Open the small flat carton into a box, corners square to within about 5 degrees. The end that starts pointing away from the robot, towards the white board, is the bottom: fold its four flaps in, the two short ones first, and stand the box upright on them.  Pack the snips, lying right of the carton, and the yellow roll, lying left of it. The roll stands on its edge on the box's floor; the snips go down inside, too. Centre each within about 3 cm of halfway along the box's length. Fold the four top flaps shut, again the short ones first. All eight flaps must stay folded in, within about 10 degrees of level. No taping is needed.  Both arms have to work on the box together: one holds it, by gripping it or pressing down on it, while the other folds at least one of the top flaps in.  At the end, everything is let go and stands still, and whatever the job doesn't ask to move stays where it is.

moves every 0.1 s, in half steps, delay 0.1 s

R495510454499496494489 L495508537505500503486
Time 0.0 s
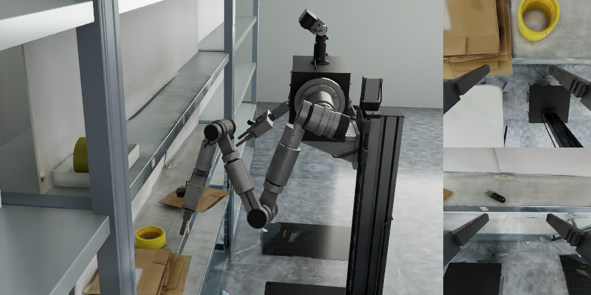C519 R518687796424564510514500599092e641665792 L471685603472596506515498599093e527669587

R490518404501490490489 L488516570507500507486
R489518393501488490482 L487520581507502509480
R488518391501490490486 L488520583507502509485
R489518393501490490482 L488518583507500509480
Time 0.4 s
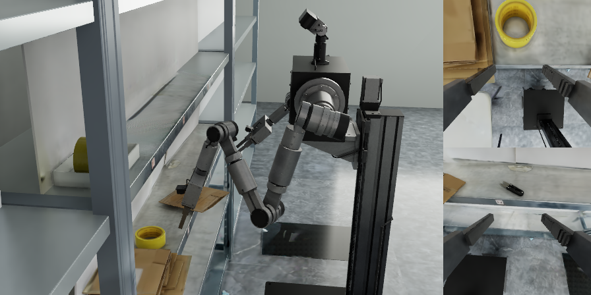C519 R516691778428569506507499600074e632671781 L468689618467594512515493599071e530672593

R489518393499490490486 L488518583507500509484
R489518393499490490482 L487518581507502509479
R489518393501490490486 L487518581507502509484
R488518391500488488481 L488520583509502509479
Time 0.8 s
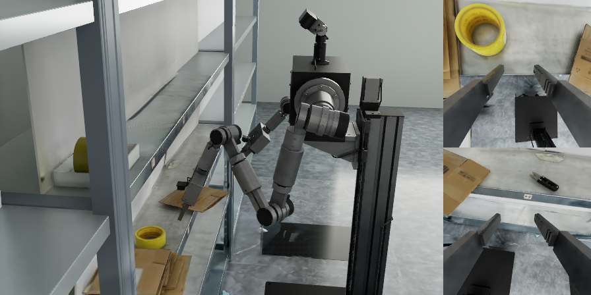C519 R513696755434575501500498600052e623675764 L465693636461590518516488598045e536674600

R489518395500488488486 L489520580509500509484
R489516393499490490481 L490520582507500509479
R491520392499490490486e472484435 L487518581507502507485
R491518392501490490482 L485518581507502509480
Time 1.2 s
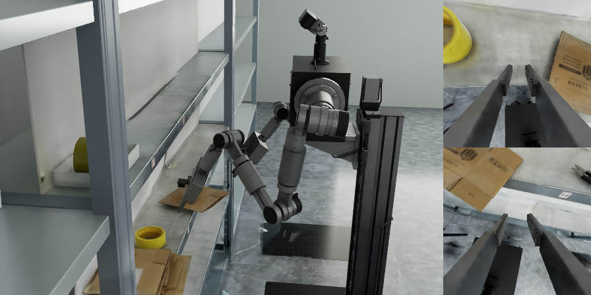C519 R511701732442581496491499600028e615674750 L463697655455586524517482597018e541676606

R491520396500490488486 L487518581507500509484
R489518396501490490481 L494510543505500505494
R489516396501490490486 L499500508
R496510442499494494500
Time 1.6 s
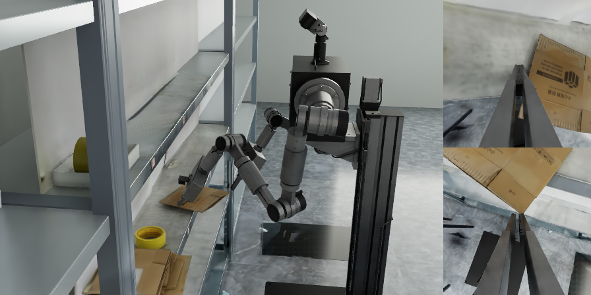C519 R509706709450586492483499599003e608670738 L461700668451582529519478596000e544676610

R496498484
hold
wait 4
R494528511500502500500
R485556520500504500500
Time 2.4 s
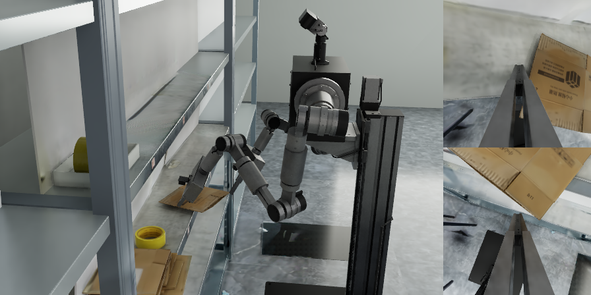C519 R508707704451586491482500598000e606669735 L461700668451582529519478596000e544676610

R477544525500508500500
R473518522500508500500
R469504523500508500500
R469500523500510500500
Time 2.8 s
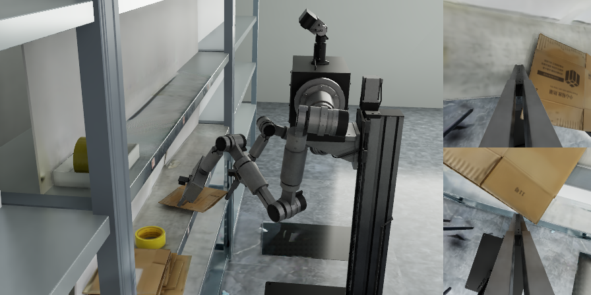C519 R503714710450586494487500599000e604671738 L461700668451582529519478596000e544676610

R469498523500510500500
R469498523500508500500
R469498523500508500500
R469498523500510500500
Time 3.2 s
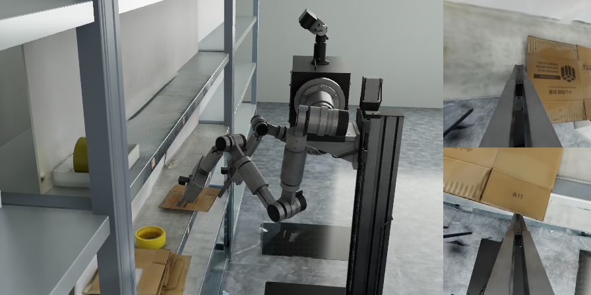C519 R496714715450586497494500600000e599671738 L461700668451582529519478596000e544676610

R503464524500512500500
R538430523500512500500
R498446529498514500500
R449472538496514501500e438502507
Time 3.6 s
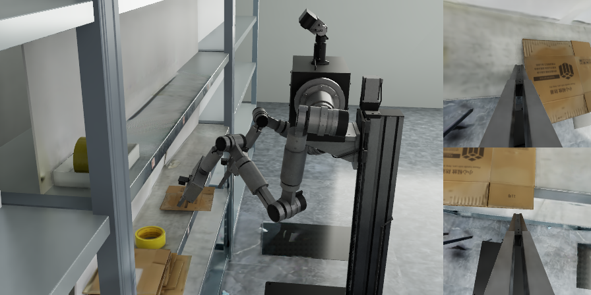C519 R497706720450587501503501600000e596669736 L461700668451582529519478596000e544676610

R423482541496512501500e418504518
R415484543496512503500
R414484545496514503500
R415486543496514501500
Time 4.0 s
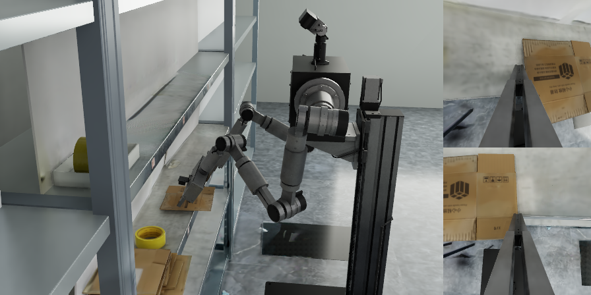C519 R482702729450587504513503599000e582669737 L461700668451582529519478596000e544676610

R451490523496508501500
R487496506e484502512
Re495504511
hold
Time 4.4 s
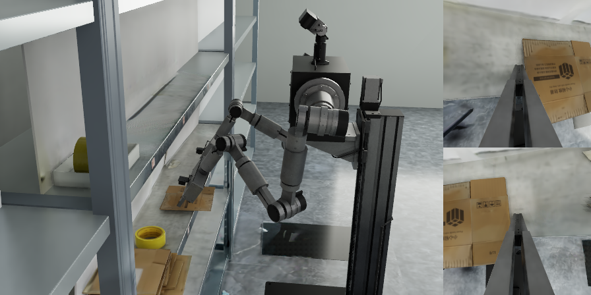C519 R473701733450586504518506598000e572667739 L461700668451582529519478596000e544676610

hold
hold
R487524496506488499500 L517522504492486501500
R477548493512474498500 L533546507484472500500
R487538494508484499500 L526542512486484500500
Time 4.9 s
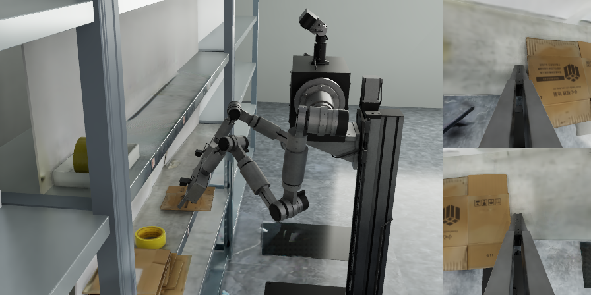C519 R471705732450587503511503599000e572668741 L463703667449583521511483598000e546677612

R497520496 L506524511492498501500
R500512498 L500512514
R500510500 L501504518
R500506500 L500502514
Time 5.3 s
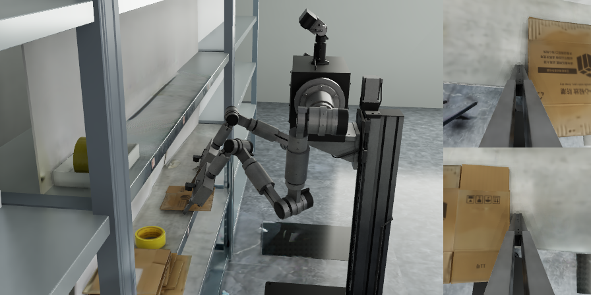C519 R470709732450587504507500600000e572669743 L465709670448584514507488599000e549677616

L502500512
L502500512
L502500512
L501500508
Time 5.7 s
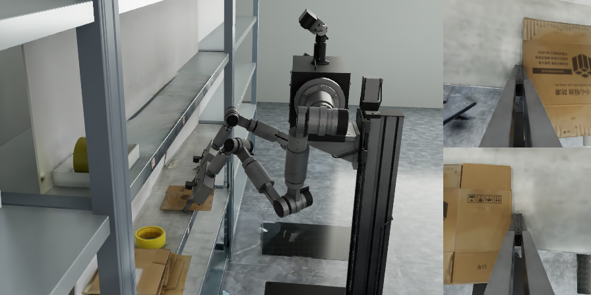C519 R470709732450587504507500600000e572669743 L465709672448584514507488599000e549676617

hold
hold
hold
L501500504
L501500508498500500500
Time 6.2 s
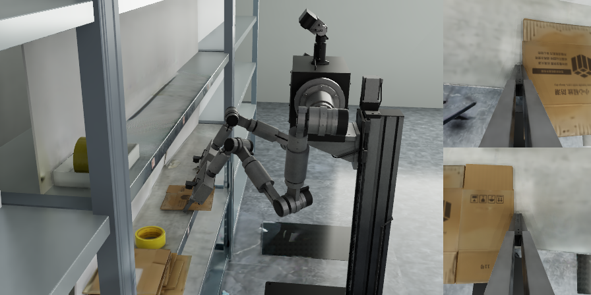C519 R470709732450587504507500600000e572669743 L466709673448584514507488599000e549676618

L499498510494500501500
L500498512
L500496512494500501500
L501496510492500501500
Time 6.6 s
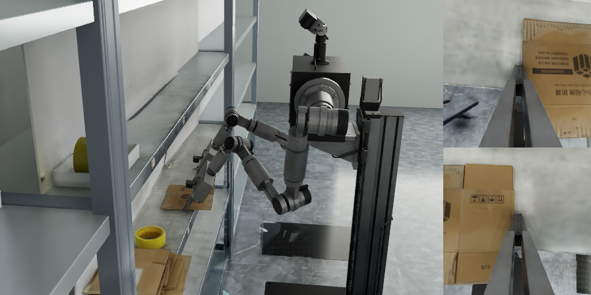C519 R470709733450586504507499600000e572669743 L466709674448585510506492599000e548675620

L502494512492500501500
L500494514492500501500
L500494514492500501500
L500492514492500501500e504488530
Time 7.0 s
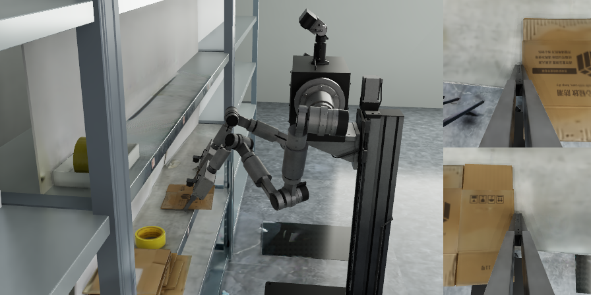C519 R470709734450586505508499600000e572669743 L466709675447585503506500600000e546673624

R499500496 L500492516494502499500e504488530
R499500496 L503492518494502499500
R501500494 L502496514
R501500494 L499498510
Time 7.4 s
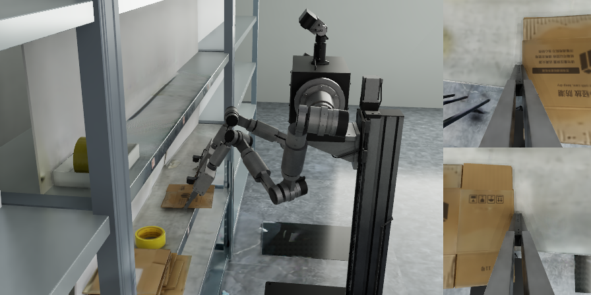C519 R469709734450586506508498600000e572669743 L466707676448585496505507600000e546671629

R501500494 L499498510
R501500494 L501498510
R501500494 L501498510
R501500494 L501500510
R501500494 L499500510
R501500494 L499498510
R501500494 L501498510
R501500494 L501500510
R501500494 L501500510
R501500494 L501498510
R501500494 L501498510
R501500494 L500496512498502500500
R501500494 L500494516492500501500
R501500494 L501492518492502501500
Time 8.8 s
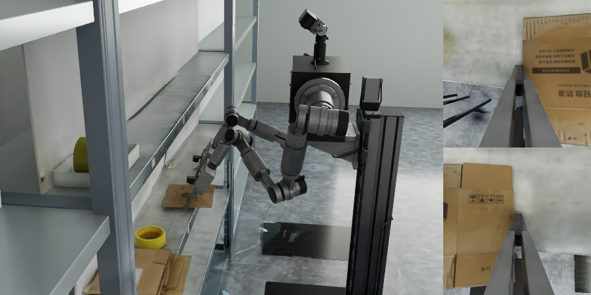C519 R469709735450586506508498600000e572669743 L466707676448585494505510599000e545670630

R501500492 L501490518492502501500
R501500492 L501490518494502501500
R501500494 L501492518498502500500
R501500492 L501494518498502500500
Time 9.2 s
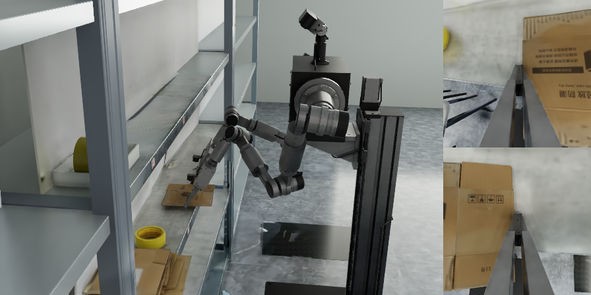C519 R469709735450586507508497600000e572669743 L466706677447584487505518598000e543667634

R501500490 L501494518
R501500490 L500496516
R501500490 L500498516
R501500490 L500498516
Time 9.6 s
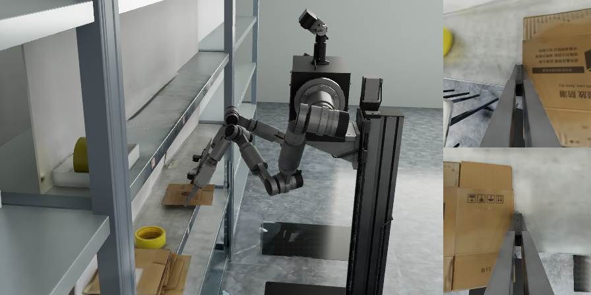C519 R469709736450586507509497600000e572669743 L466705677447584485504520598000e543666635

R501500490 L502498514
R503500490 L502498514
R503500490 L500498514
R501500490 L500500514
R501500490 L500500514
R501500490 L500498514
R503500490 L500498514
R503500490 L502500514
R501500490 L502500514
R501500490 L500500514
R501500490 L500494516508502501500
R501500490 L500488516514502500500
R503500490 L501486518518502499500
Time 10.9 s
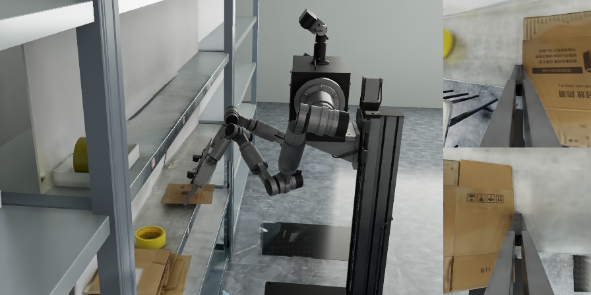C519 R469709736450586507509497600000e572669743 L466704677447584487505518598000e543667635

R503500490 L503488518518502499500
R501500490 L503488518518502499500
R501500490 L501490520520502499500
R502500488 L501490520520502499500
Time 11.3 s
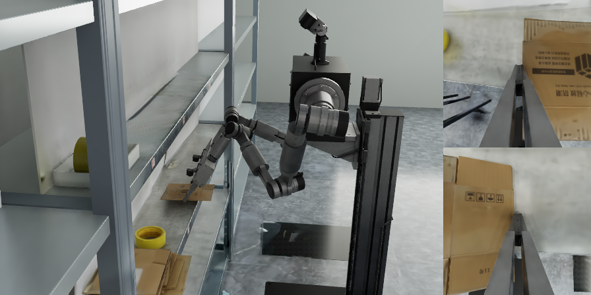C519 R469709736450586507509497600000e572669744 L465701678446584496505507600000e544668633

R502500488 L503488520520502497500
R501500490 L503492520514502498500
R501500490 L503498518506502499500
R502500488 L503500518
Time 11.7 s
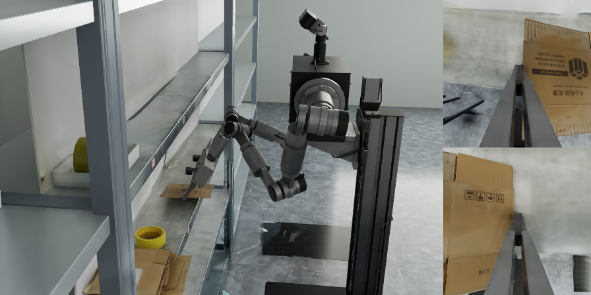C519 R469709736450586507509497600000e572670744 L465699678447585503504499600000e545669631

R502500488 L503500518
R501500490 L505500518
R501500490 L505500518
R502500488 L502500516
R502500488 L502498516
R500500488 L502498516
R500500488 L504500516
R503500490 L505498518
R503500490 L502498516
R502500488 L502500516
R502498488482500501500 L504502516
R500496488468500503500 L502502516502502500500
R500490486472500502500 L502504516
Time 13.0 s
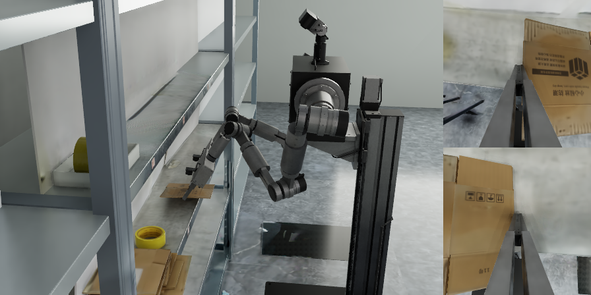C519 R469709736449586501509504600000e572670744 L465699679447585503504499600000e545669632

R502486486478498501500 L502506516
R501482480486498502500 L503504518
R499486492
R499492490
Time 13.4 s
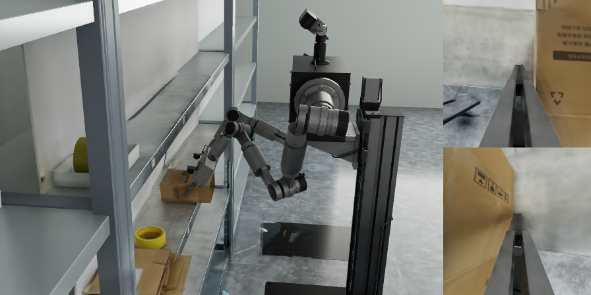C519 R470707731449585487507519598000e573670745 L466700684447585508508496600000e546669632

R499496492498500500500 L500500500498500500500
R501498492
R499500492498500500500 L500500500496500501500
hold
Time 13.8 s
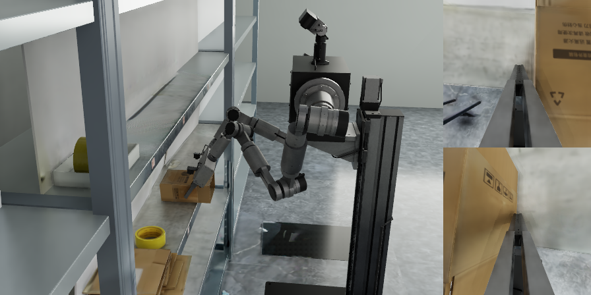C519 R470706729449585487507520598000e573670744 L466700684447585507508497600000e546669632

hold
hold
hold
R501506504496502501500 L497476507518502499500
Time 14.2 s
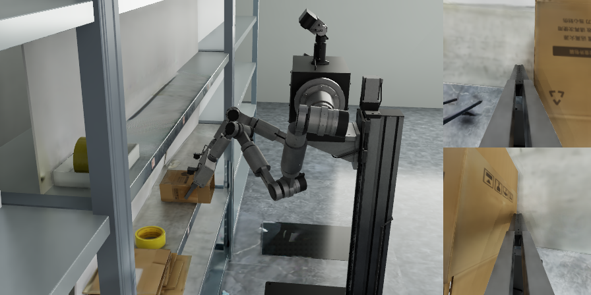C519 R470706729449585486507520598000e573670744 L467701684448585506507498600000e546669632

R501512506492502499500 L494452513536504497500
R501512504492502499500 L499468520528502496500
R501510504494500501500 L504486530516500498500
R500506502 L504494530508500499500
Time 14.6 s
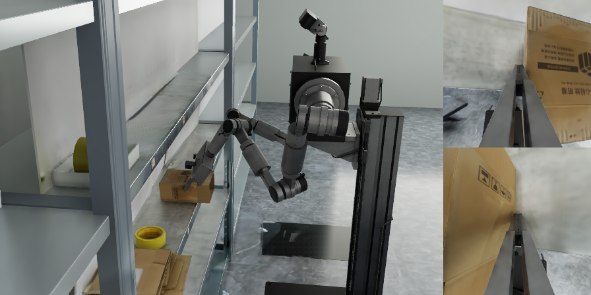C519 R470707729448584482508525596000e574670745 L465693687449583522508479597000e546670631

L502500528504500499500e490498497
L500500516e489500492
L501500506
hold
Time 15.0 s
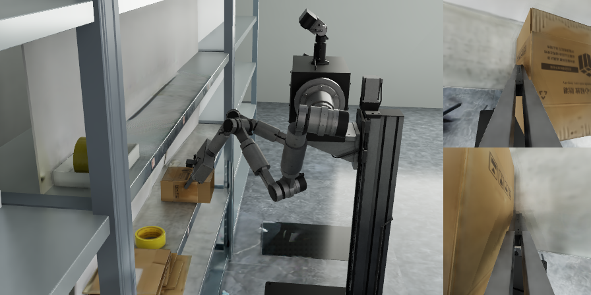C519 R470708730448584482508526596000e575671745 L466693691449583524508476597000e546670631

hold
R521480521505496505514 L516486467502504502500
R544460542509492509506 L529470433505506503500
R547472530521480517500 L527480446507516509500
R538486511530470528500 L518490473510528515500
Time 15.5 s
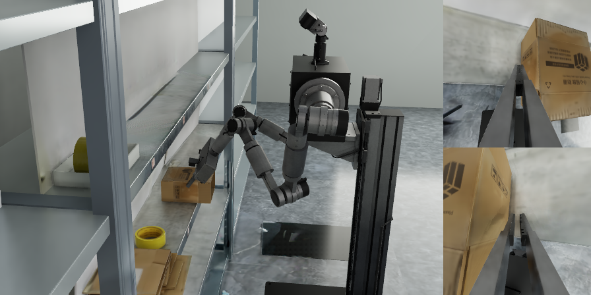C519 R475703734444581483501521598006e580673748 L469689684448580530513473595000e548673625

R536490501533468530505 L517494477512530516500
R537490503533470530506 L515492480514528516500
R537490503531470530506 L516492482512530516500
R537490503530468528500 L518492481513530518500
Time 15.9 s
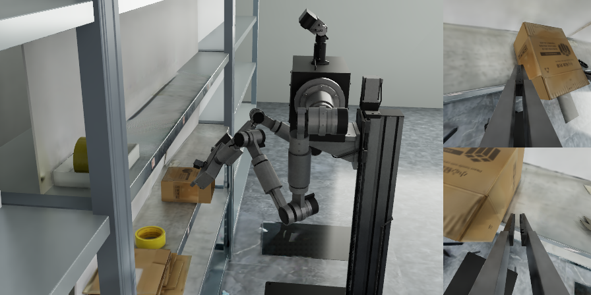C519 R482699735430570487476494597009e597678758 L473686680447569549538467586000e553679607

R535490503533468530505 L515494480514530516500e526508403
R537488503533468532500 L517494479512530516500
R535490501533470530505 L517490479512530516500
R530490500533470530500 L515492480514530516500
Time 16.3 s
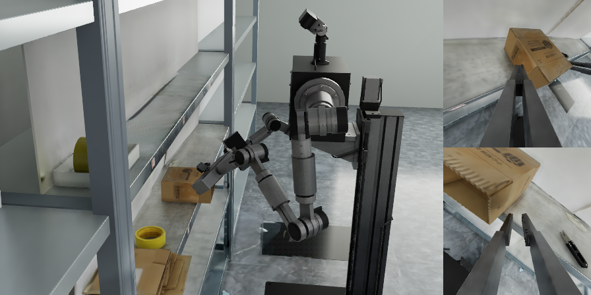C519 R490696735418556484459464584016e612679776 L476683676453556568561466571000e557680586

R526490496533470532505 L515492480514530516500
R521490495533474532500 L517492479512530516500
R516490488533474534505 L518490481512530516500
R512492486533474534500 L515492480512528516500
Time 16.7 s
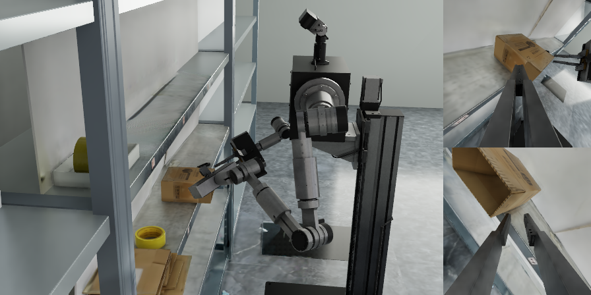C519 R495693733411539477456435562022e620676792 L480681673464542583580468550000e555673562

R508492485531476534505 L515492480514530516500
R503492481529478534500 L517492477514530516500e426394393
R501490478529478534505 L515488480514528514500
R501490476531478536500 L511490476512528514500
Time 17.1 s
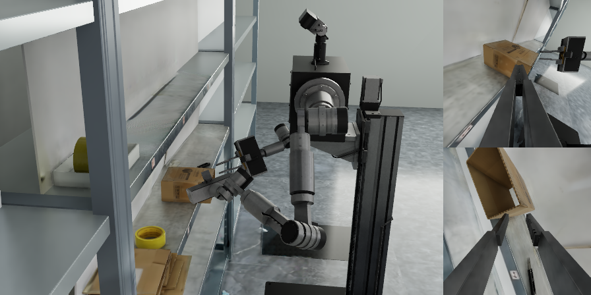C519 R496691729408521468467413537029e623674798 L484679669480529594593476528000e545658541

R499492476531480536505 L515484480514530514500
R500492474531478536500 L518484483516530514500
R501490476529478536505 L518486483516530516500
R499492476529478536500 L516484484516530516500
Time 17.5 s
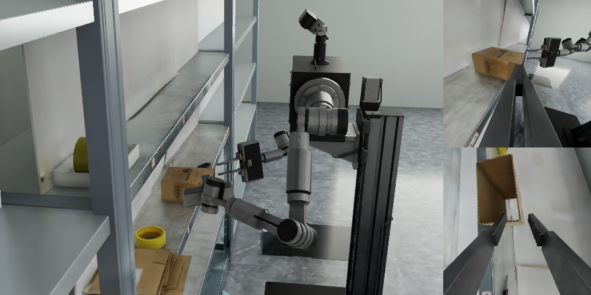C519 R496689724410505456489401511035e625674797 L488678664499518598599487504000e542658543

R500496486517488520500 L518486483514532516500
R500496498 L518488481514532516500
L509490491507516509500
hold
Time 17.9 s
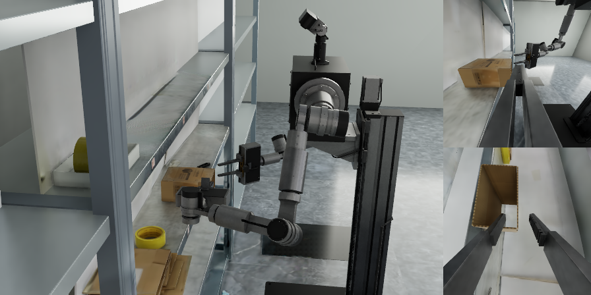C519 R496689721414500450500400500038e625674795 L491675661519509598598499481000e537660550

Le503506508
Le501506508
hold
hold
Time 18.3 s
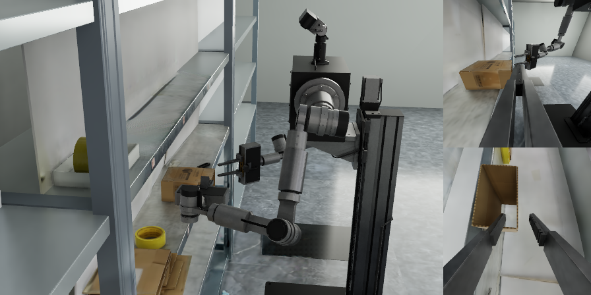C519 R496689721414500450500400500038e624675795 L491674661519509598598500481000e537661551

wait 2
R473500484
R447500469500502500500
R439496466500504500491
R441496466500504500491
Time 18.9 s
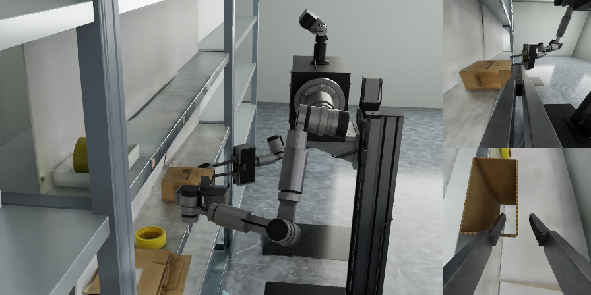C519 R489689718413500451500400500036e617677793 L491674661519509598598500481000e537661551

R438494464500502502491
R436494465500502502494
R452496475500502500482
R467498481500500500484
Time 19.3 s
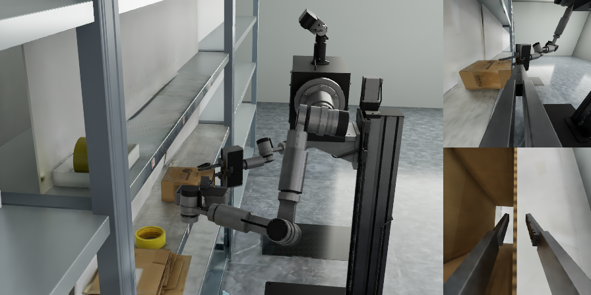C519 R477688710412500453501400500022e604681789 L491674661519509598598500481000e537661551

R484498490500500500482
R495498497500500500488
hold
hold
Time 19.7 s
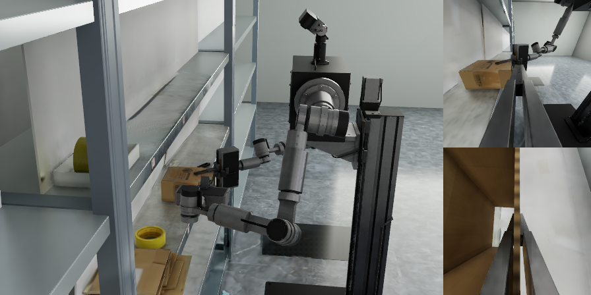C519 R474689709412500453500400499002e599681788 L491674661519509598598500481000e537661551

hold
hold
R506480499
R514460498
R510472497
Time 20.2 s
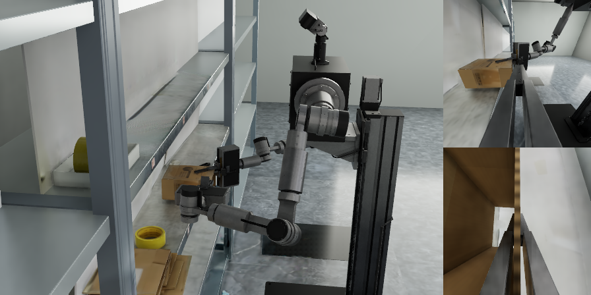C519 R475685708412500453500400500002e598681790 L491674661519509598598500481000e537661551

R500496502
hold
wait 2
R524484497500480500499
R547470491500460500499
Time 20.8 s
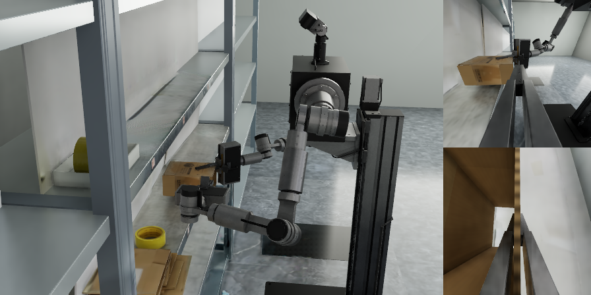C519 R477683707414500450500400500002e595679796 L491674661519509598598500481000e537661551

R550466497500454500499
R550464497500454502499
R550464497502454502499
R552466495502454500499
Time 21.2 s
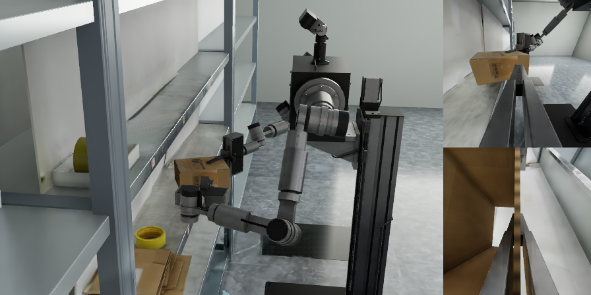C519 R488676705435499424500400501002e579667822 L491674661519509598598500481000e537661551

R552466497502456502499
R550462497500456502499
R552464495500454502499
R552466495503454504499
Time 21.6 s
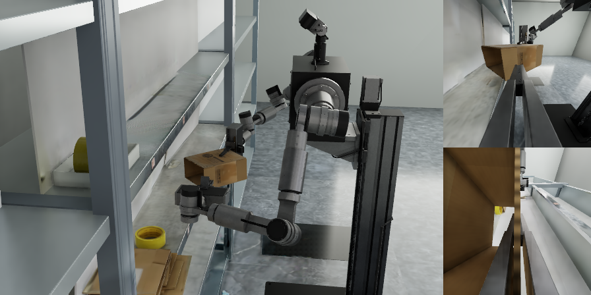C519 R500668704466499406499400501002e566653834 L491674661519509598598500481000e537661551

R528480496500474502499
R508496499500494500499
hold
hold
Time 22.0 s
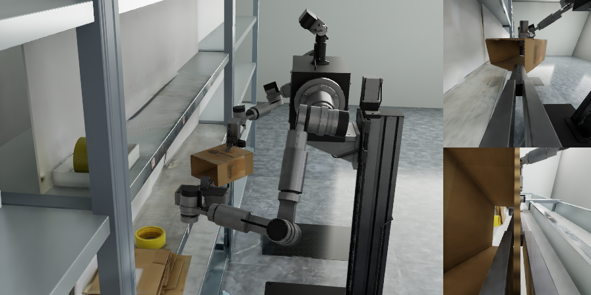C519 R505664704481500402501400500002e563650835 L491674661519509598598500481000e537661551

hold
hold
L533480519
L569458541
L555474545
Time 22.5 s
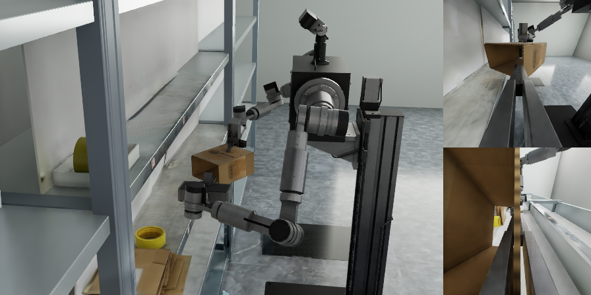C519 R505664703481500402501400500002e563650835 L495670664518508598598500482000e539661550

L533492544
L496498543e489520534
L466500541e469520549
L474498544
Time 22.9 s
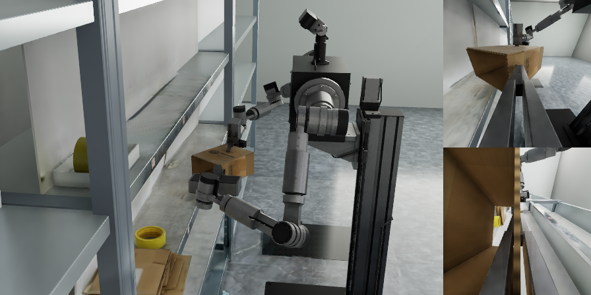C519 R505664703481500402501400500002e563650835 L500669673519509598598499481000e540664552

L488496544
L499500538
L507504531
L511510521
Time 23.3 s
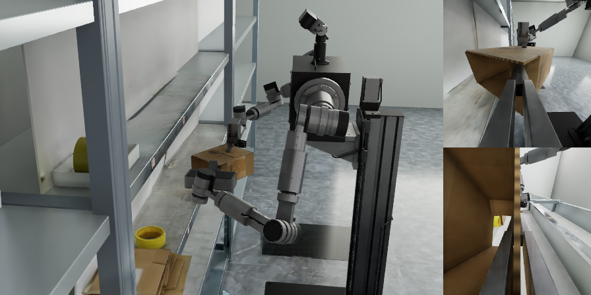C519 R505664703481500402501400500002e563650835 L498669681518509598598500482000e536666559

L514512512
L487514494
L458514478
L445510494
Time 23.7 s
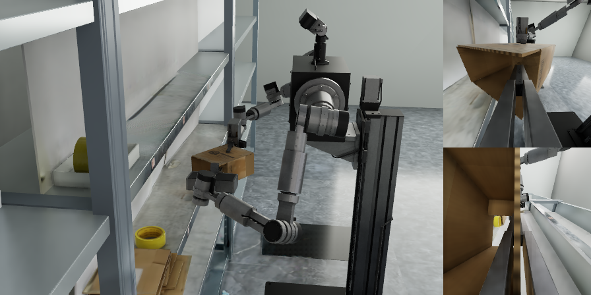C519 R505665704481500402500400500002e563650835 L497672682519509598598499481000e535667562

L439506515e463502550
L436504521e460500556
L439506523
L445508526
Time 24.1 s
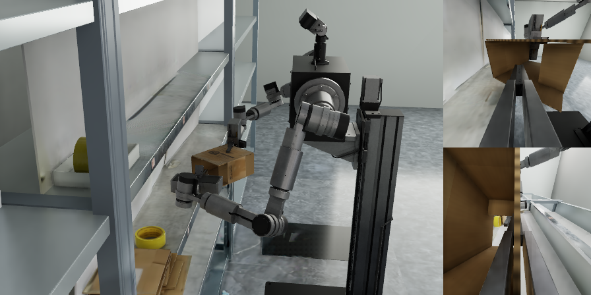C519 R505664704481500402500400500002e563650835 L484674685519509598598499481000e528666570

L448504534
L449504536
L450504533
L460506548
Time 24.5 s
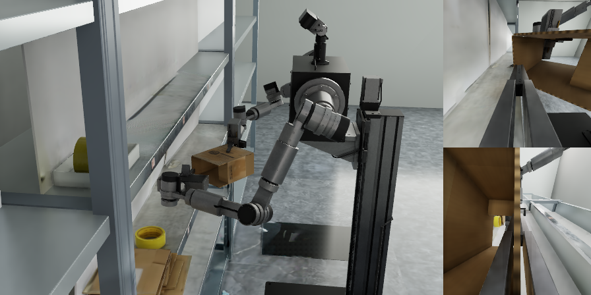C519 R505664704481500402500400500002e563650835 L473676691519509598598499481000e519663580

L470508561
L500504553
L530500540
L546502495e540534484
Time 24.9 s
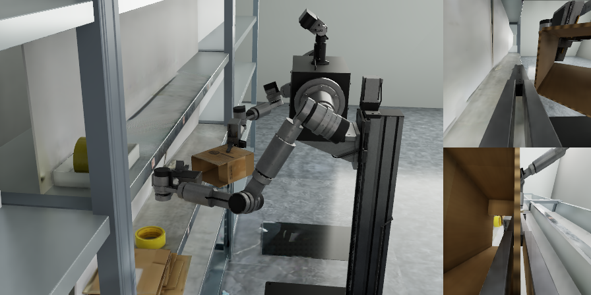C519 R505664704481500402500400500002e563650835 L469677702518508598598500482000e514661589

L550502454e552536456
L545504463
L540506486
L536504501
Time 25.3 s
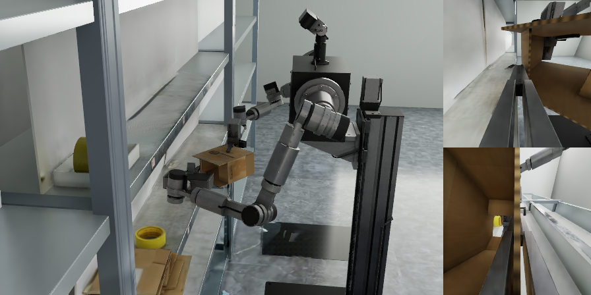C519 R505664704481500402500400500002e563650835 L479677697518508598598500481000e523667583

L533504507
L523502507
L512502502
L490492461
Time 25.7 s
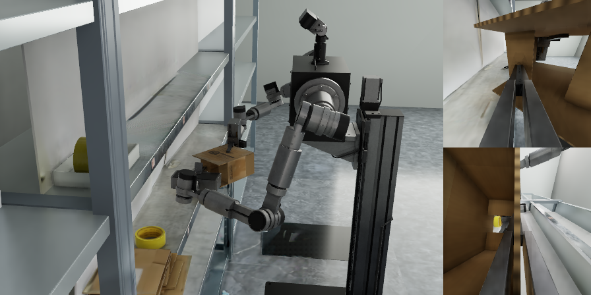C519 R505664703481500402500400500002e563650835 L485677698518508598598500482000e527669580

L470482421
L470456421
L482432432e495484464
L491460463e500494486
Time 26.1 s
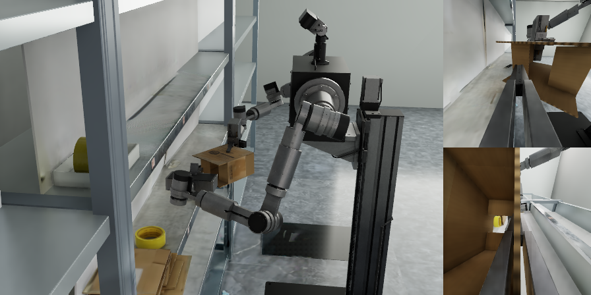C519 R505664703481500402500400500002e563650835 L481671684519509598598499481000e526666573

L497492492
hold
hold
L511462506
L522424513
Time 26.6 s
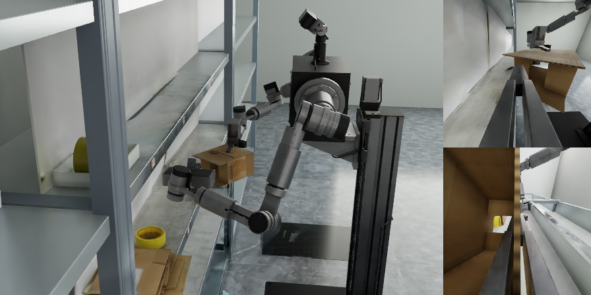C519 R505664703481500402500400500002e563650835 L480665681518508598598499482000e526666572

L532452526
L538492537
L525532521
L506562501e527524522
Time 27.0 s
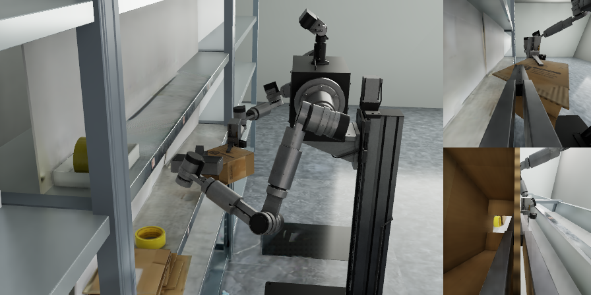C519 R505664703481500402500400500002e563650835 L487658687519508598598500481000e528666571

L511556505e529524522
L520536511
L524524513
L524516513
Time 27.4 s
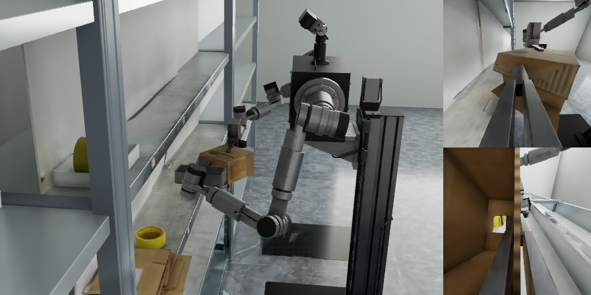C519 R505664704481500402500400500002e563650835 L489668688518509598598500482000e533670574

L498522486
L474534461
L460554463
L453570470
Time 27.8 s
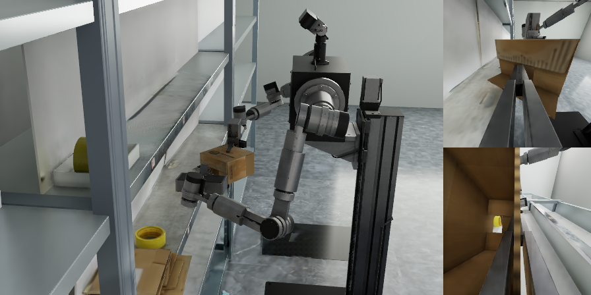C519 R505664703481500402500400500002e563650835 L489676685519509598598499481000e534671574

L470570490
L487572510
L512538525e509512537
L531506534e526518525
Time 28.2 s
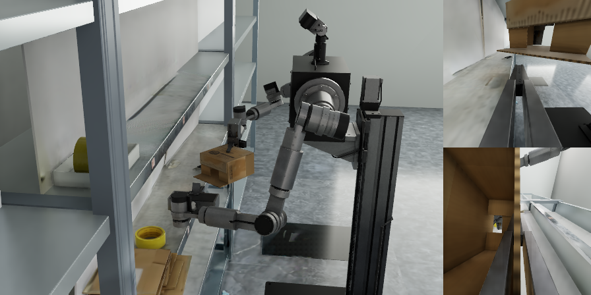C519 R505664704481500402500400500002e563650835 L483690684519509598598500481000e532671579

L523470519
L508440503
L513446504
L522464509
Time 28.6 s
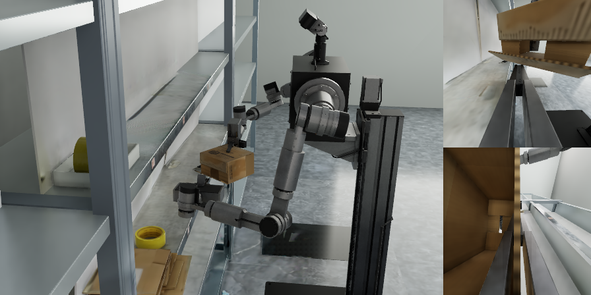C519 R505664703481500402501400500002e563650835 L487682687518508598598500482000e535673579

L526480510
L526488510
L503490475
L480486442
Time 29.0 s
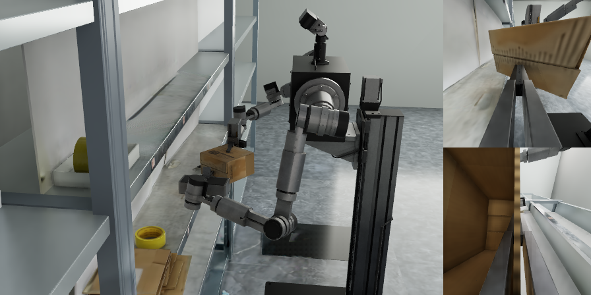C519 R505664703481500402500400500002e563650835 L492678688519508598598500481000e537673577

L464482434e485488482
L459478437e476484487
L475484465
L493494493
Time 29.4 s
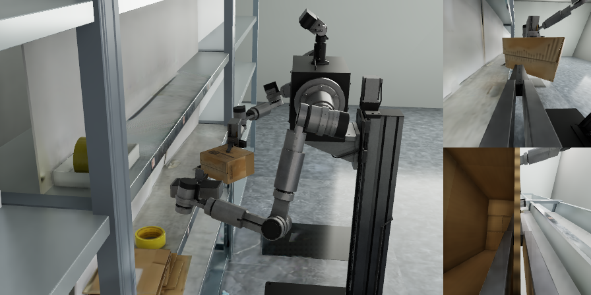C519 R505664703481500402500400500002e563650835 L485674676519509598598499481000e535671573

hold
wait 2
R486504504494516485499 L489506479493488495514
R473508510486530472499 L476512461486474490507
R471514512485534466499 L473514455482470488500
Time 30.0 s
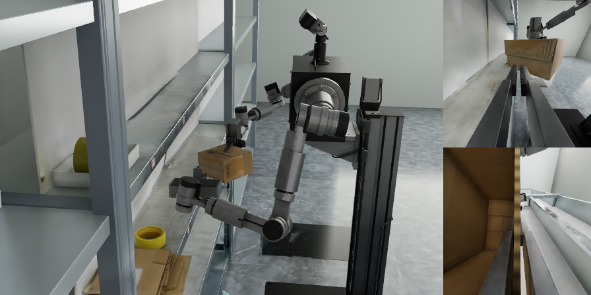C519 R503664704473498404493400504002e565651835 L483674673513511599599496487007e537671570

R471514510485536464499 L473514453482470488500
R473512510485536466499e542532484 L473516453482470488500
R471514510485534466499e532530483 L473516453482470488505
R473512510485534468499 L473514453482470488507
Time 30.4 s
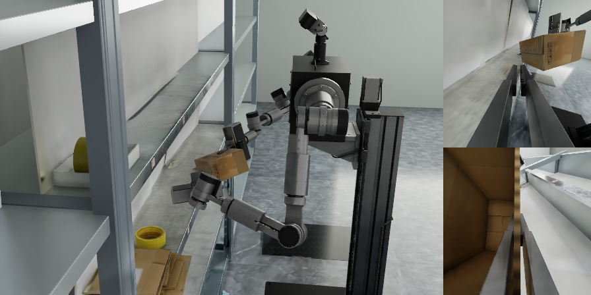C519 R496667707448498415470407520002e574657833 L477677663492524597598487511006e546670561

R471512512485534468499 L473514453482470486505e532498481
R471514512485534466499e521536465 L473514453482472488505e527500490
R473514510485534466499e527546452 L475514455482472490500
R477516507483534464499 L475514453482470488505
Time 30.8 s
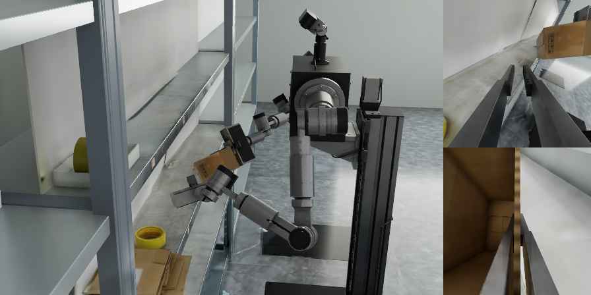C519 R489670710427505432457419540002e577663827 L471680653474538589592480535015e552670556

R475512508483534466499 L473512451482470488500
R475512508483534466499 L473512453482470488500
R475514508485534466499e508544414 L473512453482470490500
R475512508485534466499e505540406 L473512453482472488506
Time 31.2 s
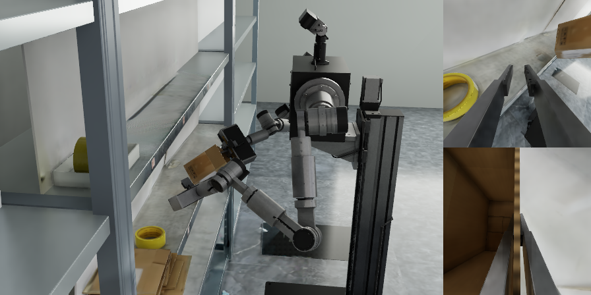C519 R483673712415519452451438562002e578672813 L465682642459552574578479558018e554670556

R475512508483534466499 L473510453482472488506
R475514508483534466499 L471510454482470490506
R475512508483536466499 L473510455482470488500
R475510508483536466499 L473510453482470488505
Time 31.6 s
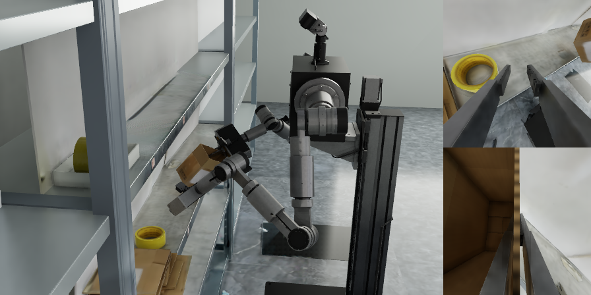C519 R478676714412537471457459580002e577678792 L460686632450566556561481577027e551671560

R477512505483534466499 L473508453482472490500
R477512505485534466499 L473508453482472488500
R475510508485534468499 L473508453482470488500
R477510505483534466499 L473508453482470488506e455496537
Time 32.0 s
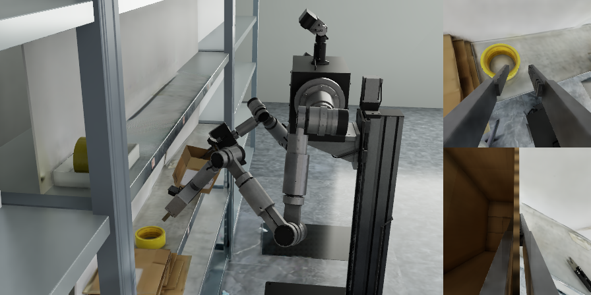C519 R472680717419558489472479594002e569677770 L454688622447577535541487590031e542671565

R475512508483534466499 L473508455482472488506
R477510505483534468499 L473508453482470488506
R477512507485532468499 L475508453484470488500
R480520505488524473499 L484502476491484495500
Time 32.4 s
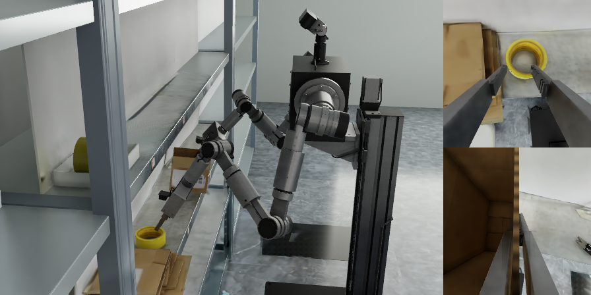C519 R467683719435576500494495600002e559669754 L449691611450586512518497598039e533670572

R480522501491518483499 L495498495
R484530502497508492499
R488536502
R492526499
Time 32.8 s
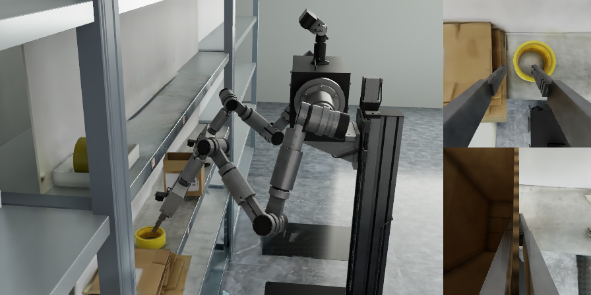C519 R463688719443582503505500600002e554664749 L448691610450586508514499599040e530669573

R498520502
R500508500500502500514
R500502500500502500506
R500500500500500500509
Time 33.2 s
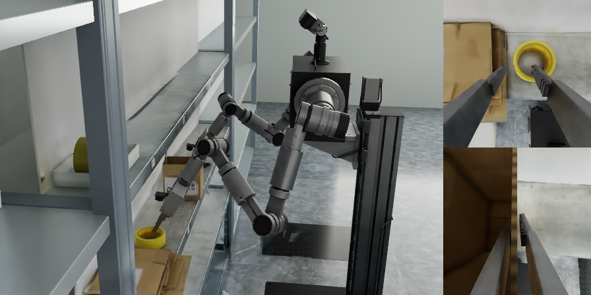C519 R462691720444582503505500600008e555665750 L447691610450586508514499599040e530669573

R500498500500500500508
R500498500500500500505
hold
R520472499
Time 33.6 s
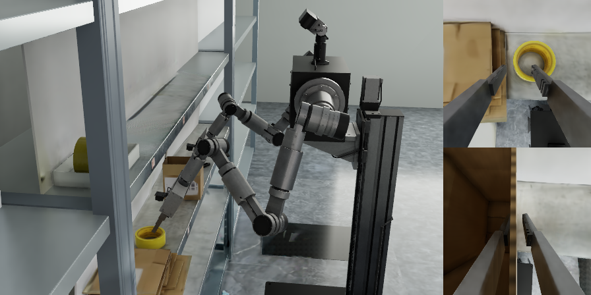C519 R462691720444582503506500600016e555665750 L447691610450586508514499599040e530669573

R540442498
R544434496
R542434496
R544432498
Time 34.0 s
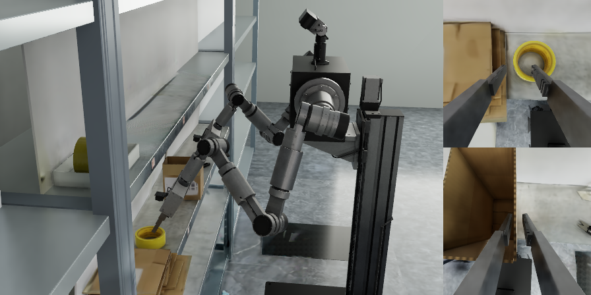C519 R470681720444583503506500600016e554664748 L447691610450586508514499599040e530669573

R544432498e490478473
R524462497e495486480
R506490497
hold
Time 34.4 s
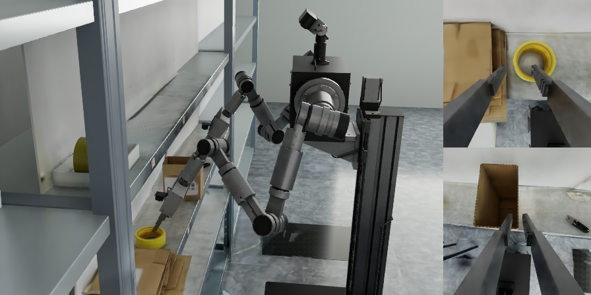C519 R477670718444582503505500600016e553661745 L447691610450586508514499599040e530669573

hold
R503498548499500510500
R506496596501500522500
R509506608501490522506
R513518603499482518506
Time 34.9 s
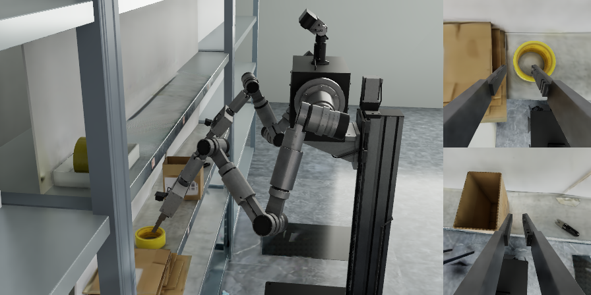C519 R478669731435576502503500600018e558667754 L447691610450586508514499599040e530669573

R517534601498470514506
R518546594497460510500
R518550596497456508500
R520550594497456508500
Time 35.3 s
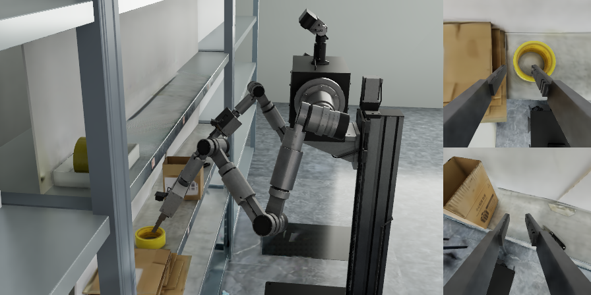C519 R481676752429569482477502597025e574678780 L447691610450586508514499599040e530669573

R520550596497456508506
R521548588495456509506
R519548588494462511506
R518548580490464514500
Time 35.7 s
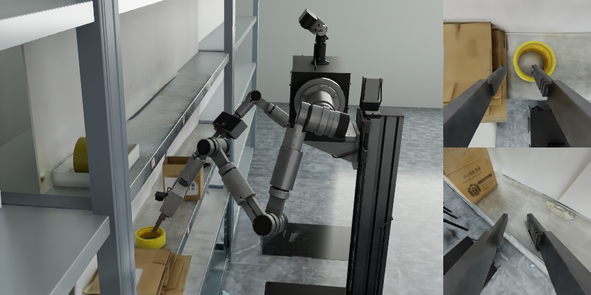C519 R484687771434562458446500584032e593676804 L447691610450586508514499599040e530669573

R514544567484472516505
R510544557481478519500
R509546551477482522500
R507542546475484522500
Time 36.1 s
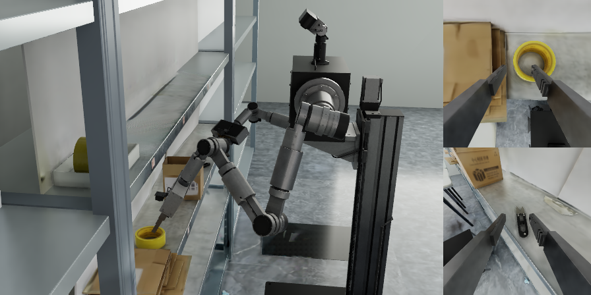C519 R487697785438548438429499571038e600674811 L447691610450586508514499599040e530669573

R503522524486492512500
R499504504
hold
hold
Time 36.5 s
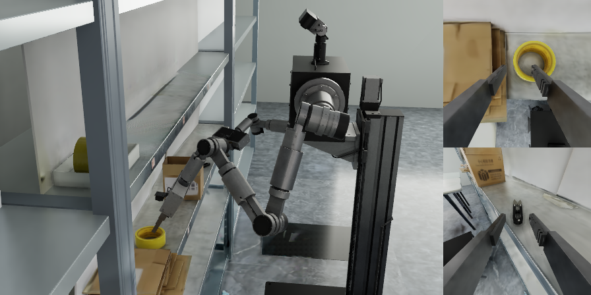C519 R488702790438538431426500567038e598674811 L447691610450586508514499599040e530669573

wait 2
R490508485 L483528496
R478518473500498500500 L467558493
R473524469 L465568495500500498494
R471522470 L465564499500500498494
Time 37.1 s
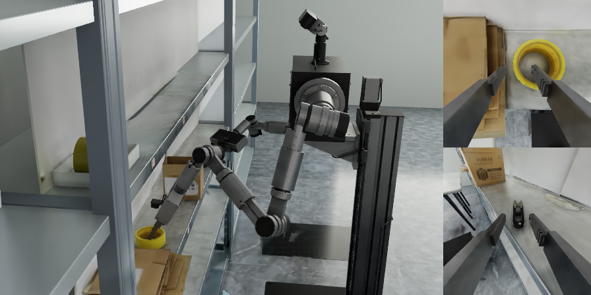C519 R485704787439537431425500566038e595675809 L443699609450586508514499599038e532669573

R483518480 L480538501500500500491
R493516491 L492516501500500500493
R497512496500498500493 L494508501500500500490
R498508498500498500493 L496508501500500500493
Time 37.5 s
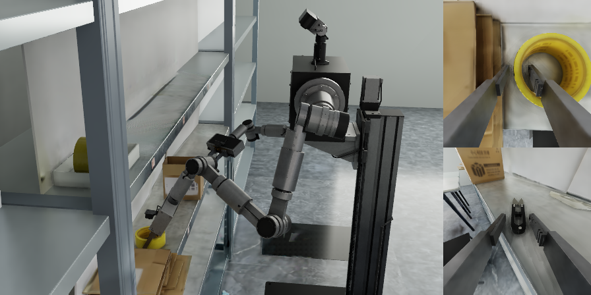C519 R482708783439537430425500566036e592675806 L439706609450587508514499599028e533670573

R500504500500500500466 L498504502500500500474
R500500502500500500468 L498500500500500500476
R500502500500500500479 L500500500500500500487
R500502500500500500481 L500500500500500500489
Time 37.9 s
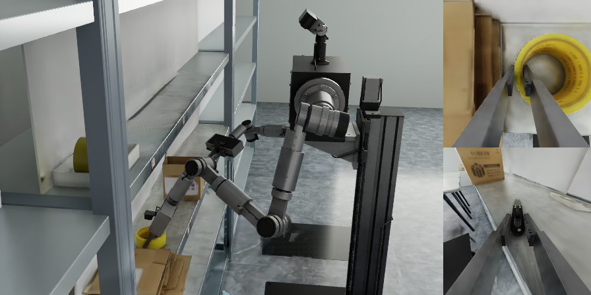C519 R481708783439537430425500566020e591675806 L439706609450586507514500599012e533670573

R500502500502500500481 L500500500500500500489
R500502500502500500481 L500500500500500500489
R503478495 L506488499
R507456491 L510476499
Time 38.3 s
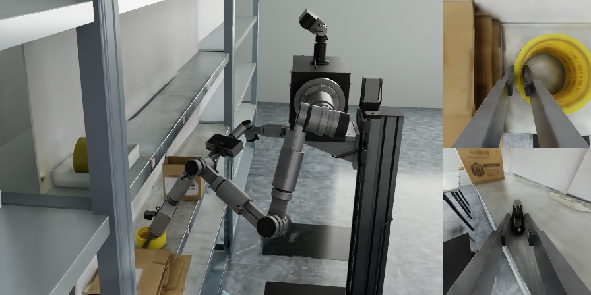C519 R481708783439537430425500566020e591675806 L439706609450586507514500599012e532670573

R509448491 L510474499
R509448491 L512472498
R505470493 L506484499
R500492498
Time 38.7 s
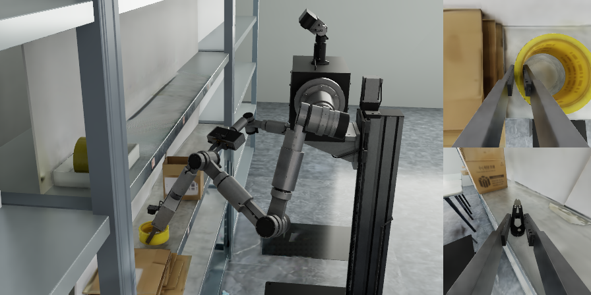C519 R483698781439537430425500566020e594675807 L442701609451587507515500599012e532669573

hold
hold
R489474465502520498490 L522488537524500497490
R478450430503540495490 L543476575546500493490
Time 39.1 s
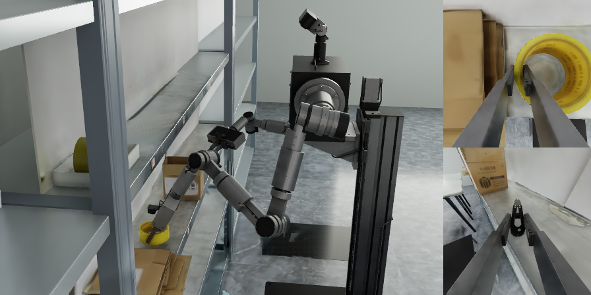C519 R482697780437538433427500568020e595676805 L442700610451587510514496599012e533670573

R478442416505546495490 L549472586551500493490
R478442416505546495490 L551476588551500493490
R476440419508546497490 L551474588553500492490
R476442421509546495490 L551474586553500490490
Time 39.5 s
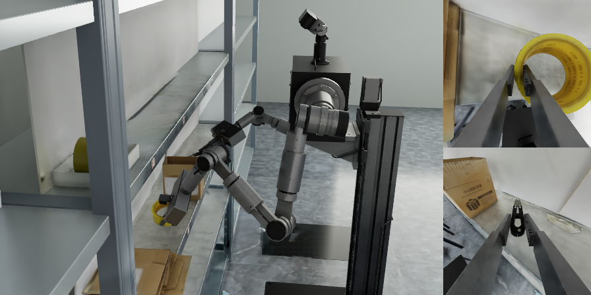C519 R478685763420544459454500589020e603679785 L452694628455579542513459590012e540674578

R477442423507546495490 L546474578549498489490
R475440423507546495490 L541472575549496487490
R478440416503542495490 L536472568544494484490
R480448420503540495490 L533472560539492478490
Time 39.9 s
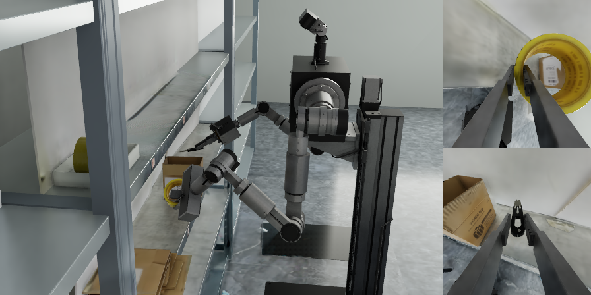C519 R473674746414549490487497599020e598676752 L462688645460562568506428569012e550678585

R484456415501530496490 L526470551534490473490
R493478451501512496490e482474460 L510482525518494485490e501502534
R498492486e477516522 L503496506e501500518
R498498502e482522531 Le501500504
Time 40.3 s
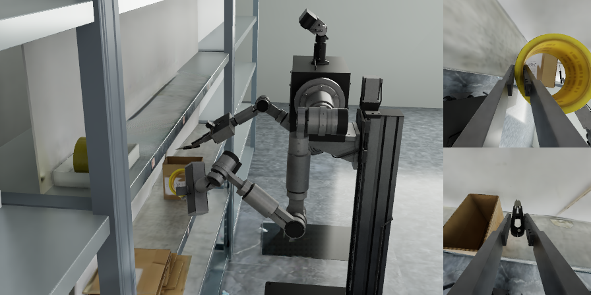C519 R470667733415552505504496600020e595665730 L466684653464553577492416554012e553679592

Re486518526 Le498500500
R493488467500508498490 L507488517512494486490
R493488467500508498490e479488483 L507488517512494486490e498500516
R498490486 L503494508
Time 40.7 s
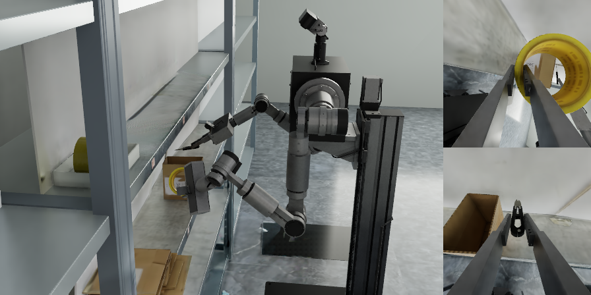C519 R470667729416553508507495600020e592667731 L467683655465551578486414550012e553680594

R499500504
hold
hold
hold
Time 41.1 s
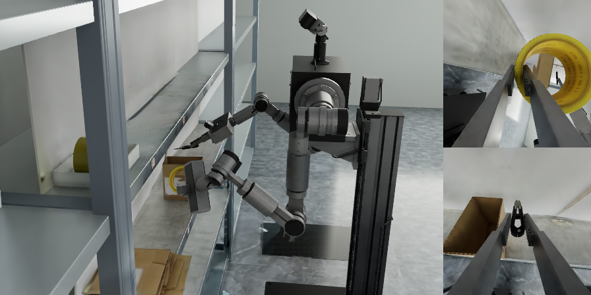C519 R469666729416553508507495600020e591667732 L467683655465551579485414549012e553680595

hold
hold
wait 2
Re485512520
Re468524543
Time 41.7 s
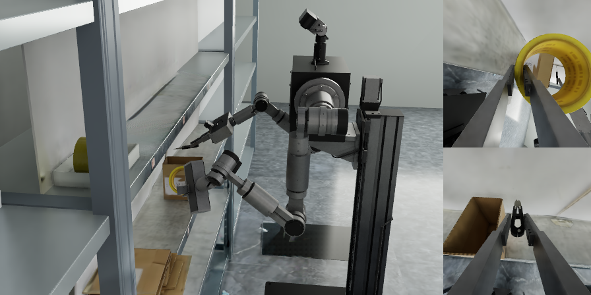C519 R470666729416553509507496600020e589667733 L467682655465551579485414549012e553680595

Re459526552
Re455522555
Re450522560
R501502504e443520567
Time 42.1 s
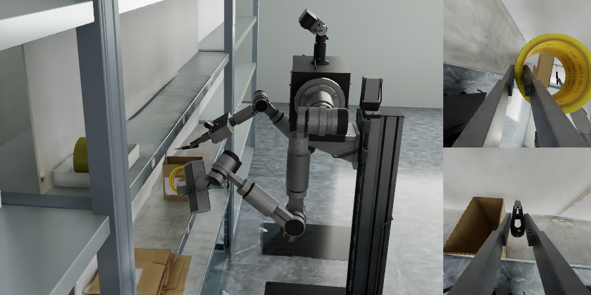C519 R469666728416553508507496600020e583671741 L467682655465551579485414549012e553680595

R501502506e436518574
R501502506e432512574
R501504506e432506573
R501504508e428500575
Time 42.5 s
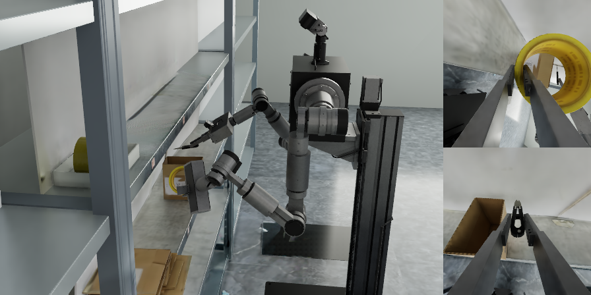C519 R469665728415553508507496600020e575674751 L467682655465551579485414549012e553680595

R501504508e426494573
R501504508e468498533
R501506510e470496531
R502506502e482498517
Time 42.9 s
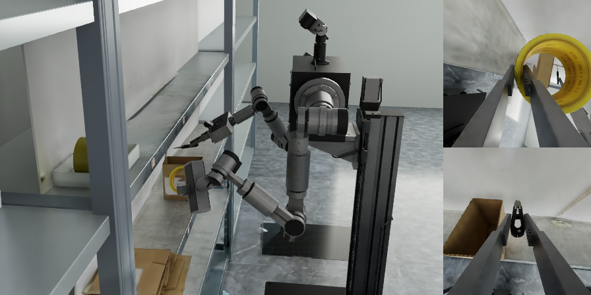C519 R469665728416553508507495600020e568674758 L467682655465551579485414549012e553680595

R501502506e475496524
R502502502e493498505
Re486496512
Re502500498
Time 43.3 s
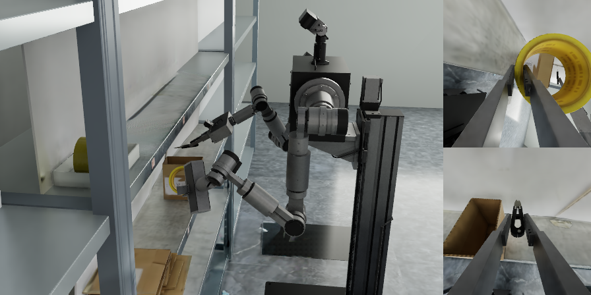C519 R470665729416553508507495600020e566674760 L467682655465551579485414549012e553680595

Re491498507
Re503500495
Re493498505
Re505500493
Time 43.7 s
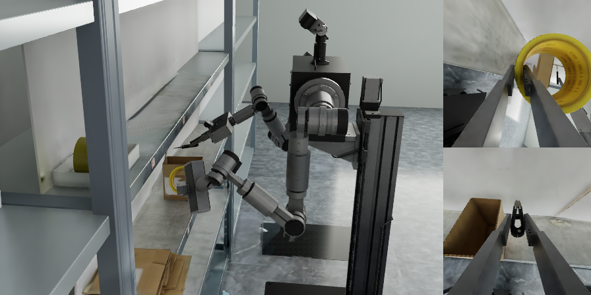C519 R470666729416553509507495600020e565674760 L467682655465551579485414549012e553680595

Re493498505
Re503500493
Re494498503
Re505500493
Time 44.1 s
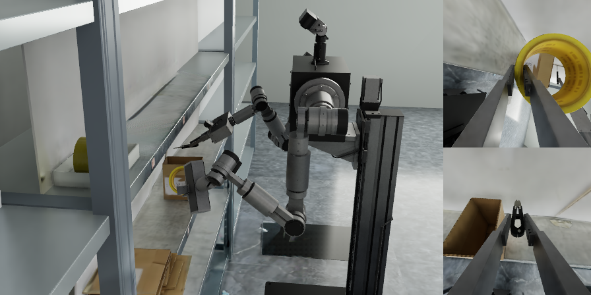C519 R470666729416553508507495600020e565674761 L467682655465551579485414549012e553680595

Re493498505
Re505500493
Re493498505
Re505500493
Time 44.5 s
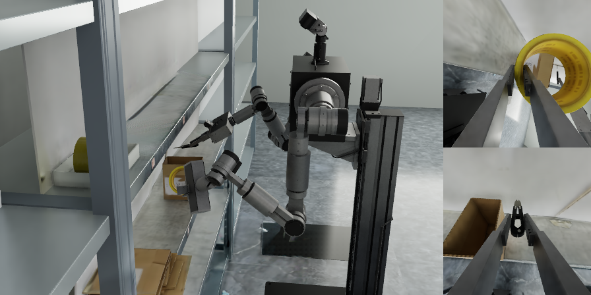C519 R470666729416553509507495600020e565674761 L467682655465551579485414549012e553680595

Re493498505
Re507500493
Re495498505
Re505500495
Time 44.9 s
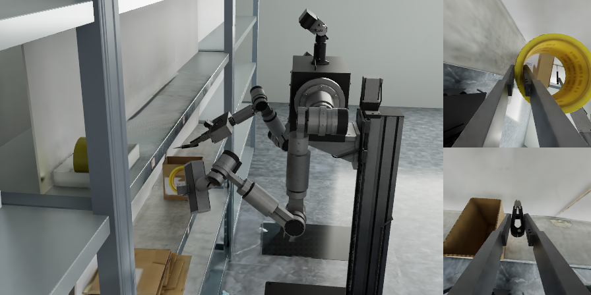C519 R470666729416553509507495600020e565674760 L467682655465551579485414549012e553680595

Re493498505
Re505500493
Re494498503
Re505500493
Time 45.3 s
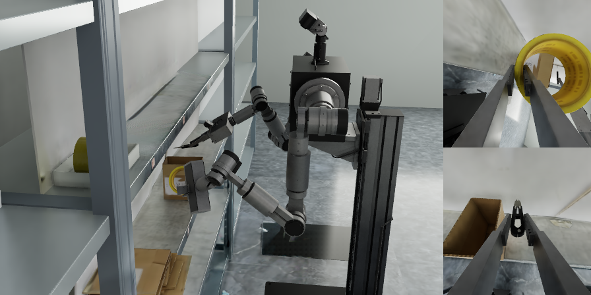C519 R470666729416553508507495600020e565674760 L467682655465551579485414549012e553680595

R499498504e493498505
Re505500493
Re492498503
Re505500493
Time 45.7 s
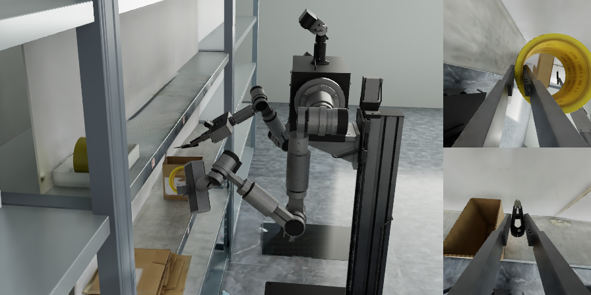C519 R470666729416553509507495600020e565674761 L467682655465551579485414549012e553680595

Re492498503
Re505500493
Re492498503
Re503500493
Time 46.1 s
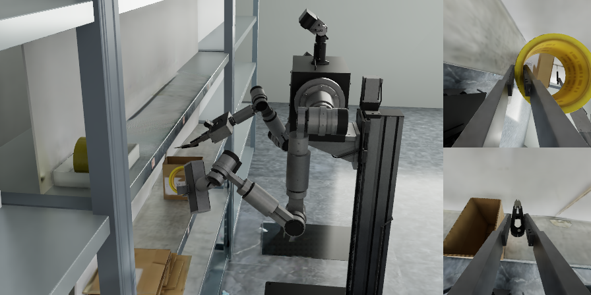C519 R470666729416553509507495600020e565674761 L467682655465551579485414549012e553680595

Re493498505
Re505500493
Re492498503
Re505500491
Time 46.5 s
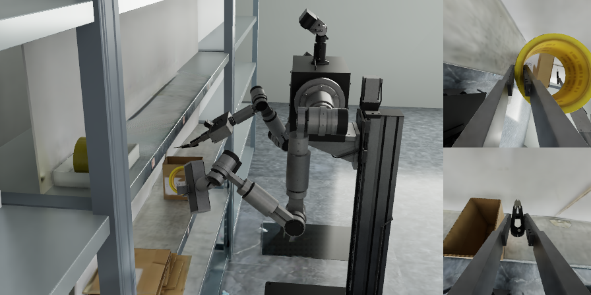C519 R470666729416553509507495600020e565674761 L467682655465551579485414549012e553680595

Re493498505
Re505500493
Re493498505
Re503500493
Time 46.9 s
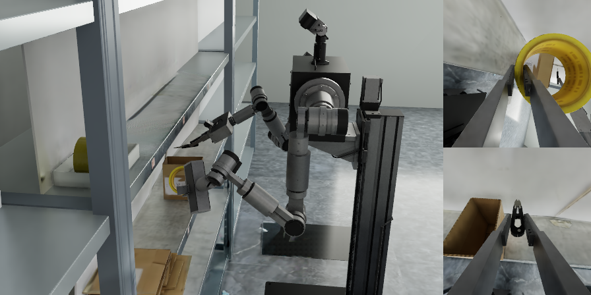C519 R470666729416553509507495600020e565674761 L467682655465551579485414549012e553680595

Re494498503
Re507500491
Re492498503
Re503500493
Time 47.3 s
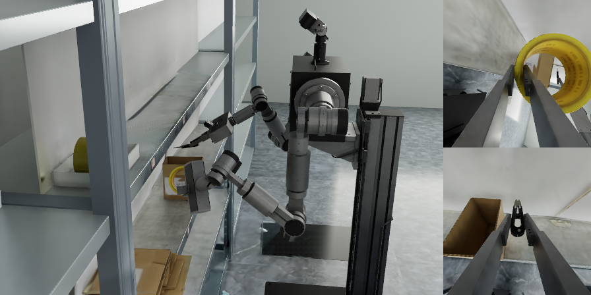C519 R470666729416553508507495600020e566674760 L467682655465551579485414549012e553680595

Re491498505
Re505500493
hold
hold
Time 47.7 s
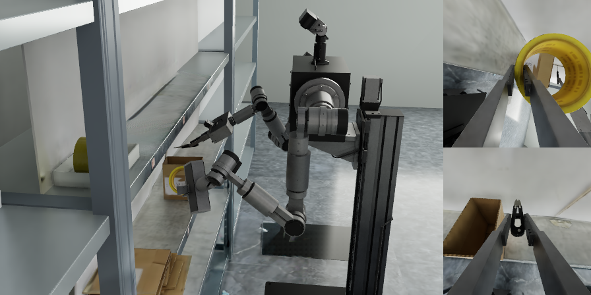C519 R469666729416553509507495600020e566674760 L467682655465551579485414549012e553680595

hold
hold
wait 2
R495502464501502496490 L501488510507492481490
R492502430501502492490 L503476518517486461490
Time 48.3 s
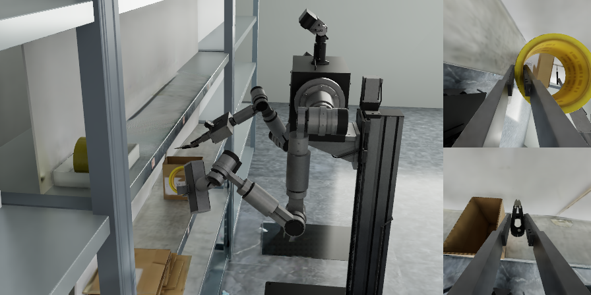C519 R469666728416554509508495600020e566673758 L467682655466551579482414548012e552679596

R494498414499500492490 L503468522520486459490
R494502416499500492490 L503470522518484459490
R495498452 L503468524518484459490
R498498488 L503470522521484461490
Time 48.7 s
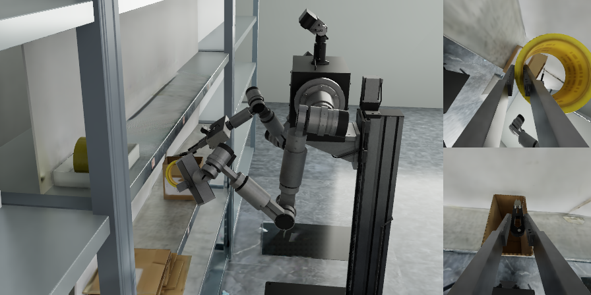C519 R468667712419558509508495600020e562668746 L468676660472550582450420532012e546677602

L501468522521484461490
L503470524518486459490
L503468524520484459490
L503470522520484459490
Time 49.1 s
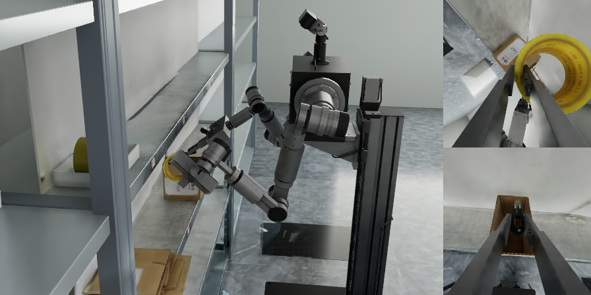C519 R468666711419558509507495600020e562667745 L469670665477545586424437513012e542675610

L502482514511492478490
L501494504
hold
hold
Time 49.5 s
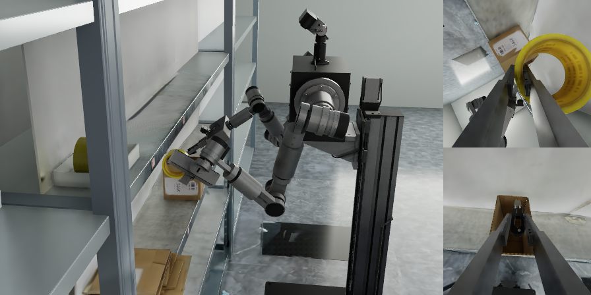C519 R468666711419558509508495600020e561666745 L469667667478542588415448504012e540673614

hold
R497536505499502480490
R493570507498504460490
R493578507495504454490
R491576507495504454490
R491576505495502454490
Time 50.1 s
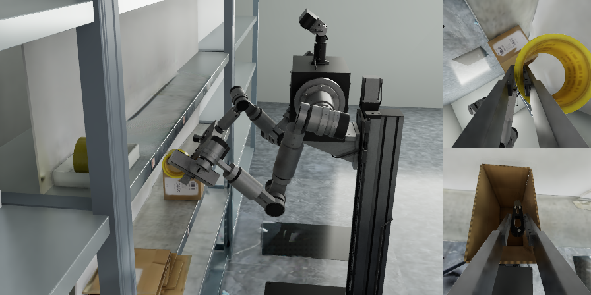C519 R466681713439579510509494599020e556661742 L469667667478542588415447504012e540673614

R489576506496502456490
R492550503498502474490
R496526503499500492490
R498514500500500498508e492504515
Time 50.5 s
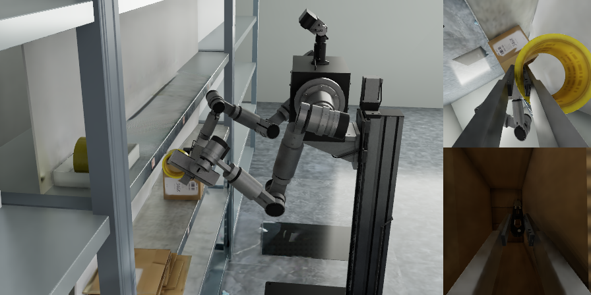C519 R465694714461592509509494599020e547654741 L469667667478542588415447504012e540673614

R500508500e492502513
R500502500500500500514
R500500498500500500507
hold
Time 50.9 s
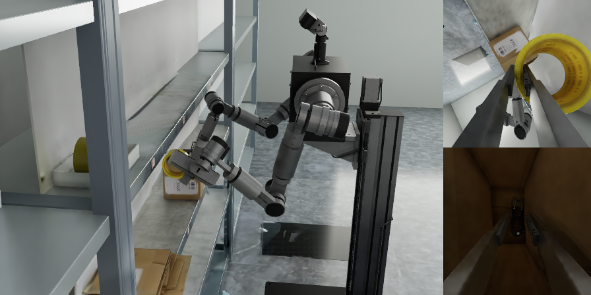C519 R465695714461592509509494599030e546654742 L469667667478542588415447504012e540673614

hold
hold
hold
R509454493500498512500
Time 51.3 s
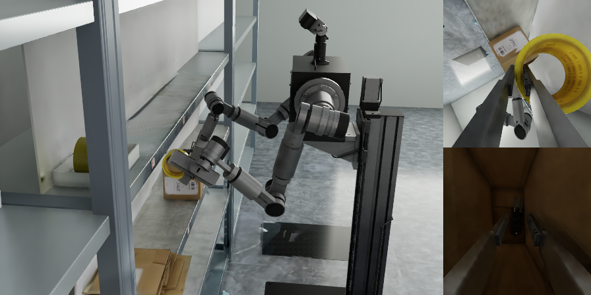C519 R465695714461592509509494599030e547655742 L469667667478542588415447504012e540673614

R516408488502498526500
R526404486499494533507
R530408486495490537507
R533418487495488537513e530538524
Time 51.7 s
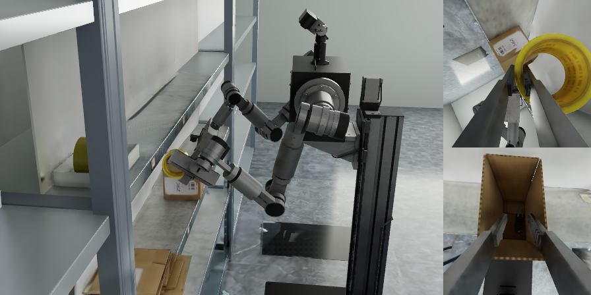C519 R468677711443582506506497600035e551658742 L469667667478542588415447504012e540673614

R533428487497488535510e527534531
R533436491498488531514 L502500540
R531440491498488527510 L504500582
R531442491500488526514 L506498598
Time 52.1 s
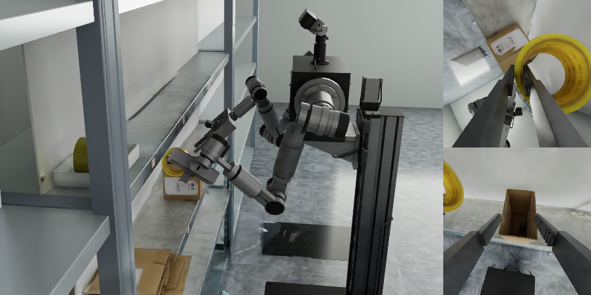C519 R475661708424565498498500600054e557665746 L468666673478542588415447504012e541672618

R531444493499488524510 L507500594
R518468497500494514505 L506500594
R504494499 L506500594
L506500594
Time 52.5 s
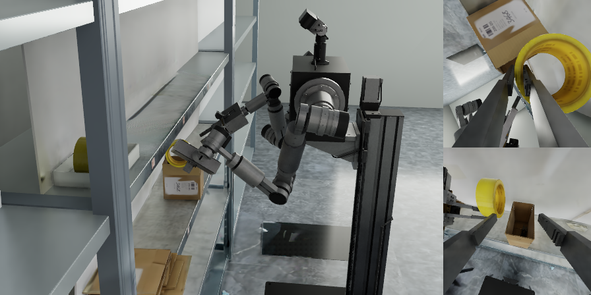C519 R480652707416554493492500600066e559667749 L470666693478542588415447504012e546670629

L506500594e509494519
L503500552e500502498
L502500512
hold
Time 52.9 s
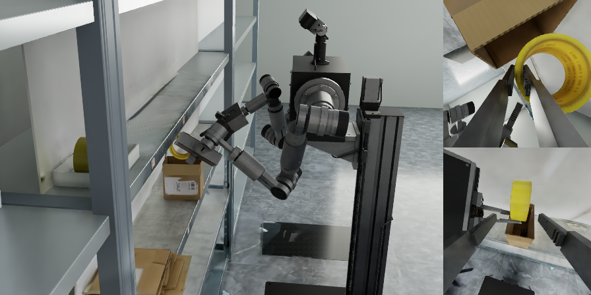C519 R480652707416554493492499600066e559667749 L471666708478542588415447505012e548668634

hold
hold
R474500500500508500500
R446502502500516500500
R439500501500518500492
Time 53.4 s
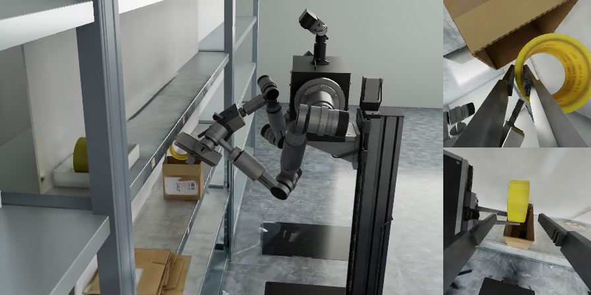C519 R477653708416555497496499600066e558666748 L471666708478542588415447504012e548668634

R439500501500518500492
R456500502500510500484
R472502502500502500486
R488502500500500500460
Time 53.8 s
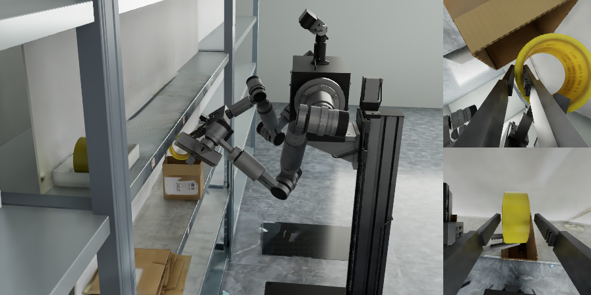C519 R466653708416555505506499600051e554662745 L471666708478542588415447504012e548668634

R498500500500500500460
R500500500500500500463
R500500500500500500465
R500500500500500500465
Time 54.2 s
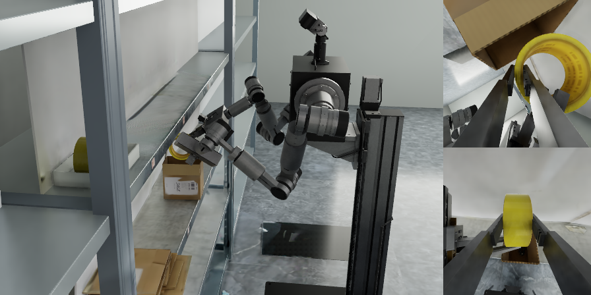C519 R465653708416555505506499600037e553662745 L471666708478542588415447504012e548668634

R500500500500500500465
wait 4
L500502498500500500517
L500500498500500500517
L500500500500500500511e491508483
Le491508483
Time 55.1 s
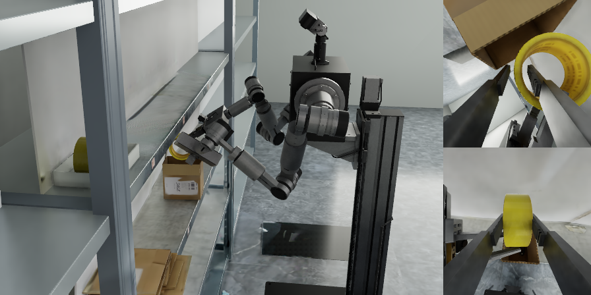C519 R465654708416555505506499600037e553662745 L471666708478542588415447504027e548669633

L498496460
L496490420
L493490406
L494490404
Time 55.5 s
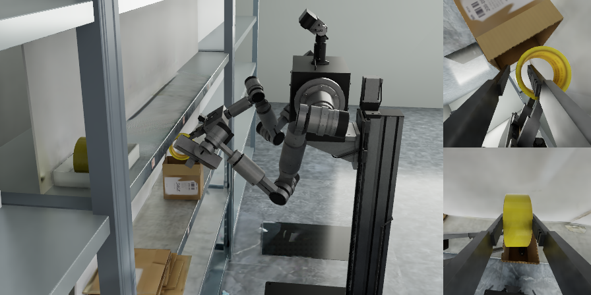C519 R465654708416555505506499600037e553662745 L471665697478542588415447504028e546671627

R497534496499500490490 L494494404
R497568494497500478490 L494498402499502504500
R495580495496500472490 L494498430491504522500
R493578495496500472490 L496500458485506535500
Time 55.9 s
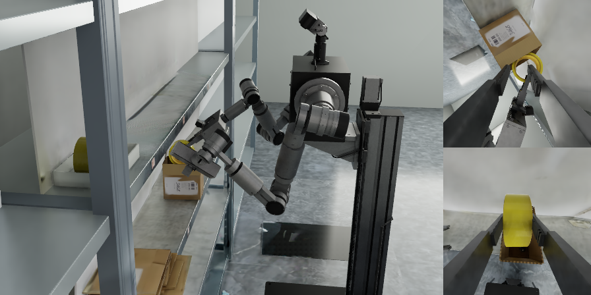C519 R464663708422563505506500600037e553662745 L469664677477542588418444506028e542674616

R493576495496500470490 L499504476482506541500
R493572497494500471490 L498504484481508547500
R493560497493498477490 L501504490481508547500
R495552497493498483490 L501504490479508548500
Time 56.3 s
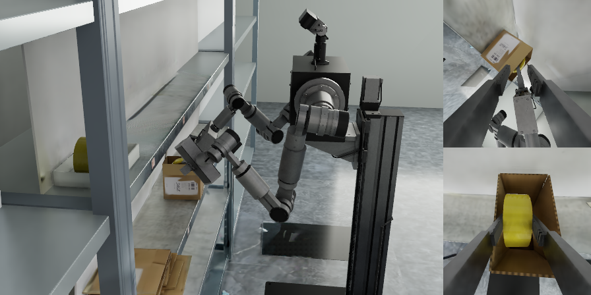C519 R463679707438579502506503600037e552660744 L468664672467544583442421519028e546676610

R496548499496500484490 L501504490479508550500
R496544499496500486490 L500504488481508549500e544514480
R498532498497500492490 L501504490480510545500e541512478
R500520500 L501504494480510545500
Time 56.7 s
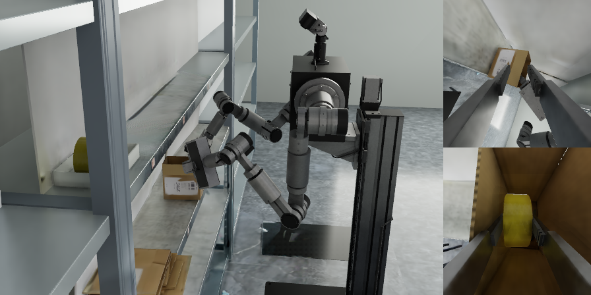C519 R462689706447585498506506600037e551659744 L468665669455543578476410536028e554679605

R500512500500500500508 L501502496478512544500
R500506500e495502511 L500502498475514538500
R500502500500500500514e493502509 L498500500471516535495
R500500502500500500507 L498500502468516533495
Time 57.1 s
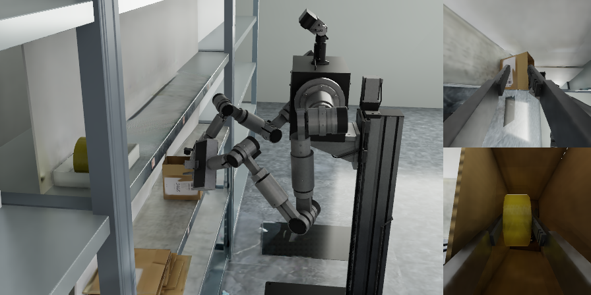C519 R462691706447585498506506600041e551660745 L467666668448542575509416553027e558681599

L496498503468518531492
L497498505466518529494
R510474501503500504500 L495498507466518527492
R520450501505500507500 L495498507466518527494
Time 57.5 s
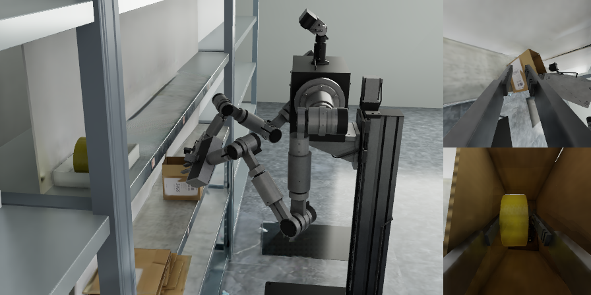C519 R462690706447584498506506600046e550659745 L466665668447548570534437569018e551679593

R523442503507500509500 L495498505464518529493
R523440503507500509500 L495498505464518527495
R522440501505500509500 L495498505466518527495
R522440501505500509500 L497498505466518527500
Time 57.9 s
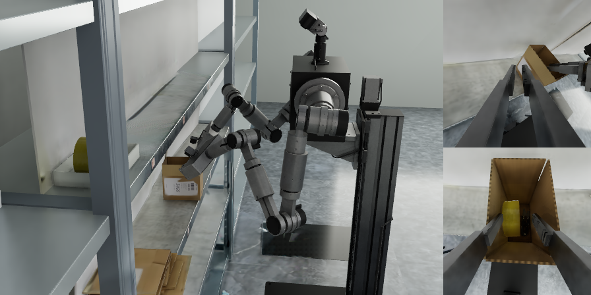C519 R467678707441581502506501600046e550659744 L465665669445555563555467577009e540677590

R514466500503500506500 L497500505464518527493
R504492499 L495500505464518529495
L499500504482510515500
Re491498507 L502502502496504503500
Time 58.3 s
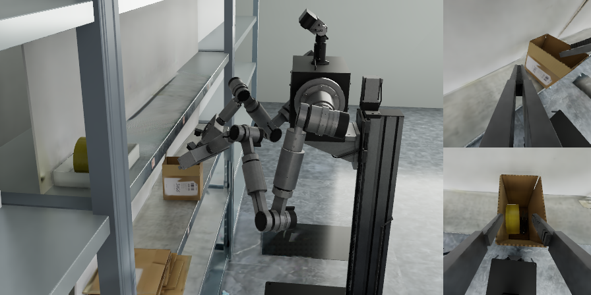C519 R469671706438579503506500600046e550658742 L463665670441558556567498574000e532673588

Re491498507 L504504501
L504504501
L502502502
L503502504
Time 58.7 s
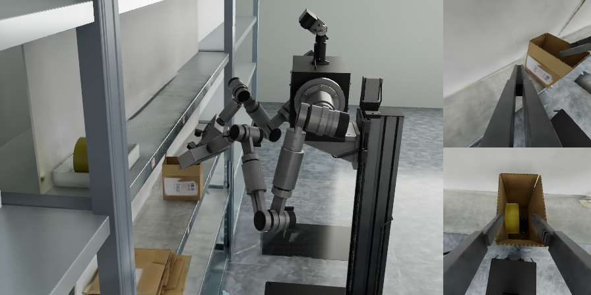C519 R469672706438579504506500600046e549658743 L463665670441558556568500573000e532673587

L504504501
hold
hold
hold
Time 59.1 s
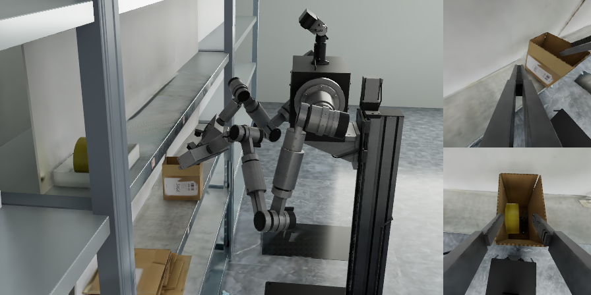C519 R469672707439579504506500600046e550659744 L463665670441558556568500573000e532673587

hold
R545492504500494514513
R590482507502490528513
R582504506502492530516
R557528506500496530510
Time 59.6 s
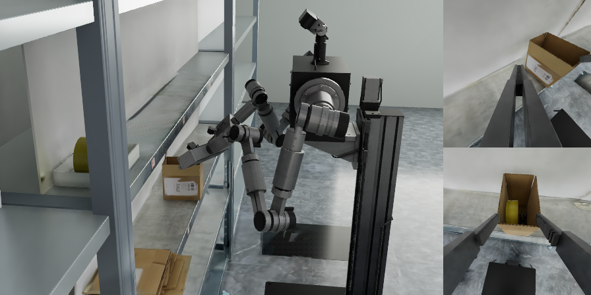C519 R480669707428569501501500600062e558666748 L463665670441558556568500573000e532673587

R533548503501500534512
R512538502503500520508e531528550 Le498498502
R504514501e487500522 Le498498502
Re469492512 Le498498502
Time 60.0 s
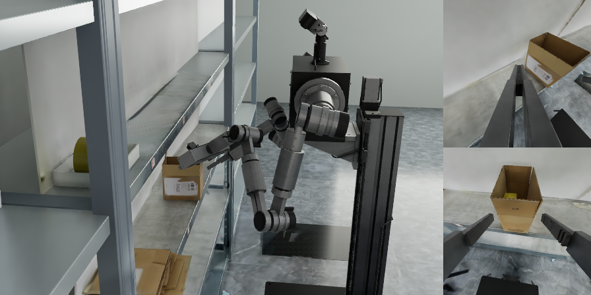C519 R487677708417556501501499600077e568675760 L463665670441558556568500573000e532673587

Re471492512 Le498498502
Re471490512 Le498498502
hold
hold
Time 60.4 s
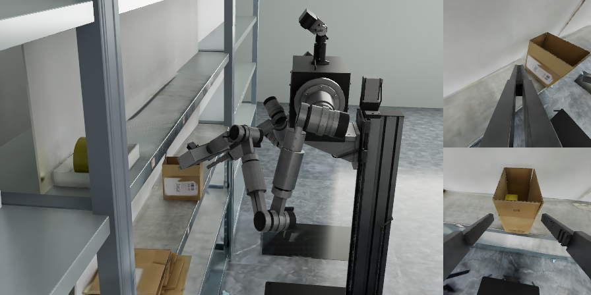C519 R486676708417556501501499600077e563674762 L463665670441558556568500573000e532673587

hold
hold
R498542502499502508510
R498584502497504519510
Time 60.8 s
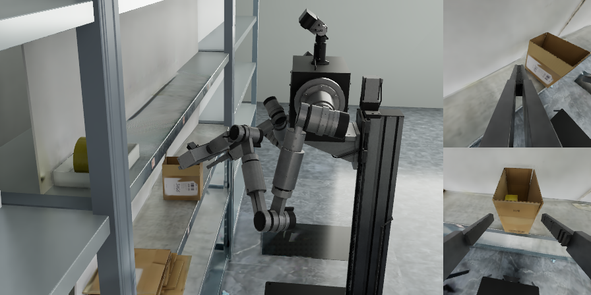C519 R486677708416554501501500600079e564674763 L463665670441558556568500573000e532673587

R502576502499504524507
R504550501502504530500e580526519
R506540501503504532505e586524508
R510540499502502530500
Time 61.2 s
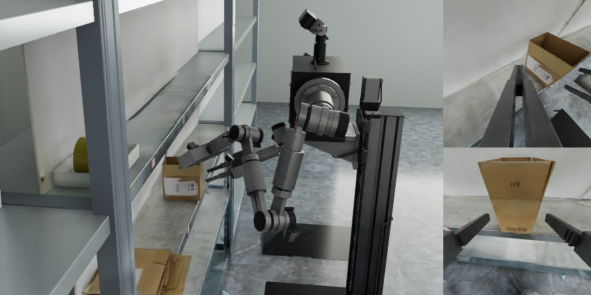C519 R486691708407536504505501600090e575679770 L463665670441558556568500573000e532673587

R506524501503502518500
R502504502e514502498
Re512502498
hold
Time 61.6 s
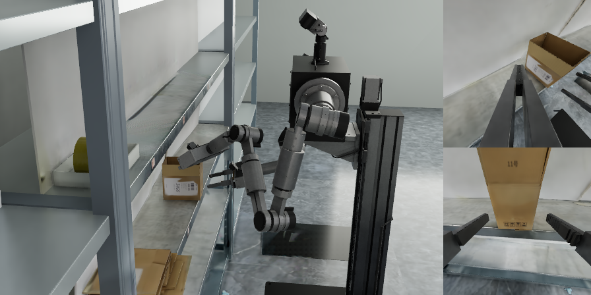C519 R487695708404526506506500600092e582681771 L463665670441558556568500573000e531673587

hold
hold
R479504495 L479502533500488498500
R458506492 L457506567498476498500
R451504497e503498481 L451502580500472500500
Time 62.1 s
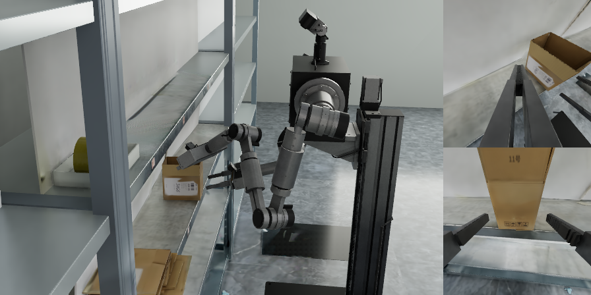C519 R485696708404526506506500600092e582681770 L460666674438560551563499577000e531672594

R450504501e513500480 L453504580500472498500e503486621
R452506503 L453502578498474498500e507478620
R452504501 L453504578500474498500
R468500503500500500482e512498482 L453502580500472500500
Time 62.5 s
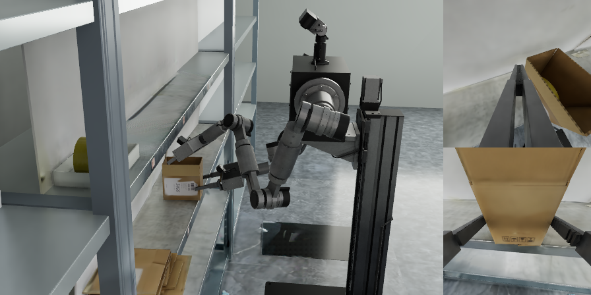C519 R474697708404526506506500600092e581680766 L450668692430561537546499589000e530668618

R492500501500500500482e536502481 L455502577500472500500
R502502502500500500489 L474498546500486500500
R502500498500498500489 L496494513
R500500500500500500489 L500500500e507500507
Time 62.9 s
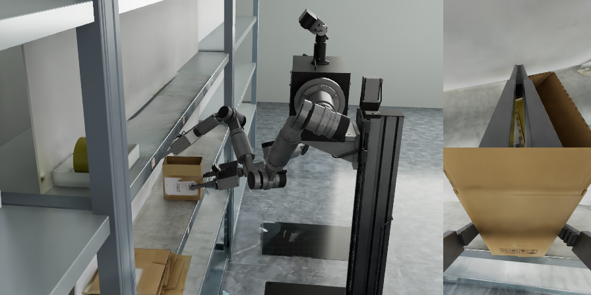C519 R471697708404526506506500600086e583680764 L443668704426561527533499594000e529661633

hold
hold
L489512520500494498500
L477524540499488496500
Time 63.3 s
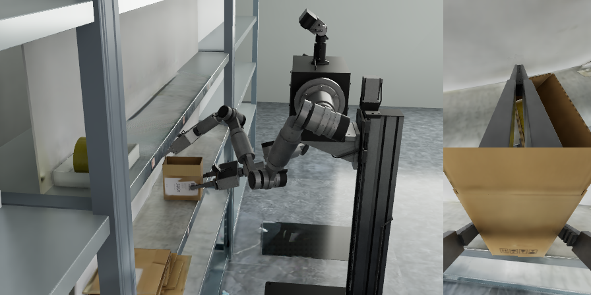C519 R471697708404526505506500600086e583680764 L442669705425562525532500595000e529660634

L494538527497492496500
L516548512499498496500
L535540503497502490500
L548520499496506486500
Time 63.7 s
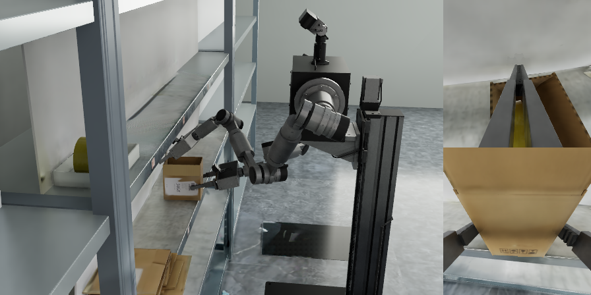C519 R471697708404526505506500600086e583680764 L442677709426564521527499596000e530658638

L544518498496506484500
L536522499493508483500
L524522501496510484500
L518522499496510486500e487496494
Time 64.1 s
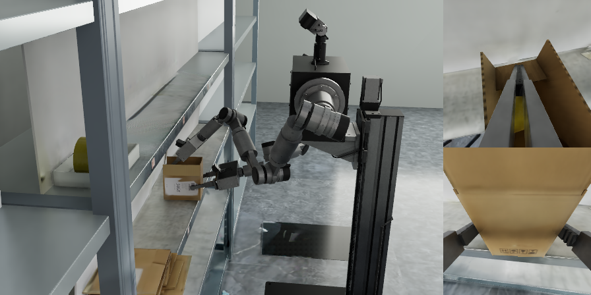C519 R471697708404526505506500600086e583680764 L451681709436573523533500594000e532659639

L510516501497504492500e487498492
L502508502
L534476499500514500500
L566446497500528500500
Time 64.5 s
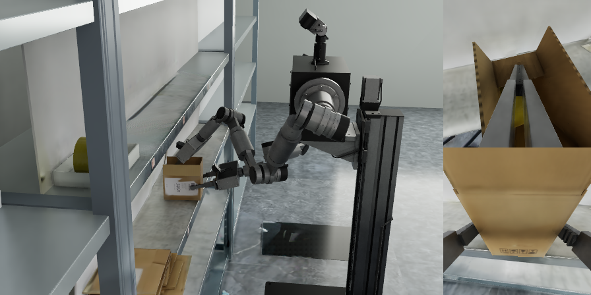C519 R471697708404526505506500600086e583680764 L454682709440576524537500593000e531659638

L583444498502532502500
L591442503505532505500
L591460503503528504500
L589482501502526502500
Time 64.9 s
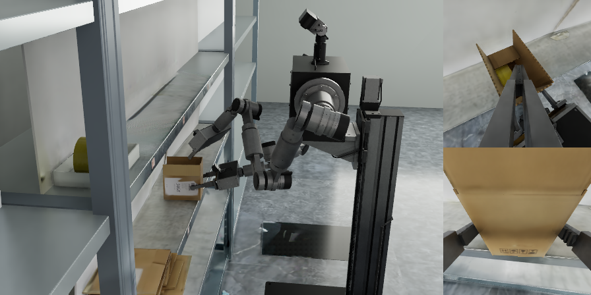C519 R471697708404526505506500600086e583680764 L472670709446574539558499582000e534663634

L573508500500520500500e546526493
L554524498500512500500e554528496
L522536499
L496546499
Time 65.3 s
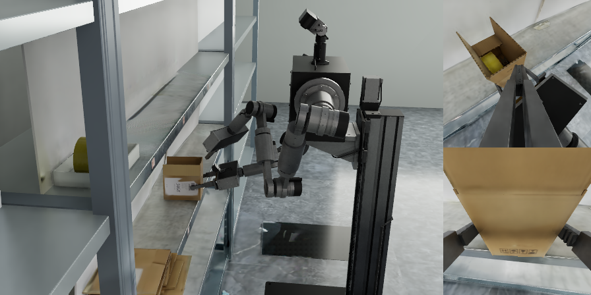C519 R471697708404526505506500600086e583680764 L486672709451574546568499573000e541667633

L465528499497498496500
L445508500493498493500e490480530
L452506503e499486524
L464518505
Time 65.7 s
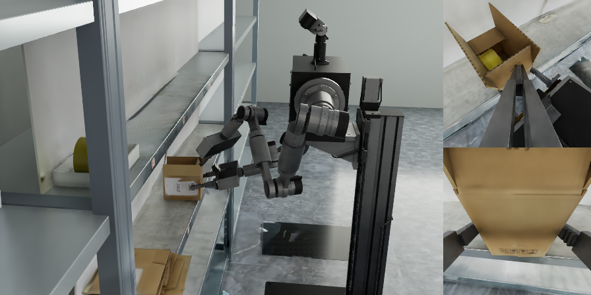C519 R471697708404526505506500600086e583680764 L479678709453576544568500573000e541668632

L474528502498500498500
L482530501495500495500
L490518499
L496508501
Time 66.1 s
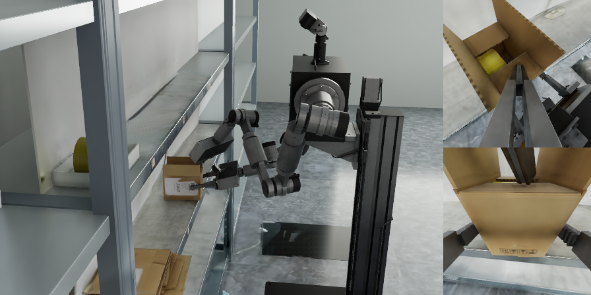C519 R471697708404526505506500600086e583680764 L474683709454578542568500573000e540667632

L498506500
hold
hold
hold
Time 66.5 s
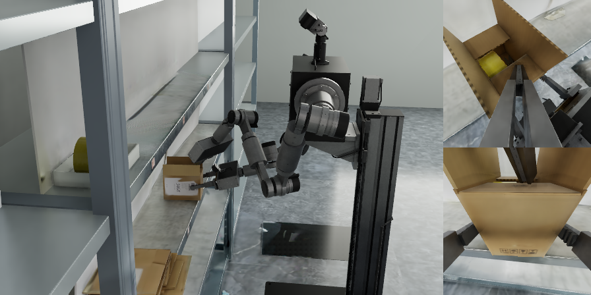C519 R471697708404526505506500600086e583680764 L473683710454578543568500573000e539666633

L492468503502496502500
L483434507505492505500
L477430536507490507500
L475438562507488507500
L473466579507486509500
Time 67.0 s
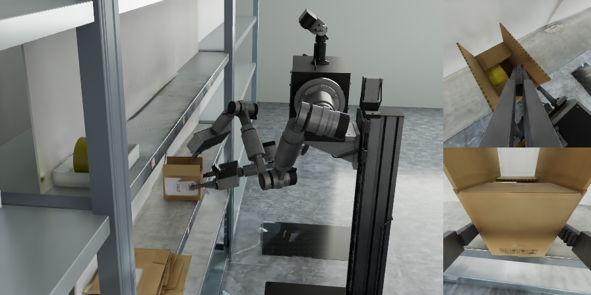C519 R471697708404526505506500600086e583680764 L470674714450576542563499578000e538662638

L470494587505486509500
L473528554503490506500e483482510
L476550514500492502500e484504484
L482536460
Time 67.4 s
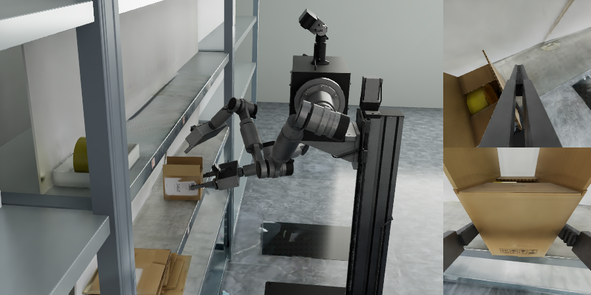C519 R471697708404526505506500600086e583680764 L464674728442571539556500583000e535657644

L495508424
L499510436
L498524456
L498526472
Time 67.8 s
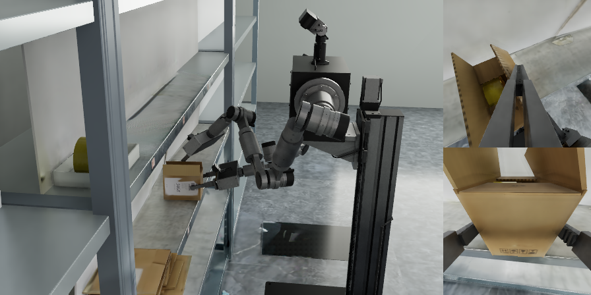C519 R471697708403526505506500600086e583680764 L462678716441571538555500584000e535662636

L499526480
L501520490
L499510496e519506503
L499470478e510500511
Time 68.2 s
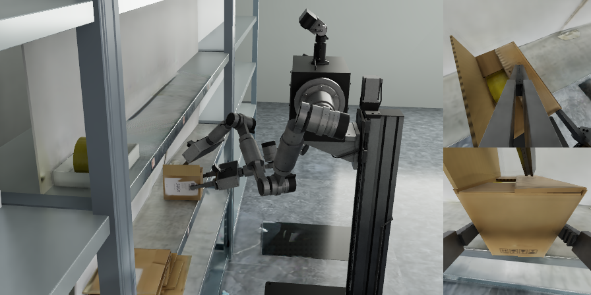C519 R471697708404526505506500600086e583680764 L462682713441571539555500584000e536666632

L500436460
L498436444
L497444434
L496476428
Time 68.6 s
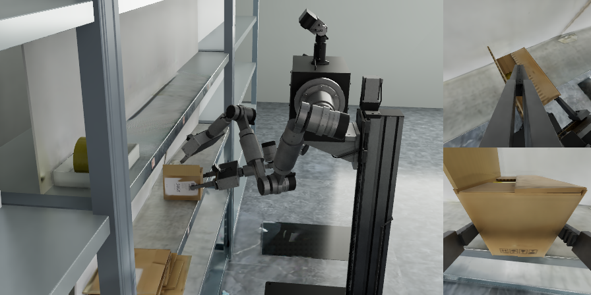C519 R471697708404526505506500600086e583680764 L462672703442572538555500584000e536666632

L496502428
L498532458
L501550490
L502532530
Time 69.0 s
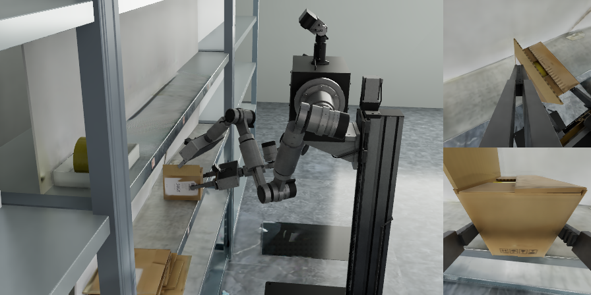C519 R471697708404526505506500600086e583680764 L461674692441571538555500584000e537669626

L501508563
L502506558e514486540
L501516538e520496525
L502526526
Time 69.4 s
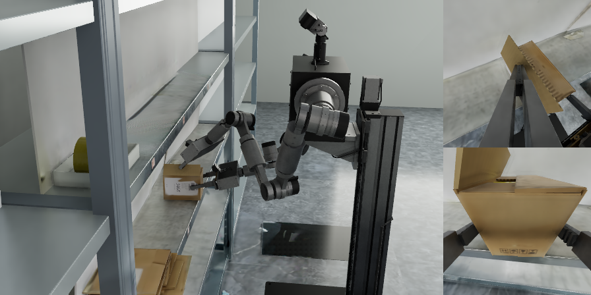C519 R471697708403526505506500600086e583680764 L462678701441572538555500584000e539668629

L500530516
L499520508
L501510504
L500504502
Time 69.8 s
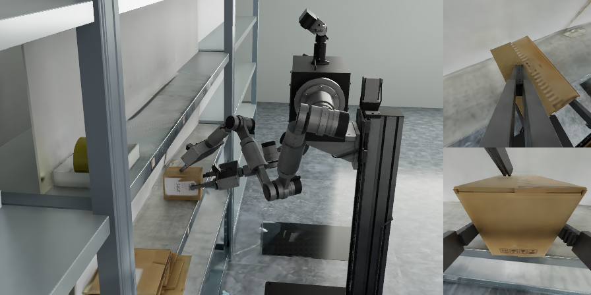C519 R471697708404526505506500600086e583680764 L461682705441571538555500584000e541669630

hold
hold
hold
R500500500500500500514 L510470484
R502500500500500500507 L520440469
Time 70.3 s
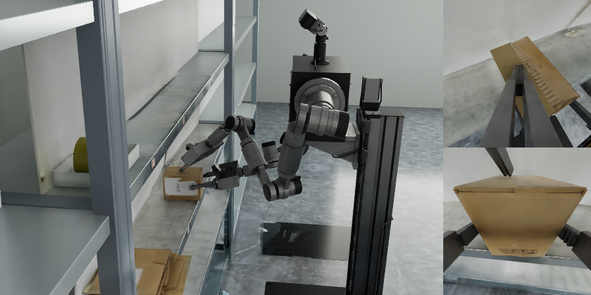C519 R471697708404526505506500600087e583680764 L462682704441572538554500584000e541669630

L517448463502502502518
Re524500484 L511464464505506503518
R526494498e548502485 L509476462503508504530
R554490496 L509476462503508504520
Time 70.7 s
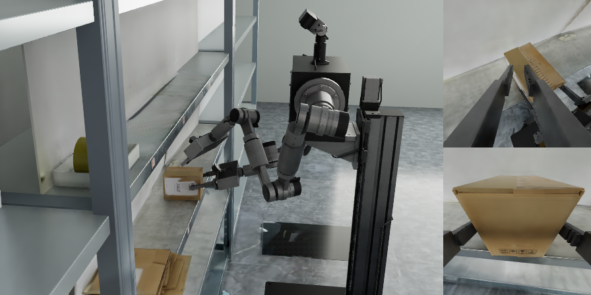C519 R472696708403526505506500600093e586680763 L465672696441570541557499582022e541669628

R562490497 L511478462502508502528e511508490
R562488497 L511476462503508504519e513508494
R560490497e573496489 L511478462503506504528
R563490499e579492487 L508480460503506504519
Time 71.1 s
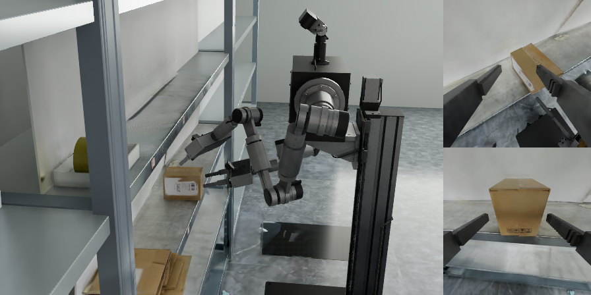C519 R485694707403526505506501600093e596680762 L468667688442567546562500578060e541671625

R536496501 L505488479502504502509
R508500501 L501498496
hold
hold
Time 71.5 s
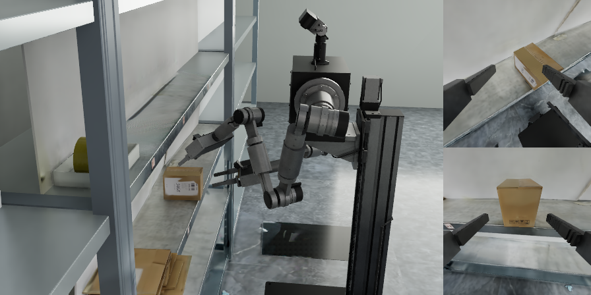C519 R492693706404526505505501600093e604680761 L469665685443566548564500577074e541672623

hold
hold
hold
hold
hold
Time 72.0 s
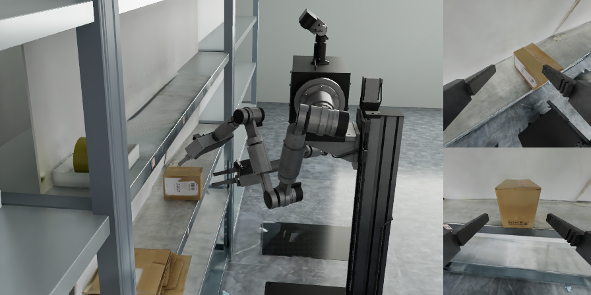C519 R491693707404526505506501600093e604680761 L469665685443566548564500577074e541672623

hold
hold
hold
hold
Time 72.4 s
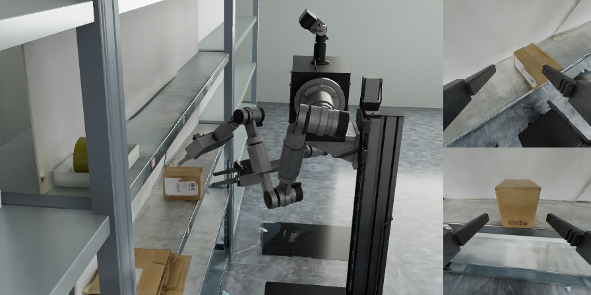C519 R491693707404526506506500600093e604680761 L469665685443566548564500577074e541672623

hold
hold
hold
hold
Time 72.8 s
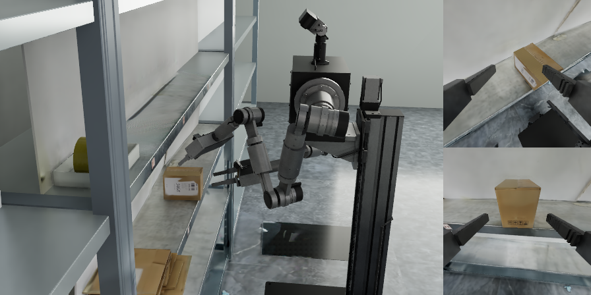C519 R491693707404526506506500600093e604680761 L469665685443566548564500577074e541672623

done
